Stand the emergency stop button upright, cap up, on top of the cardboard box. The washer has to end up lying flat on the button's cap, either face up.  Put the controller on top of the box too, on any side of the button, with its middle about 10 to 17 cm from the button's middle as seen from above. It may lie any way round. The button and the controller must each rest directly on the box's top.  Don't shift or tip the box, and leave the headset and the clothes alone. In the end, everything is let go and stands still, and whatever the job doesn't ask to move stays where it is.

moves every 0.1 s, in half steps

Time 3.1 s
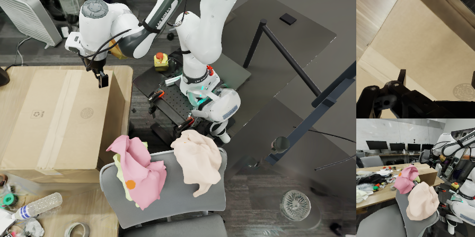C562 R416689393466594502559523422081e536589442

R512500527496510495489
R523502556490518491489
R531500574488524490491
R541498587485530488500
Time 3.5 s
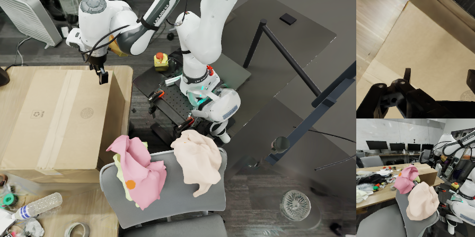C562 R417690399470596502553518417070e538589444

R548494591484532487500
R550494584485528488500
R552496583484530487500
R554498582484530487500
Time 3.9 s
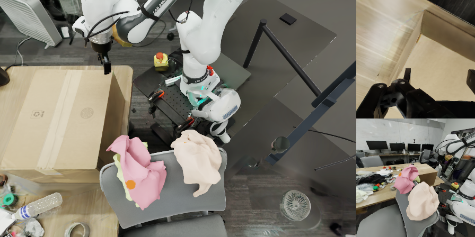C562 R422691413477597500540509409070e544592447

R551500575485528488500
R552502577487530488500
R554506578486532486500
R552506571486530486500
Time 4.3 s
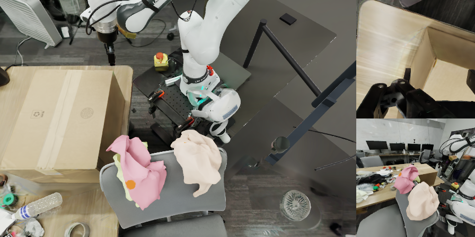C562 R428693425484599498527502404070e550594448

R552508572486532486500
R554510572486534486500
R549510565489532487500
R552514566488532485500
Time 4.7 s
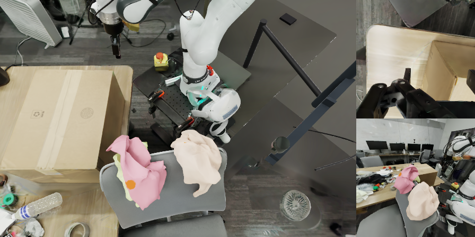C562 R434695436491599495512496401070e554595447

R555518567490534484500
R550516560491532486500
R553520564493534486500
R554524565492534484500
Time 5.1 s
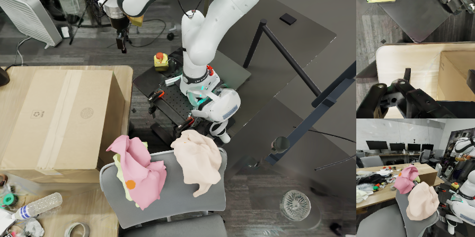C562 R441699446498600492496492400070e555596445

R550522560494532483500
R551528564496532482500
R553534568498534482500
R549536565498532482500
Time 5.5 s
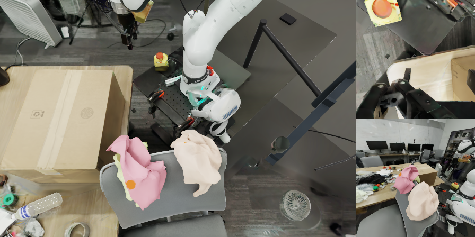C562 R448703455503599488480489403070e555595443

R553542568499532479500
R555546569501534478500
R554544565502532478500
R556548567502532478500
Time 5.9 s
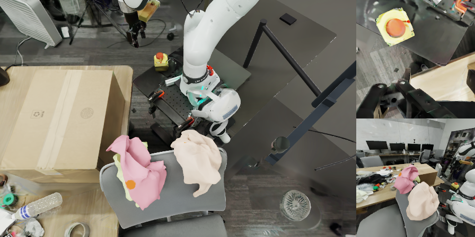C562 R455709463510598485464490407070e551593441

R556550565502530478500
R553550562503530480500
R535536549505522483500
R527534545506518487500
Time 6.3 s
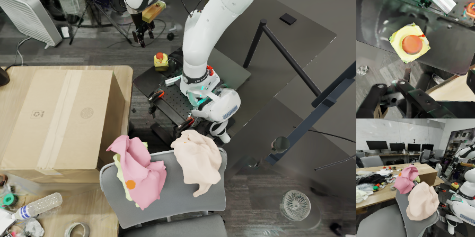C562 R463716470517597483452493413070e546591440

R522530541507516489500
R521528539505516490500
R520526537505514490500
R518522536505514492500
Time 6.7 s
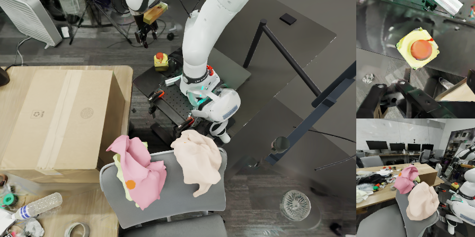C562 R466720473520596482446495416070e542590441

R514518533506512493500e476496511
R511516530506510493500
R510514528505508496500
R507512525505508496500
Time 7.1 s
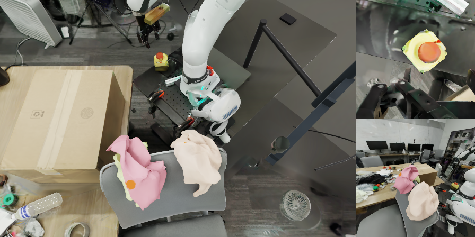C562 R469722475522596481443497418070e539589442

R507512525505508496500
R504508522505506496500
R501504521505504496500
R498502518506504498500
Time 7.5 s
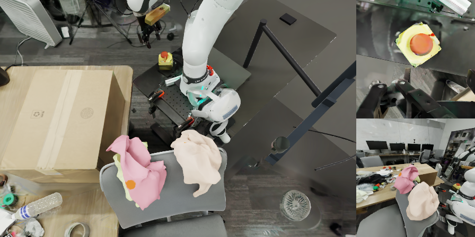C562 R469724476523595481441498419070e537589442

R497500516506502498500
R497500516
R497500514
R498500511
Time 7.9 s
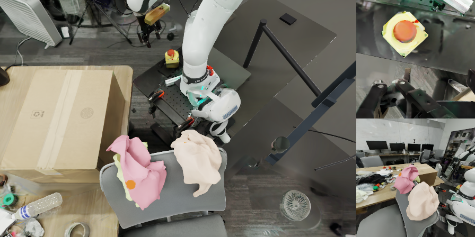C562 R469724477523596482441499419070e537589442

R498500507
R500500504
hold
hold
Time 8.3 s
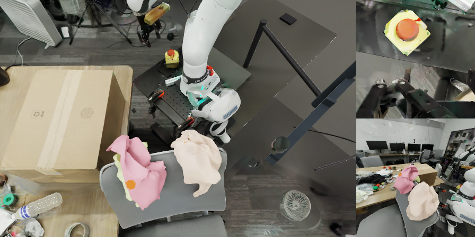C562 R469724478523596483440500420070e536589442

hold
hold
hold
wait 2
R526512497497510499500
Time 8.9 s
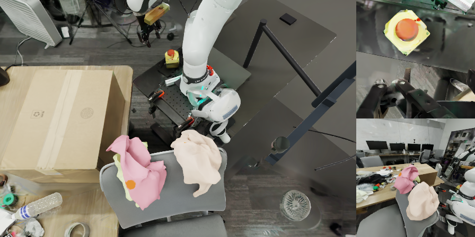C562 R469724478523596483440500420070e537589442

R556524494494518496500
R580534492492526495500
R575532489492522495500
R570538487494522496500
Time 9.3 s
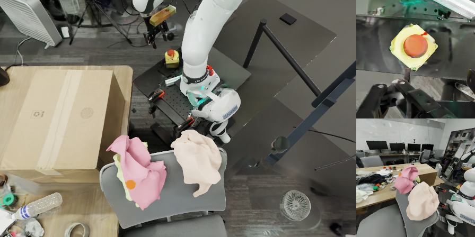C562 R478728478525594477432500426070e538589442

R561540486495520498500
R555540486497518497500
R551538488497516497500
R541532491497512497500
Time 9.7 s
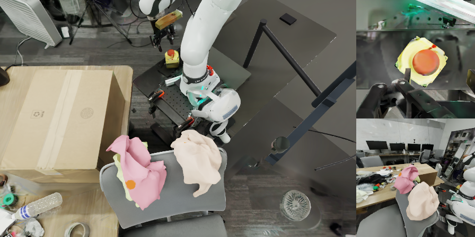C562 R486733477525593473426500433070e537589442

R531530493497508499500
R523528494497506499500
R519528493
R517526494
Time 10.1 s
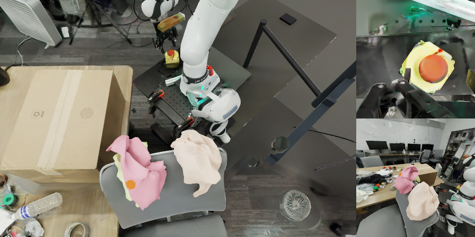C562 R489736477525593472424501435070e535588443

R514526493498502501500
R512524491
R511522490
R507516489
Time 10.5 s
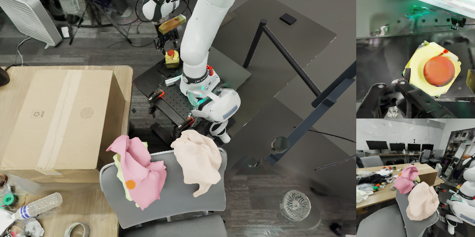C562 R490739477526593473423502436070e531588444

R505510490
R502506489495500504500
R500504489495500504500
R500504489495500504500
R498504488495498504500
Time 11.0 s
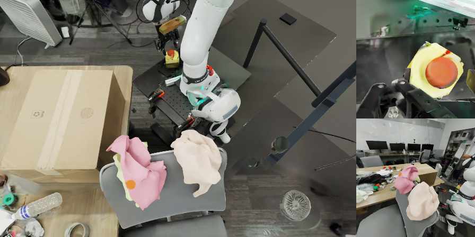C562 R491740477526593472423502436070e530588444

R498504488495500504500
R499502492
R500502496
hold
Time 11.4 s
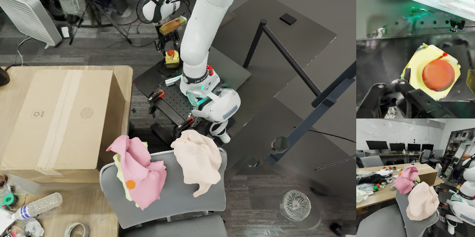C562 R490740476525592471423500436070e530588445

hold
hold
hold
R502498499500500500460
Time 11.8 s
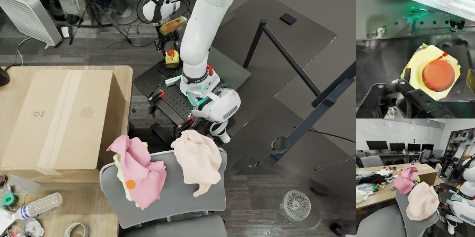C562 R490740476524592470423500436069e530588445

R500498500500500500460
R500498500500500500460
R500498500500500500460
R500498500500500500460
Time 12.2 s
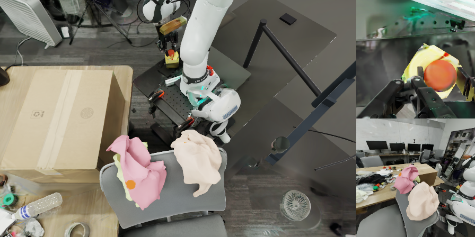C562 R491740476524592470423500437041e530588445

R500498500500498500460
R499498498500498500460
R499498498500500500460
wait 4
R492452501
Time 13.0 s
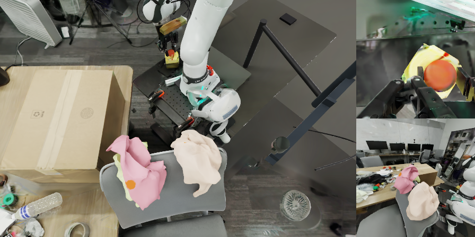C562 R491740476524592470423500436041e531588444

R486406503500498500490
R471366502500496500490
R460340506503496503490
R447334500506494504490
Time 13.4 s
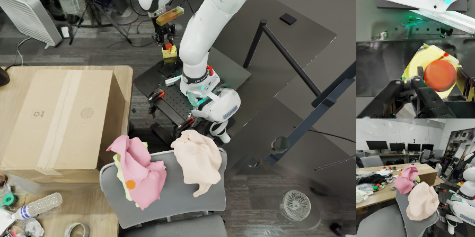C562 R487725475526592470426499433041e542590439

R440336492506492504490
R428346479503490503490
R416354469502486499490
R405364462501484497490
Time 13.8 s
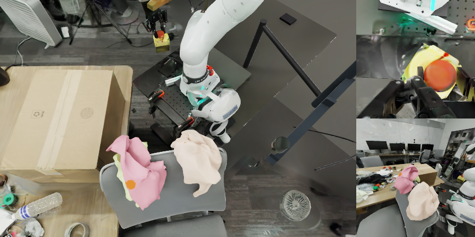C562 R477703473525593474431499428041e553593434

R397372459500480496490
R392382450500478496490
R390388445500476494490
R400408443500476494490
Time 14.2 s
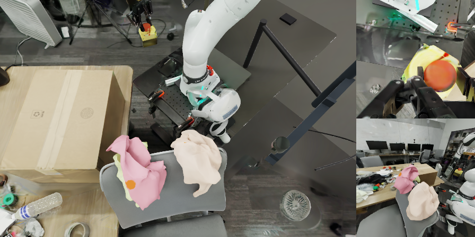C562 R462687466527594478441498419041e551593437

R409426444499476492490
R417440448499476492490
R439458463499484492490
R440464458500482494490
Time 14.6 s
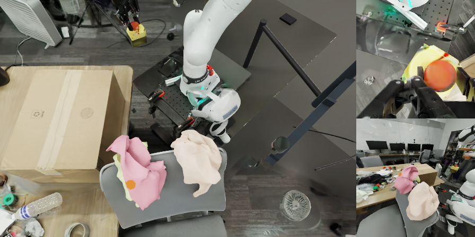C562 R452679458529594482451499413041e544590439

R439464450500478494490
R432462438498474494490
R443466449498478494490
R441472445500476494490
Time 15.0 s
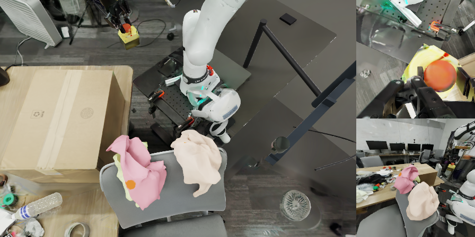C562 R444676450531594486460499408041e538589440

R440476441500474494490
R436476430498470494490
R447480443498476494490
R446484439500474494490
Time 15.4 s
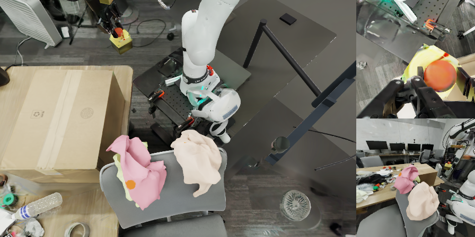C562 R437674442532594491472500404041e531587439

R444486433500474494490
R437486423500470494490
R447486436500476494490
R446488435499474492490
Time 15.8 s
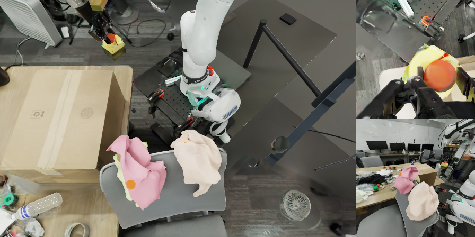C562 R431673432533594495485501401041e524586437

R443490432499474492490
R437488423499470492490
R447490436499476492490
R445490433499476492490
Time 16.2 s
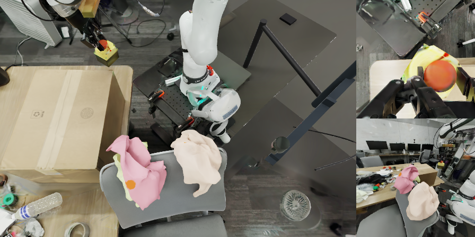C562 R424673423534594500498501400041e516586435

R442492430499476492490
R435492422499472492490
R446492435500478494490
R445496431500478494490
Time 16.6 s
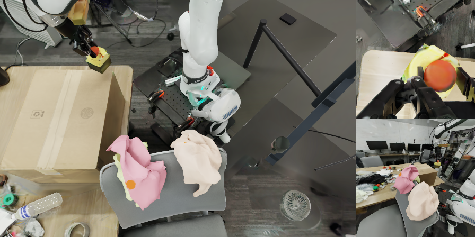C562 R417673414535594504509500400041e508587431

R441498428500478494490
R436498419500476494490
R448496434502482493490
R446512435502482493490
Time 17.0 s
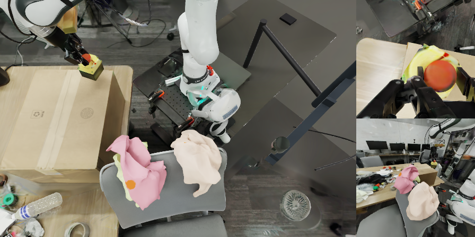C562 R411673405535593507519500402041e500588427

R447524438502484493490
R450530440500484494490
R457528448500488494490
R463530458500490496490
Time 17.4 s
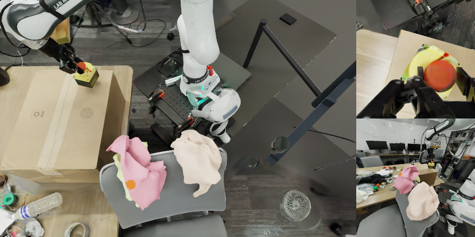C562 R406678399536593510526500403041e493591423

R471530468499494498490
R476528475
R479526478
R482520479
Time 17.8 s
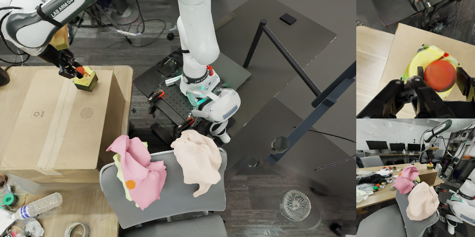C562 R404682397537592511527500404041e489592422

R484520478500496500490
R486520480
R487522481
R487524481
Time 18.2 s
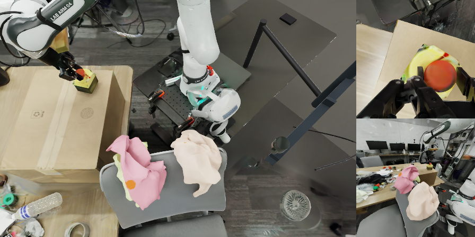C562 R403684396537592511528500404041e488593421

R488518485
R490514484
R493508486
R493506486
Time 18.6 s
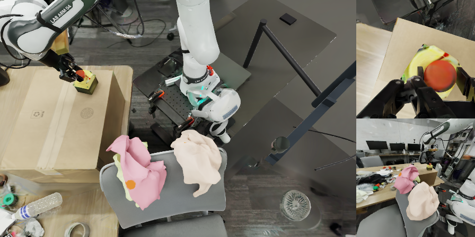C562 R403686396537592511528500404041e487593421

R493506486
R493506488
R495504491
R494502496
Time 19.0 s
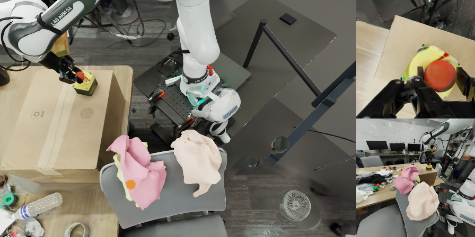C562 R403686395537592512529500404041e487593420

R495500498
R496500500
R496500500
hold
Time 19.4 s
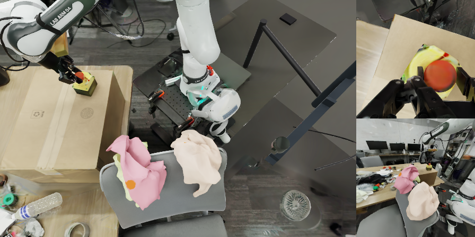C562 R402686394536592511529500404041e487593420

hold
hold
hold
hold
R503500501500500500515
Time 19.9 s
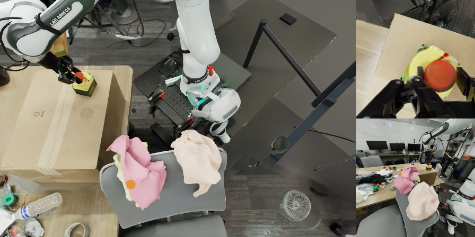C562 R402686394536592511529500404041e486594420

R503500501500500500515
R503500501500500500515
R503500501500500500509
hold
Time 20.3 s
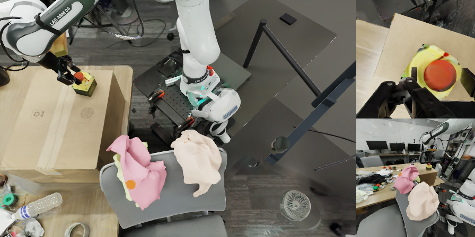C562 R402686394536592511529500404056e487593420

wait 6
R506470500
R510438498
R541412485505498509500
R571392472509496518500
R593422464513494523500
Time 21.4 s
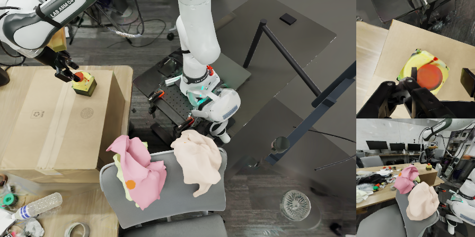C562 R405677391533594512531501405056e492591421

R609458466516494526500
R613496476519496527500
R584516490515498524500
R576530493513498525500
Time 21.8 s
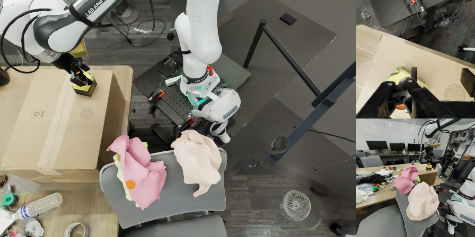C562 R419673384524595518534510406056e506587425

R574538494513498525500
R579542488514496527500
R566532493511498524500
R569528492509496524500
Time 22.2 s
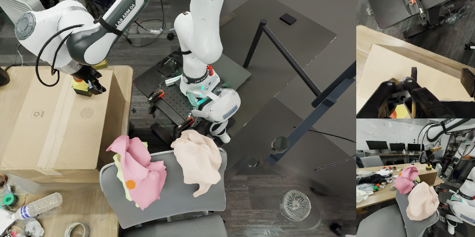C562 R429679381517596523535516408056e515586428

R572528493508494523500
R580530492507492525500
R564524495506494523500
R570524498506492521500
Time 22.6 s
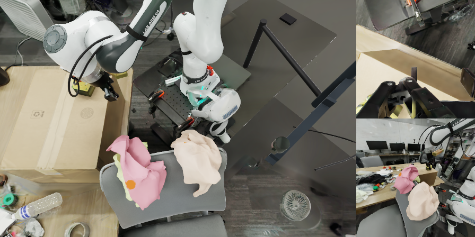C562 R440683377510596526538520410056e523586432

R572522499504490522500
R580526496504488522500
R563520498503490520500
R568518499501488519500
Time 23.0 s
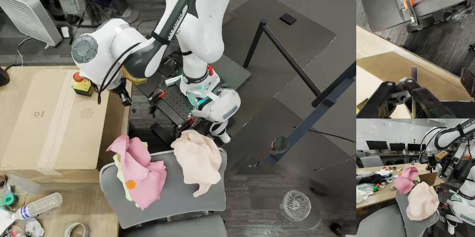C562 R451687375503596527543523413056e531587436

R570518500498486518500
R580522498498484518500
R568518499497490516500
R574516498494488513500
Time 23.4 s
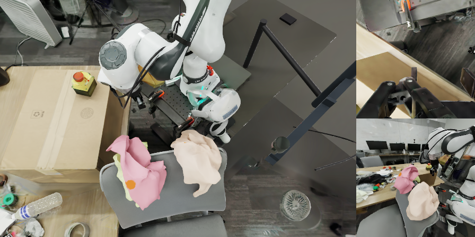C562 R462690373497596527549525417056e537589442

R580516496492486512500
R588516495491482510500
R571514497492484512500
R571512497492482512500
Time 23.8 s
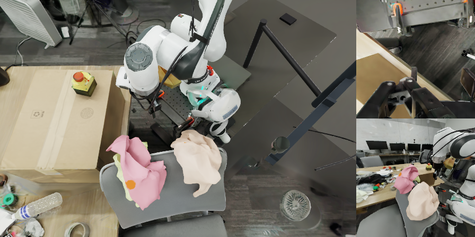C562 R474693372493597524556524421056e543592449

R574512494491480510500
R584514490490478508500
R567512492492482507500
R566510488492480507500
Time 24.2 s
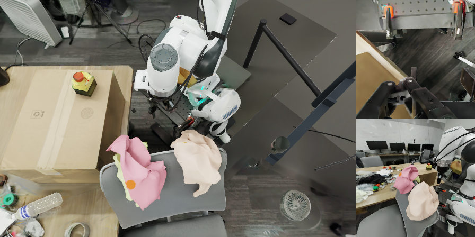C562 R486694370490597521564523426056e546595457

R569510485492478507500
R580512479491474505500
R564510483493478505500
R563508479493478505500
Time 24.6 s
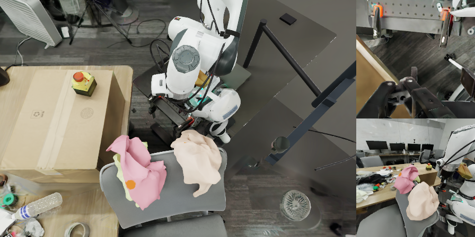C562 R497696366487598517572521434056e546597462

R565508474494476502500
R576508468494472502500
R559506474496476501500
R561506469496476501500
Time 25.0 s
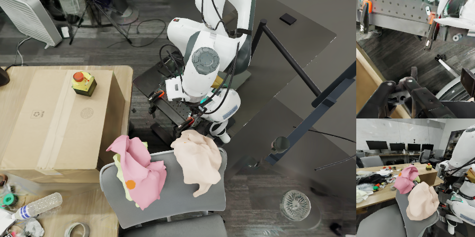C562 R508697362486598514580519443056e544598465

R565504461497474499500
R574504452497470499500
R561502458499476498500
R564510455501474497500
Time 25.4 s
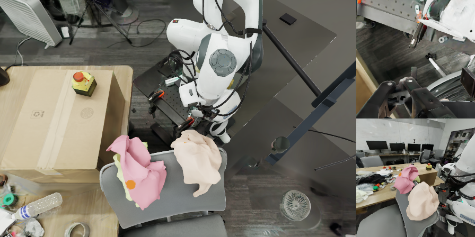C562 R518697358485598510587518453056e541597465

R570516453501470497500
R579524449503466497500
R562520460503474497500
R563530464506474498500
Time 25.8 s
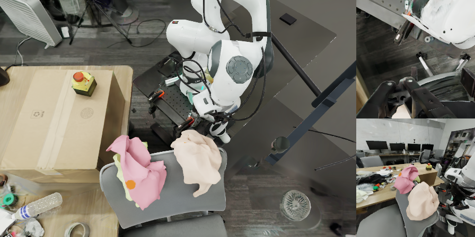C562 R527699353485598509593517466056e539594460

R566540465506472498500
R574552464508468499500
R562542471506474500500
R561550473508474499500
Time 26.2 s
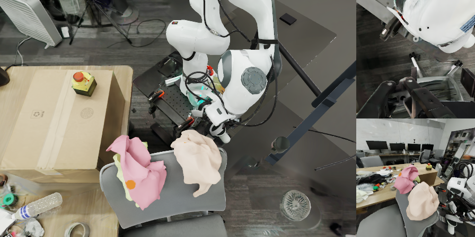C562 R537705350484598509596517479056e537591452

R559558476509472501500
R561568475511470500500
R550558479510474503500
R549562482510474503500
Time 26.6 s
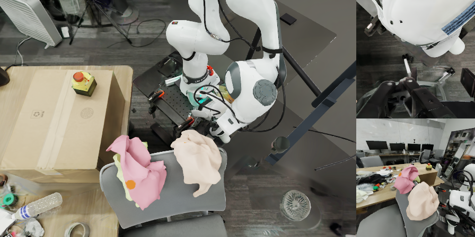C562 R545713348483598511598518492056e535588441

R549568482511474502500
R551574483512472504500
R545564483510478503500
R541562483509484501500
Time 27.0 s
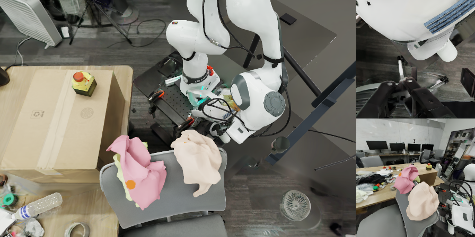C562 R551723348480597514598519507056e533587428

R534554483507488502500
R528548483505490502500
R527542486505490502500
R522536485503492501500
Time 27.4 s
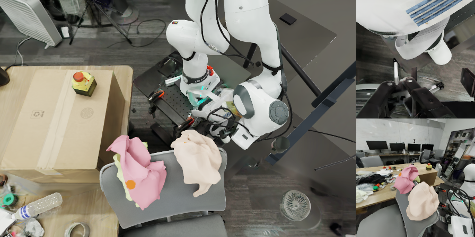C562 R555729348479596517597519514056e530588418

R520528486501494502500
R516524486501496502500
R514520486
R514520486501496502500
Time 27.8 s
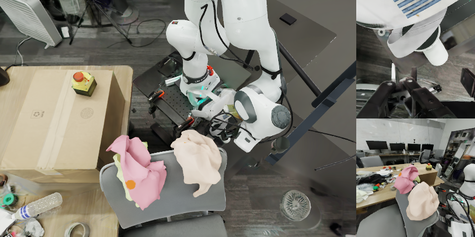C562 R557732348478596519597519517056e528589411

R515520488
R513516489
R511512490
R508506488
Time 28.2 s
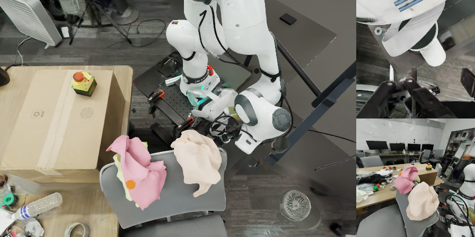C562 R558735348478596520597518519056e527589408

R506502487
R504500488
R504500488
R503502490
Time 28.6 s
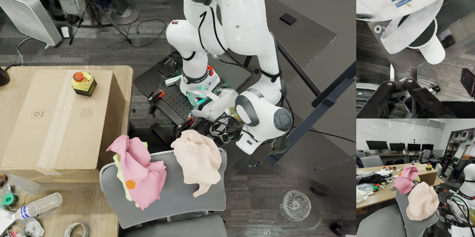C562 R558735347477596518596519519056e527590407

R502502493
hold
hold
hold
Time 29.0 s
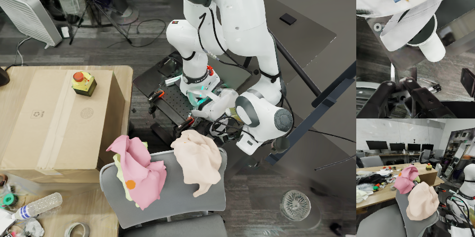C562 R559735346477596518596519518056e527590406

hold
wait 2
R500504506503484503500
R500510511505470507500
R500516517510460509500
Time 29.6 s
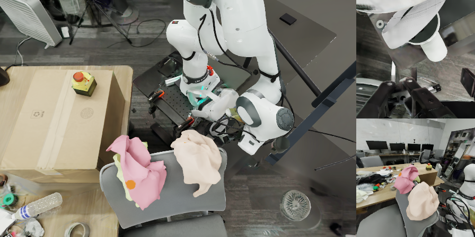C562 R558736346474595516595521525056e527590405

R499520522514454510500
R498522524517452513500
R498522522519452512500
R496524523522452513500
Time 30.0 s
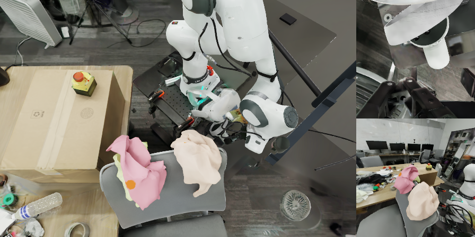C562 R558739349466593514585525546056e526592400

R493526522522452513500
R491530521522454513500
R488532519522460513500
R487530517519466512500
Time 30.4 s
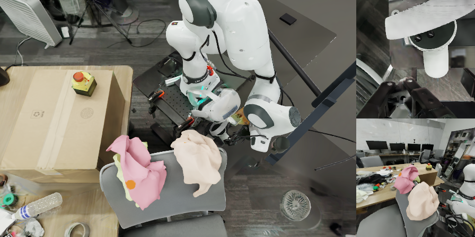C562 R558744352458590513572525564056e526595394

R487522511516476509500
R486518507514484508500
R485514506511488507500
R482514504509488507500
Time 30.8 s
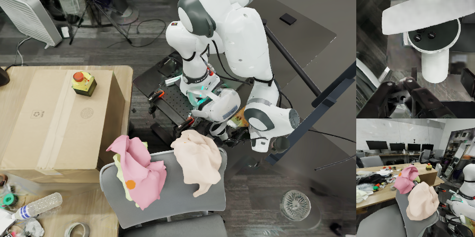C562 R557747353455589513568523570056e526597389

R483514506507488506500
R483514506507490506500
R483510506507492506500
R487506505507494506500
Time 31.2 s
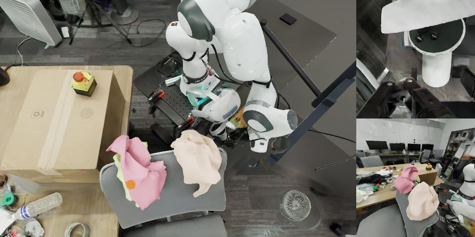C562 R556749353454588513565523572056e525598387

R489502504504494505500
R490500502504494505500
R490498502504494505500
R490498502504496505500
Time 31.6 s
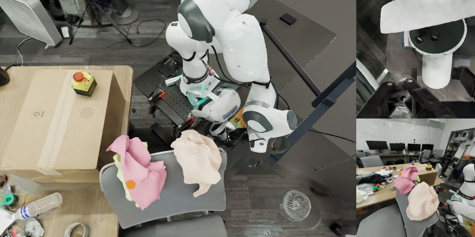C562 R555750353454588513565523573056e526599386

R492496501504496505500
R494496502
R498496501
hold
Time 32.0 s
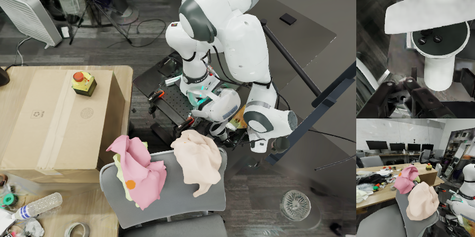C562 R555750353452587513563523574056e526599386

hold
hold
hold
R501500504500502500460
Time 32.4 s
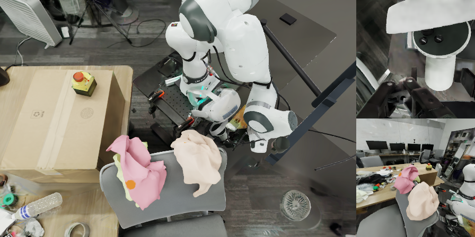C562 R554750353452586513562523575055e526599386

R501500504500502500460
R501500504500502500460
R501500502500502500460
R501500502500500500465
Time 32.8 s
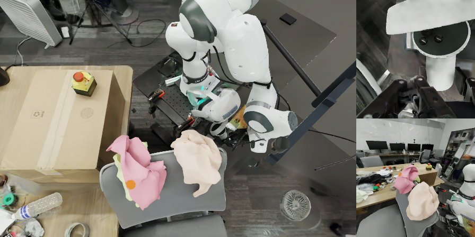C562 R555750353452586514563523574035e526599386

R501500502500500500465
R500500500500500500465
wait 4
R509494484501500497490
R518488468503500497490
R522486449506498493490
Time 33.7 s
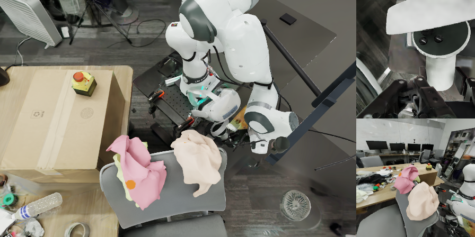C562 R556749351453587514563522574035e526599386

R521486437510498492490
R518490421515498488490
R514496410518498485490
R511500419518498485490
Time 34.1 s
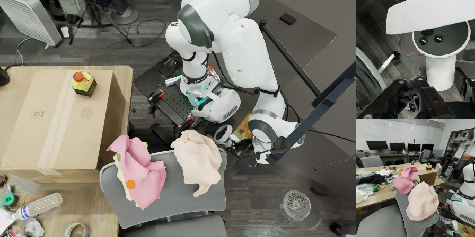C562 R558746341456588518563516576035e525601383

R509504414517502481490
R508504412513504478490
R509502403510504475490
R506500423508504480490
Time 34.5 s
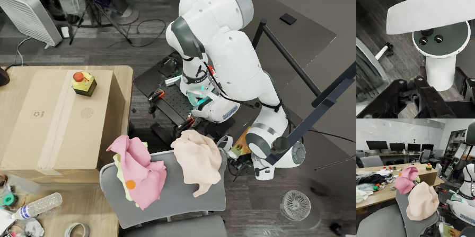C562 R560746328466591523565505576035e521605377

R503498439495512481490
R502496454482520481490
R502494471470526481490
R498488488461532482490
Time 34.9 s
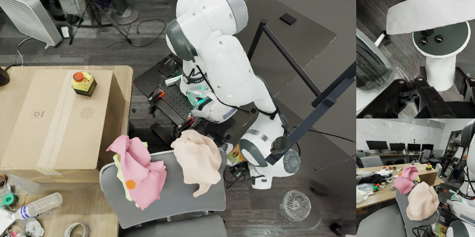C562 R562747321477595519571503570035e518606377

R491474510456536484490
R479458525457538486490
R471426532458542485490
R469400537458544485490
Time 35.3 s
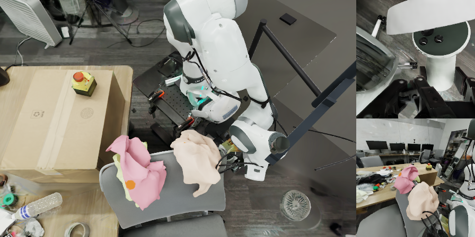C562 R563743322490599506584505554035e518599387

R467370538465540487490
R460392532473528495490
R453382530476522498490
R454414521480514503490
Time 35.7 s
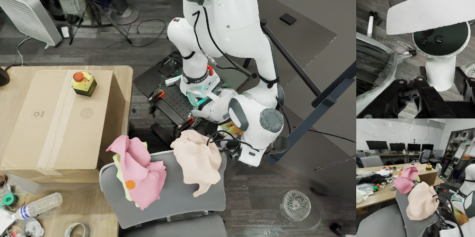C562 R564727326500600499592501539035e525589409

R456398520484514502490
R455380523489516500490
R453360530494516496490
R446344533494516496490
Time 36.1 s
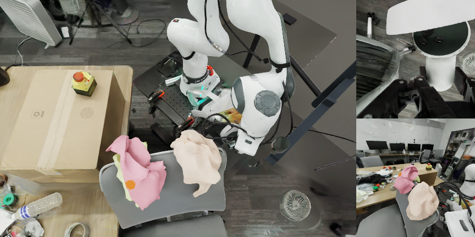C562 R561712329504600497595497531035e534588430

R431344538496514495490
R418350543499514492490
R398366548503512490490
R384382549505512490490
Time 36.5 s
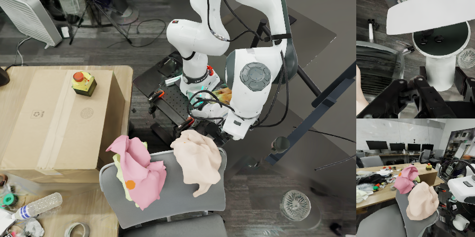C562 R550691335509600498596492525035e537590449

R411424535504508492490
R442460521500506496490
R469488509
R482500504
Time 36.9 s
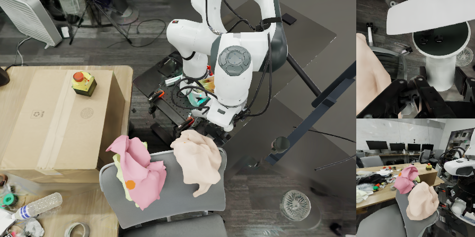C562 R543683338513599499596487523035e537592455

R484504504
R484504502
R484504502
R484502502
R488502502
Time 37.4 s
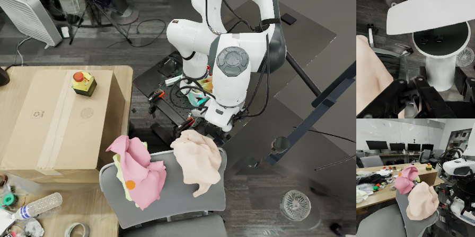C562 R542683338513599499597488522035e538592455

R492500501
hold
hold
hold
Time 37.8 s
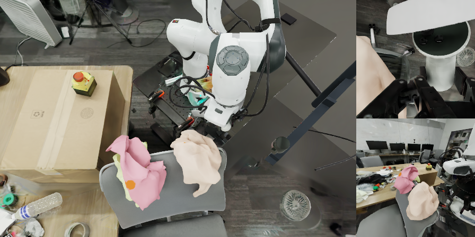C562 R541683338512599498597489522035e539592456

hold
R474488510504500499490
R449476519505502496490
R424464526506502493490
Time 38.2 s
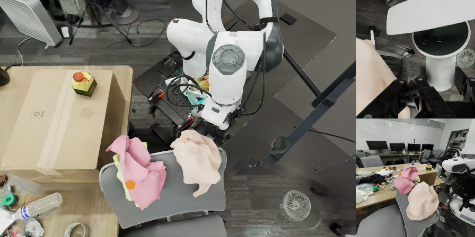C562 R538682340513599500597487521035e539593456

R437466519504502494490
R433468520506502493490
R429470522507500495490
R418468526509500495490
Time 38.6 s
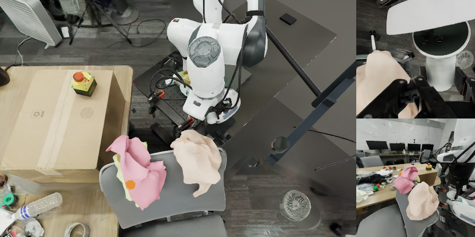C562 R527678344516599502597484520035e539593458

R434474518507500495490
R429474515506500493490
R425476517508498493490
R413474519510498492490
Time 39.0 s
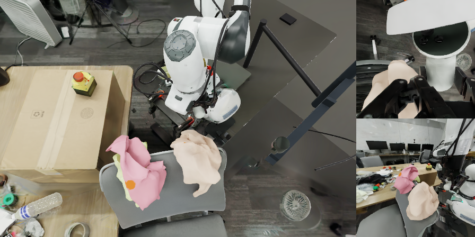C562 R517675348519598504596480519035e538593457

R428478512508500493490
R424480507508500493490
R419482506510500492490
R408484506512498491490
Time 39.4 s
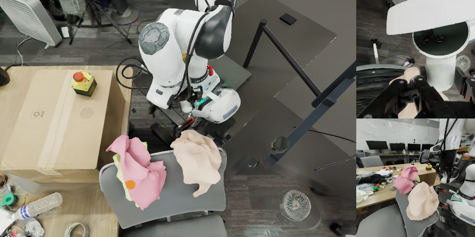C562 R506672352522597506596477518035e537592456

R422486501512498493490
R416488499512498491490
R412488498512498491490
R402488500512500491490
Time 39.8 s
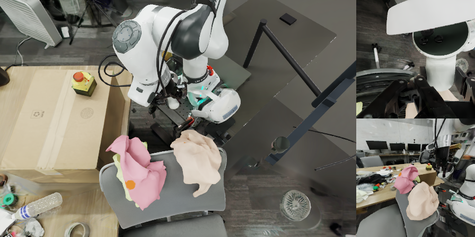C562 R495670354525596509595474518035e534590451

R418490496512500493490
R413492496512500493490
R409494495512498493490
R399494497514498491490
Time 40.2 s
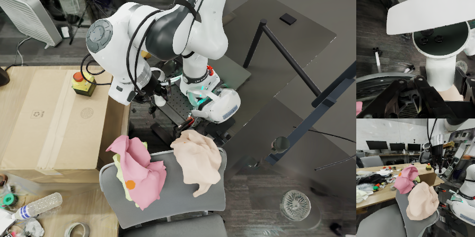C562 R483668355528595511594470516035e529588445

R412496494512498491490
R409498491512498491490
R405498490512498493490
R395498492514498493490
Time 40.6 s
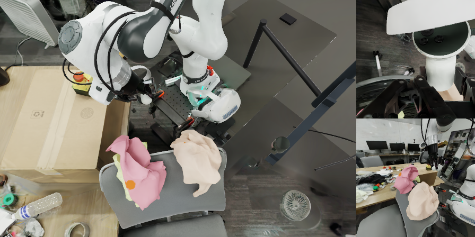C562 R472667356531594514593467516035e523586438

R411500490512500493490
R406502488512500491490
R402504487514498493490
R391502489514498493490
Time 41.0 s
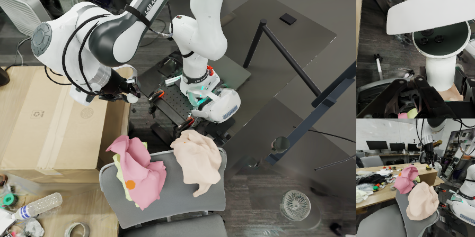C562 R460666357535592516592463515035e516586431

R406504488512498493490
R403508487514498493490
R399510486514498493490
R390510485514498493490
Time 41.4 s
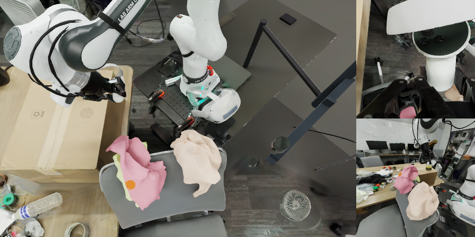C562 R449665357538591519590459514035e508587423

R405512484512498493490
R401516485514498493490
R398518484514498493490
R389520483516498492490
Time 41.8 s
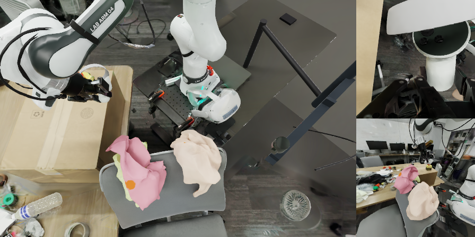C562 R437665357541589521589456513035e499590414

R405520484515498494490
R402528483514498493490
R399534482516498492490
R391538481518498491490
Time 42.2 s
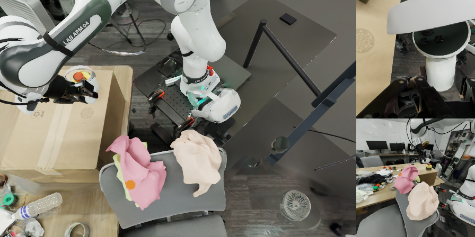C562 R425667357545586524587452511035e489596406

R406538481516498492490
R413556477516498492490
R420572474516496490490
R421584471517496489490
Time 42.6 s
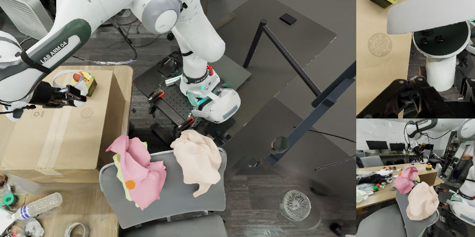C562 R415672356549583528584447509035e478605399

R436572472514496493490
R445584473514498493490
R455592472512498493490
R464596473512498493490
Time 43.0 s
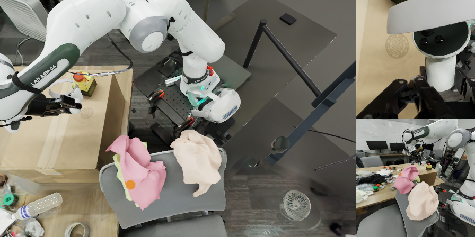C562 R408682354553579531582443507035e469616393

R471586474511498494490
R478582476509498495490
R484574478507498495490
R486566480
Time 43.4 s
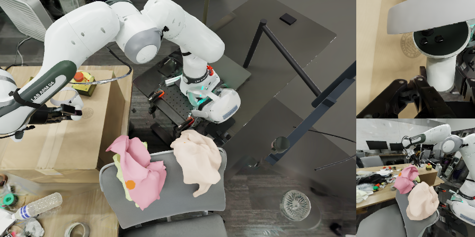C562 R406692353555577534580440506035e464623390

R489560481
R491554482
R491550482
R493548481
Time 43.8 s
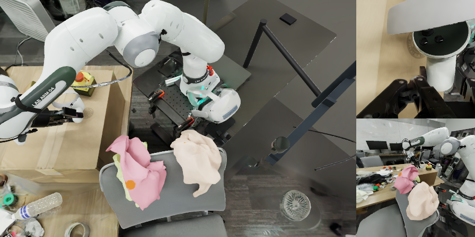C562 R405696353556575535579439506035e463626389

R491548482
R491550482
R493552481
R494548483
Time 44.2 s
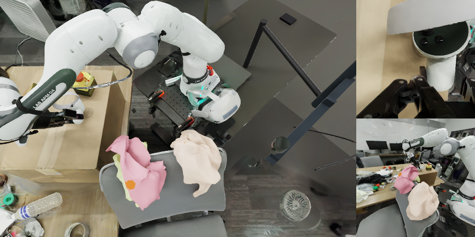C562 R405698353556575535579439506035e462627389

R496542484
R496536484
R496534484
R496532484
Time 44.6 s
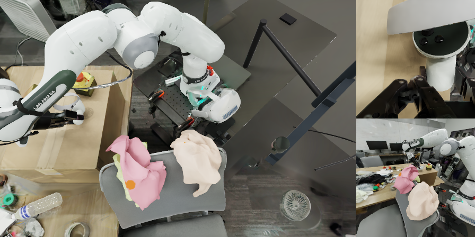C562 R405699353556576535579439506035e462627388

R496532484
R497530486
R498522490
R499512492
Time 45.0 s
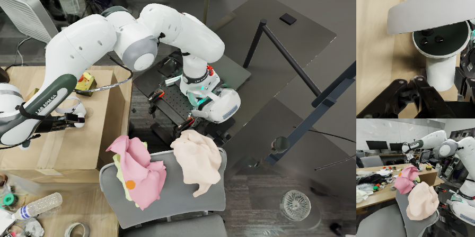C562 R404703352556576535579439506035e461629388

R500502494
R500500494
R499502496
hold
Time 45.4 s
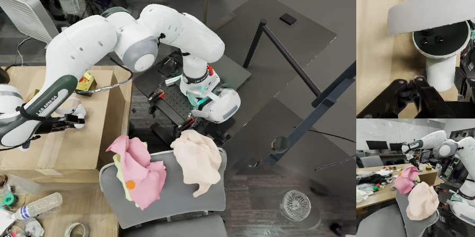C562 R404703351555576535580440506035e462629387

hold
hold
hold
hold
R499500503500502500514
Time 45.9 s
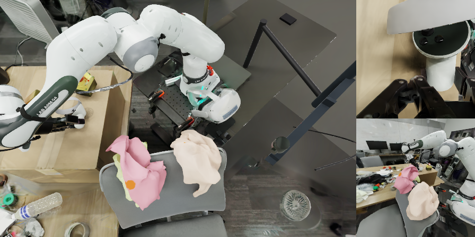C562 R404703350555576535580440506035e462629387

R499500503500502500513
R499500503500502500513
R496502501500500500507
R496508501
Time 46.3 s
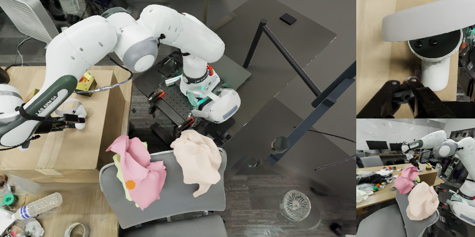C562 R405702351555575535580440505048e461629387

R498508501
R498506501
R498506501
R498504501
R498504501
R498504501
R486476492498498501500
R474448482496496500500
R490406484485488499500
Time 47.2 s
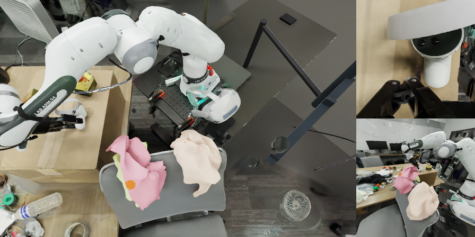C562 R402700349554577535581441506048e461631387

R514372493475478496500
R527386499479480495500
R534404505486486492500
R536434510495492491500
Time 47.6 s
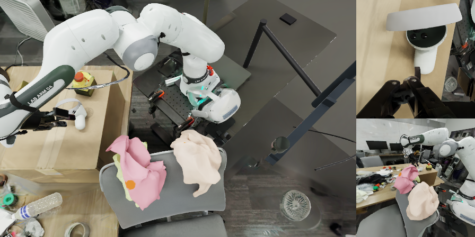C562 R400690347550581531581444517048e462628388

R535458515498494490500
R533470515500496489500
R532472516500496489500
R526470514500498494500
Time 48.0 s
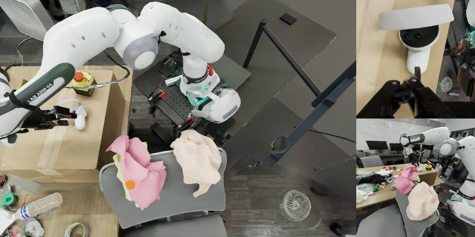C562 R403688348552579532579441518048e462627388

R519472510
R511480507
R506490504
hold
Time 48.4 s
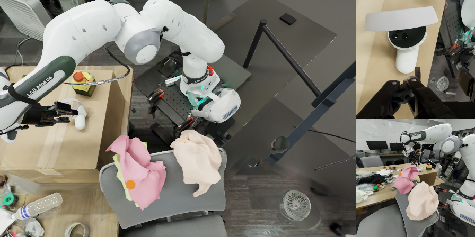C562 R405684349553579531578441519048e464623390

R496508501
R494510500
R491508499
R490506497
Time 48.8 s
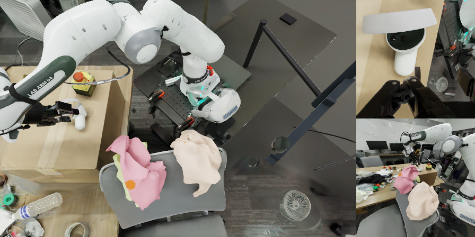C562 R406685349553579532578440518048e464623390

R492504495
R492504495
R492504495
R492504495
R494504496
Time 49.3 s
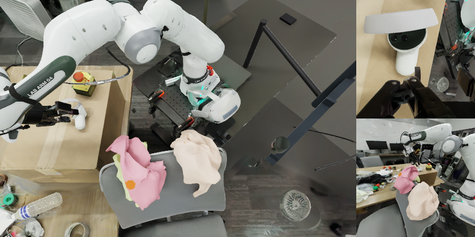C562 R405685349553579531578441519048e464623390

R494504496
R497502497
hold
hold
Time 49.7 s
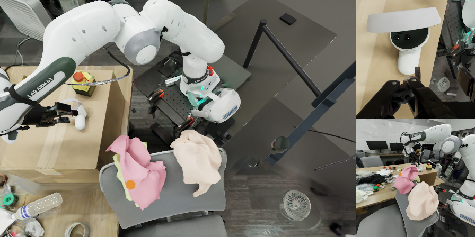C562 R405686349552579531578441519048e464624390

hold
R532470512489488498477
R562444524476478498477
R587432534470472498480
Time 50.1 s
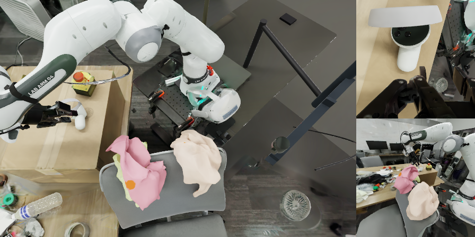C562 R406683348551581530577442527031e466620391

R611428547468470499489
R615438551472472500500
R625464556472472500500
R628486559474470499500
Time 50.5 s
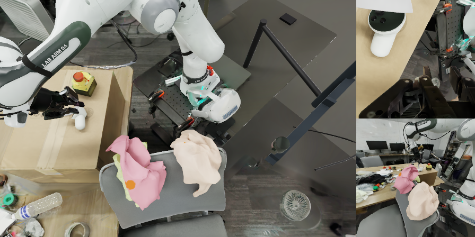C562 R416673351547585524572448546025e479603401

R621502556477472500500
R623516557477472500500
R623526557477472500500
R623530555477472500500
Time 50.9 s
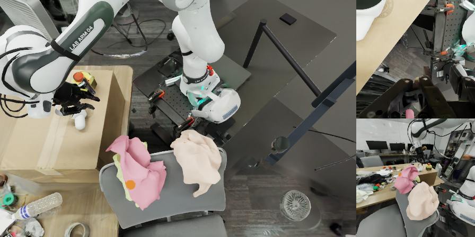C562 R429674356544587521564453561025e492593410

R623538555477472500500
R624542552475472501500
R623546551475472501500
R603538541479480501500
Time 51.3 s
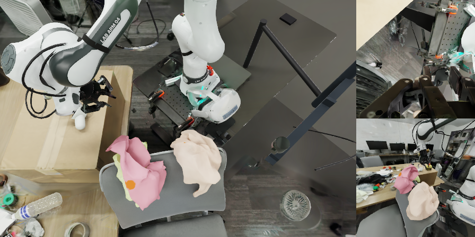C562 R441679361541589520553460574025e504588419

R601540537478482499500
R604544534478480499500
R612552533476476498500
R598542528480482499500
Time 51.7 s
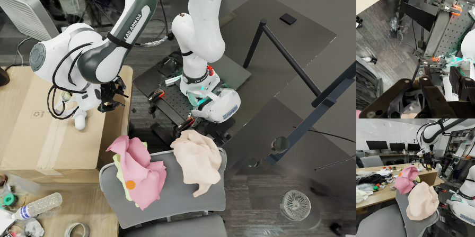C562 R452684365538591518544465583025e512586426

R600546527480482497500
R601548527480480497500
R610556526477478496500
R594548523482482496500
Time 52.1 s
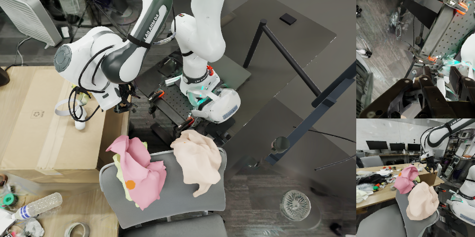C562 R462691367537591517533470590025e519586431

R596550522482482496500
R597554520482480496500
R605562519479476495500
R590552518483482495500
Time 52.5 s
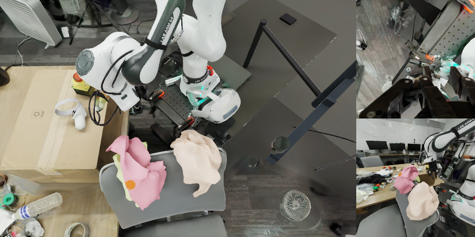C562 R472698368536592516521475595025e524586436

R589556516483480495500
R590560514483478494500
R596568512480476492500
R581556513485482493500
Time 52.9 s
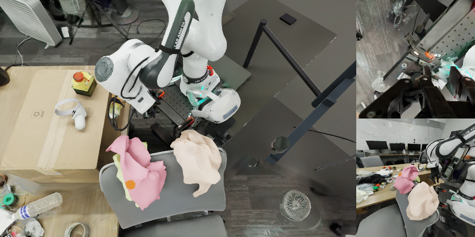C562 R481706368536592516508480598025e526587438

R580560509486480492500
R579564505486478490500
R584570501485474488500
R585580499487472488500
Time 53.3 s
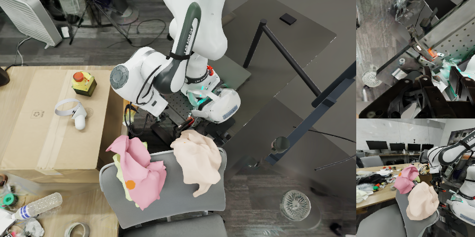C562 R490713367536592516494486599025e525587438

R583586495487470488500
R570574498491478488500
R568574500491478488500
R569578502490476489500
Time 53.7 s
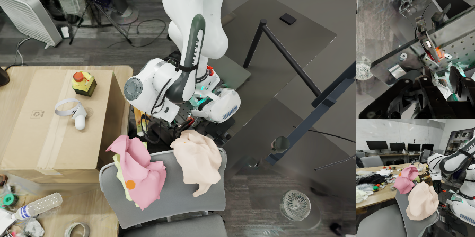C562 R498723365537592517478491597025e522586433

R570576504488478490500
R576580510486476492500
R581580517485476495500
R572570521486480497500
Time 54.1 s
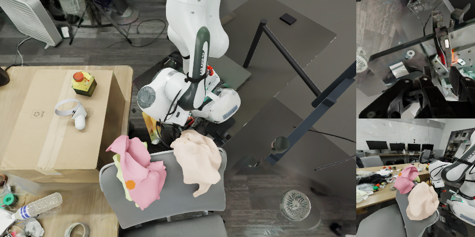C562 R507733363536592516464498593025e519586427

R569572519487488500500
R566574516486494503500
R553562517489500504500
R545564513493508505500
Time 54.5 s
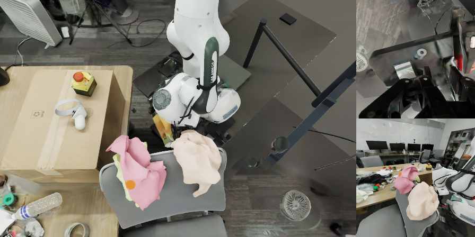C562 R516742362534593511459504591025e519587420

R535560508496514506500
R528558507498518505500
R521548511499516503500
R514542510501516502500
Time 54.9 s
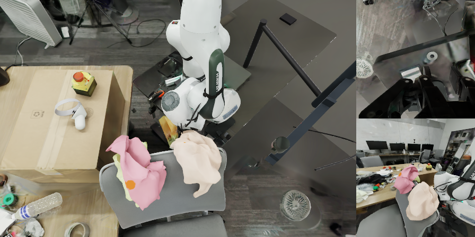C562 R520749360532594506464506593025e518588412

R508534505503516501500
R506530504503516501500
R506528504501516502500
R505526507501514502500
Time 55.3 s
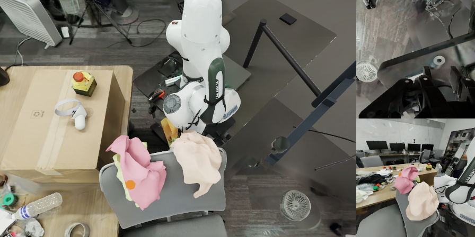C562 R522752357532595504469506595025e517590406

R505526509501514502500
R504524511503514503500
R502522512503512503500
R499516515503510503500
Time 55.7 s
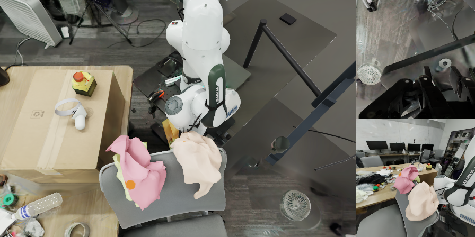C562 R523755356532595503472506596025e517591402

R498512518503510501500
R497508520501508502500
R497504520501508502500
R495504521501506502500
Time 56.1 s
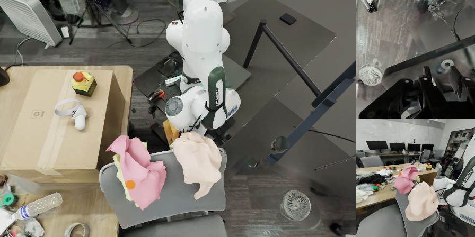C562 R523755355532595503474506596025e516591401

R495504521501506502500
R495504521
R497502520
R497500516
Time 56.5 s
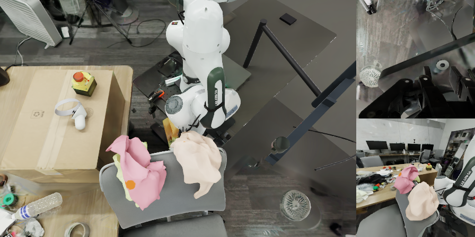C562 R523756358532595503476505597025e517591401

R498498507
R498496501
R499496498
R499496498
R499496498
R499496498
R499496498
R499496498
R499496498
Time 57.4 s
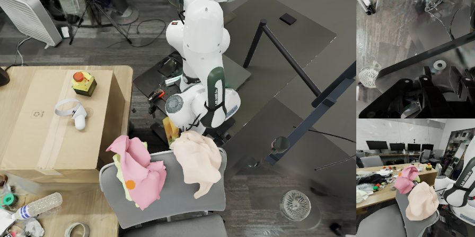C562 R522756358531595503476505597025e517591401

hold
hold
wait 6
R503504503
R505510507
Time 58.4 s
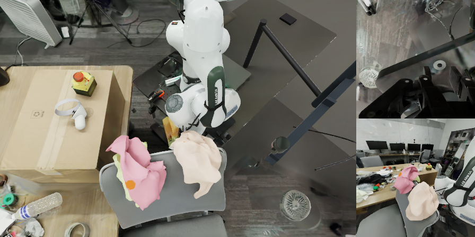C562 R522756358531595502476505597025e517591401

R507510506
R506514504
R505516502
R504516500
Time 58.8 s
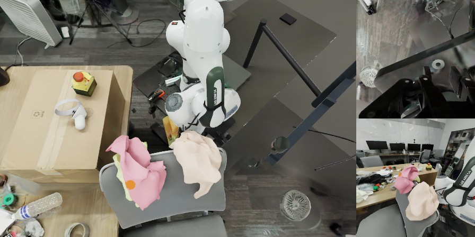C562 R523756359532595502476506597025e517591401

R503518501
R503520501
R503520501
R500520500
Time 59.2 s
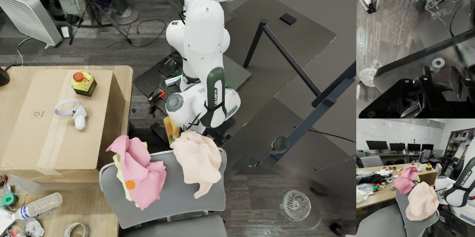C562 R523756359532595502476506597025e517591401

R497520499
R495520498
R495520498
R495518498
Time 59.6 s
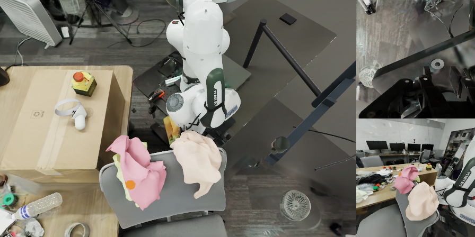C562 R523757360532595502476506597025e516592400

R499518496
R500514494
R499512492
R501510491
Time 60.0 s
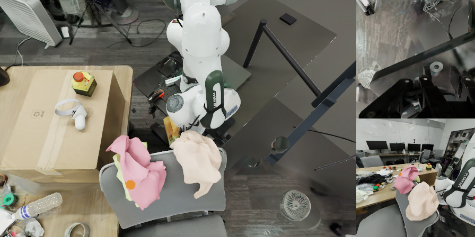C562 R523758360531595503477505597025e515592398

R500506494
R500504496
Re489502498
hold
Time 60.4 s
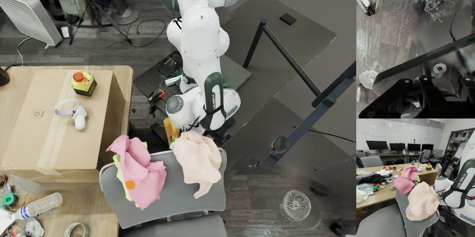C562 R523759359532595502477505597025e514593397

hold
R497502503
R497502503
R497502503
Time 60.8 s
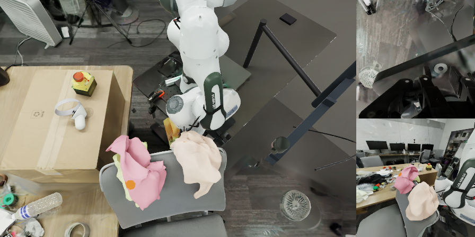C562 R523759359532595502476506597025e513593397

R500502504
R500502504
R500502504
R500502504503502501484
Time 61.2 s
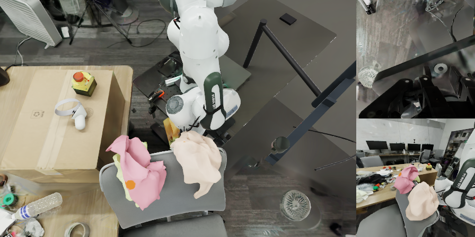C562 R523759358532595502475506597024e513593397

R500502504503502501484
R498502505503502501486
R499502509503504501494
R499502509503506501494
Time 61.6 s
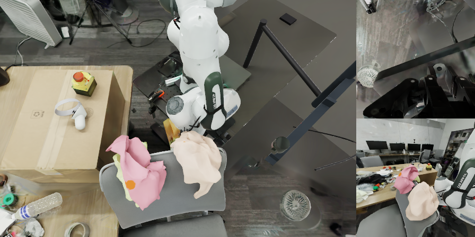C562 R523759358531595502473506596014e513593397

R499502509503506501494
R499502509503506501490
R499502509503506501490
R499502509503506501490
R499502509503506501490
R499502509503506501490
R499502509503506501490
R499502509503506501490
R499502509503506501490
R499502509503506501490
R499502509503506501490
R499502509503506501490
R499502509503506501490
R499502509503506501490
R499502509503506501490
R499502509503506501490
R499502509503506501490
R499502509503506501490
R496486512504502500490
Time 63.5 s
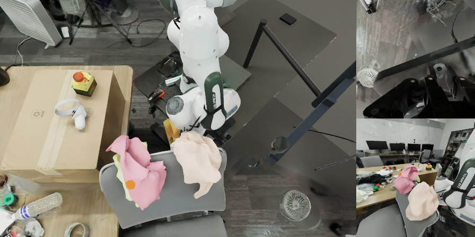C562 R523759358531595502473506596014e513593397

R494470517504500499490
R483448530506490498490
R475424541507484495490
R464404547508482493490
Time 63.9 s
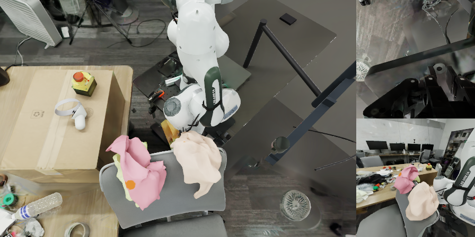C562 R521756361533594509462505592014e513591402

R457390552507482495490
R443384549508492497490
R436384545509502501490
R418382537512522504490
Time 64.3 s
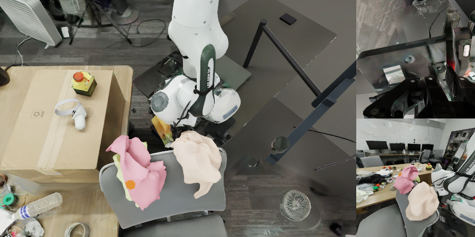C562 R512744366535593515454503589014e518587418

R406382528515538507490
R401386520514550510490
R402390513514554510490
R407394513512556510490
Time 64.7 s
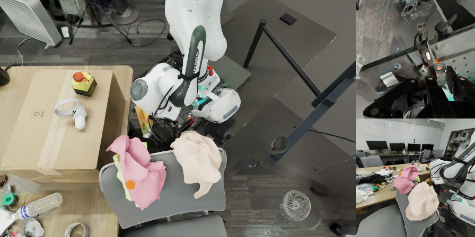C562 R495731368534593514471496596014e523586429

R412396515510556511490
R408392521507558512490e552508571
R406388528505560513490e556510571
R402382534502562512490
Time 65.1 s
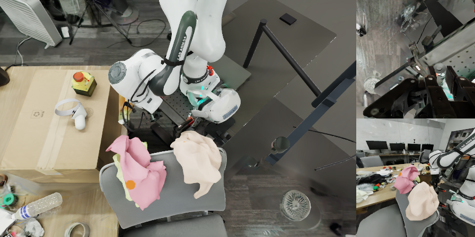C562 R478719371531595508496493600014e527586435

R403380538500562513490
R401378538498562511490
R403378538497562510490
R402380536496562508490
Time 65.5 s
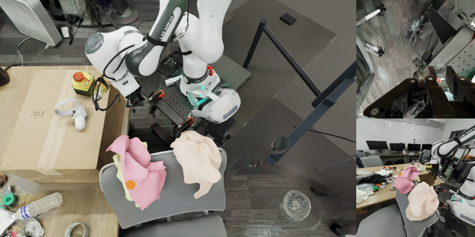C562 R460704377526597498523496597014e532587439

R403382531496560506490
R402384530495560504490
R403384527494560502490
R401384526493560498490
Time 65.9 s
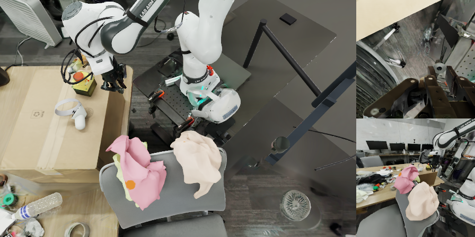C562 R442690383519597488548501588014e533588439

R399386522492560496490
R396388519492560495490
R394392513490560491490
R402412506490554489490
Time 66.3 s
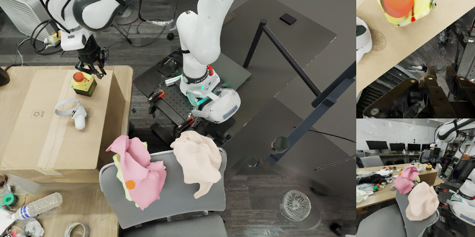C562 R424676390513597481569505572014e528587438

R410430499489548487490
R423448492489540487490
R446460486491532488490
R460476483491524488490
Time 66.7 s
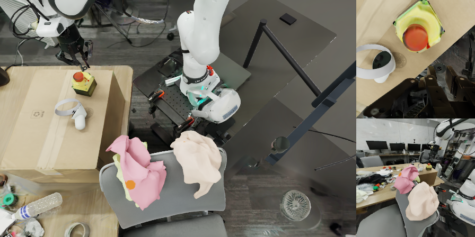C562 R411672393510597476580506560014e519586435

R471488479492518490490
R477492479492516490490
R480492480493514492490
R482490479492514495490
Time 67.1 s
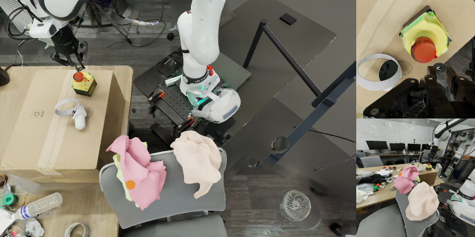C562 R406674394512596476582504557014e514586433

R485486478492512495490
R487484475490512497490
R488484474490512497490
R488484474490510497490
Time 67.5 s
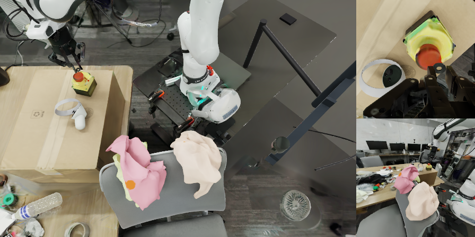C562 R403676394512596475583504556014e510586432

R489484476490510497490
R493482475493510498490
R497478475493508498490
R503476473491508499490
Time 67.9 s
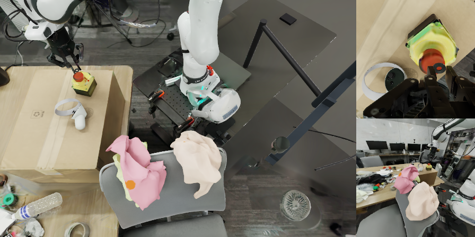C562 R401677395512596475584504555014e509587431

R505474473491508499490
R506472475491508499490
R506472475491508499490
R507476478493506498490
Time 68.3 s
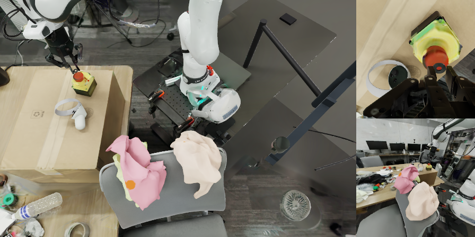C562 R400676393512595472584505554014e508587431

R509482484497506497490
R513488489
R515492494
R512494498
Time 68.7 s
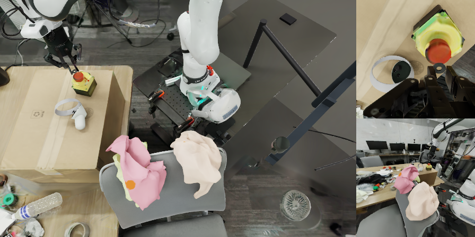C562 R401674391512595471585505552014e509587431

R509496501
R505500502
R503502503
R501504502
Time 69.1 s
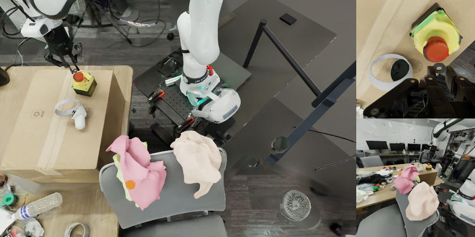C562 R402673391513595471586504551014e509587432

R501504502
R501504502
R501504502
R501504502
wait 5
R498512501
R498522501
R496528501
R494526500
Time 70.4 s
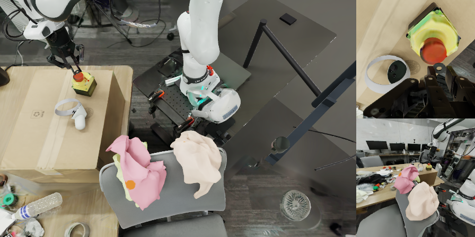C562 R403676392514595471586503551014e509587432

R489524500
R489524498
R487524499
R487526499
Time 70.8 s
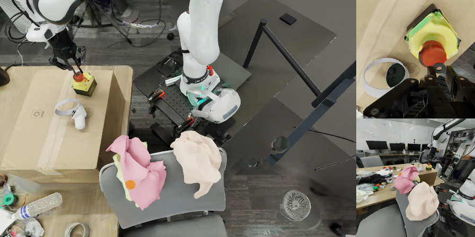C562 R403678392513595471586503551014e509587432

R486528497
R486522497
R486516497
R486512497
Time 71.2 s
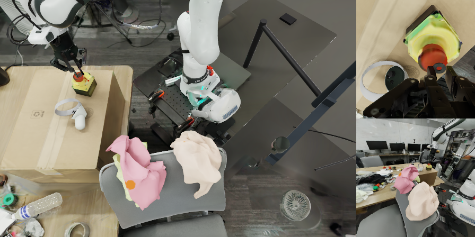C562 R403680392513595472586503551014e509587431

R486508497498496505490
R489506498
R492504496
R497502497
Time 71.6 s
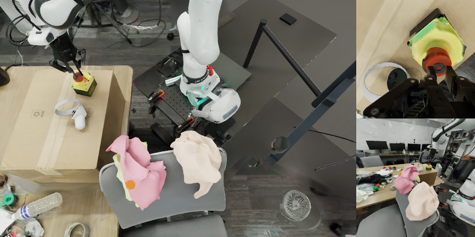C562 R402681392512595472585505552014e508587431

hold
hold
hold
hold
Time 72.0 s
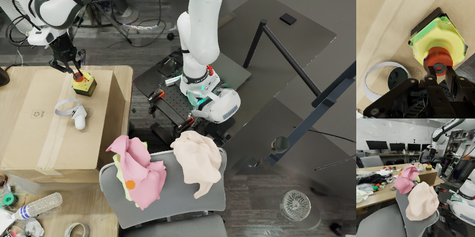C562 R402681391512595471585505552014e508587431

hold
R500488500500500500540
R500478500500500500540
R500446500500500500540
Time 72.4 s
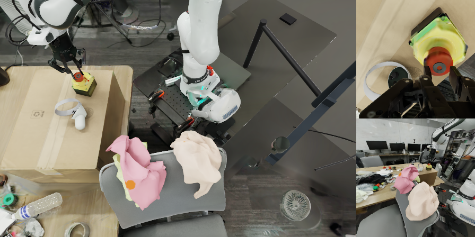C562 R401681391511595471585506552029e508587431

R501416502500500500540
R505376502501500497540
R510346503501502497539
R511376507503504497531
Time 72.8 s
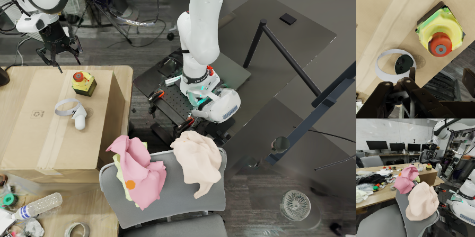C562 R400666390511595469584508553065e510587432

R512420508505504496522
R512464510507504495513
R510490511506504493500
R510496511506504493500
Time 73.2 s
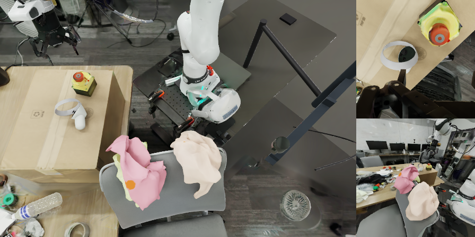C562 R401659390510594468584509553081e511586432

R509496512506504493500
R506496511507504495500
R501494508506502498500
R500496504
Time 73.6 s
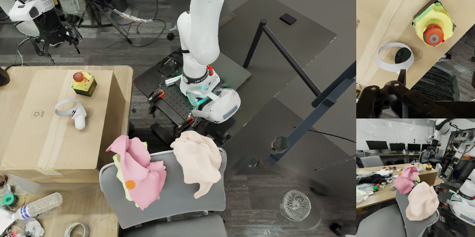C562 R402659391512595470585505552081e511586432

hold
hold
hold
hold
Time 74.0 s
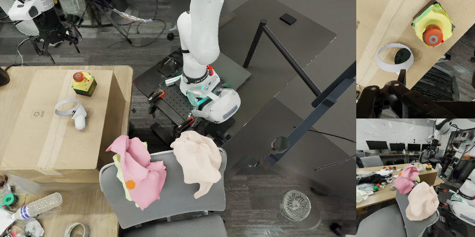C562 R402659392512595471585505552081e511586432

hold
hold
hold
hold
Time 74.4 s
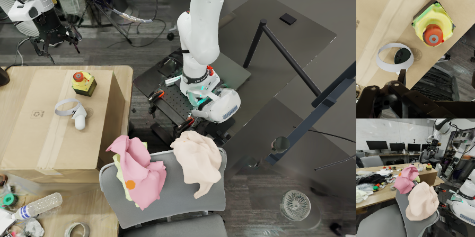C562 R402659391512595471585505552081e511586432

hold
hold
hold
hold
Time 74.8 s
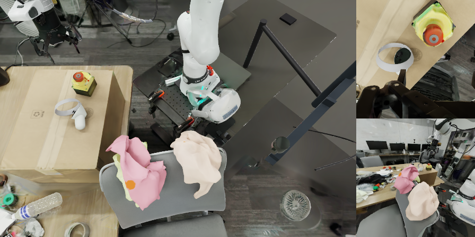C562 R402659391512595471585505552081e511586432

hold
hold
hold
hold
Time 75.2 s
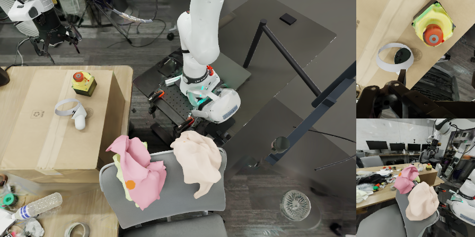C562 R402659391512595471585505552081e511586432

done
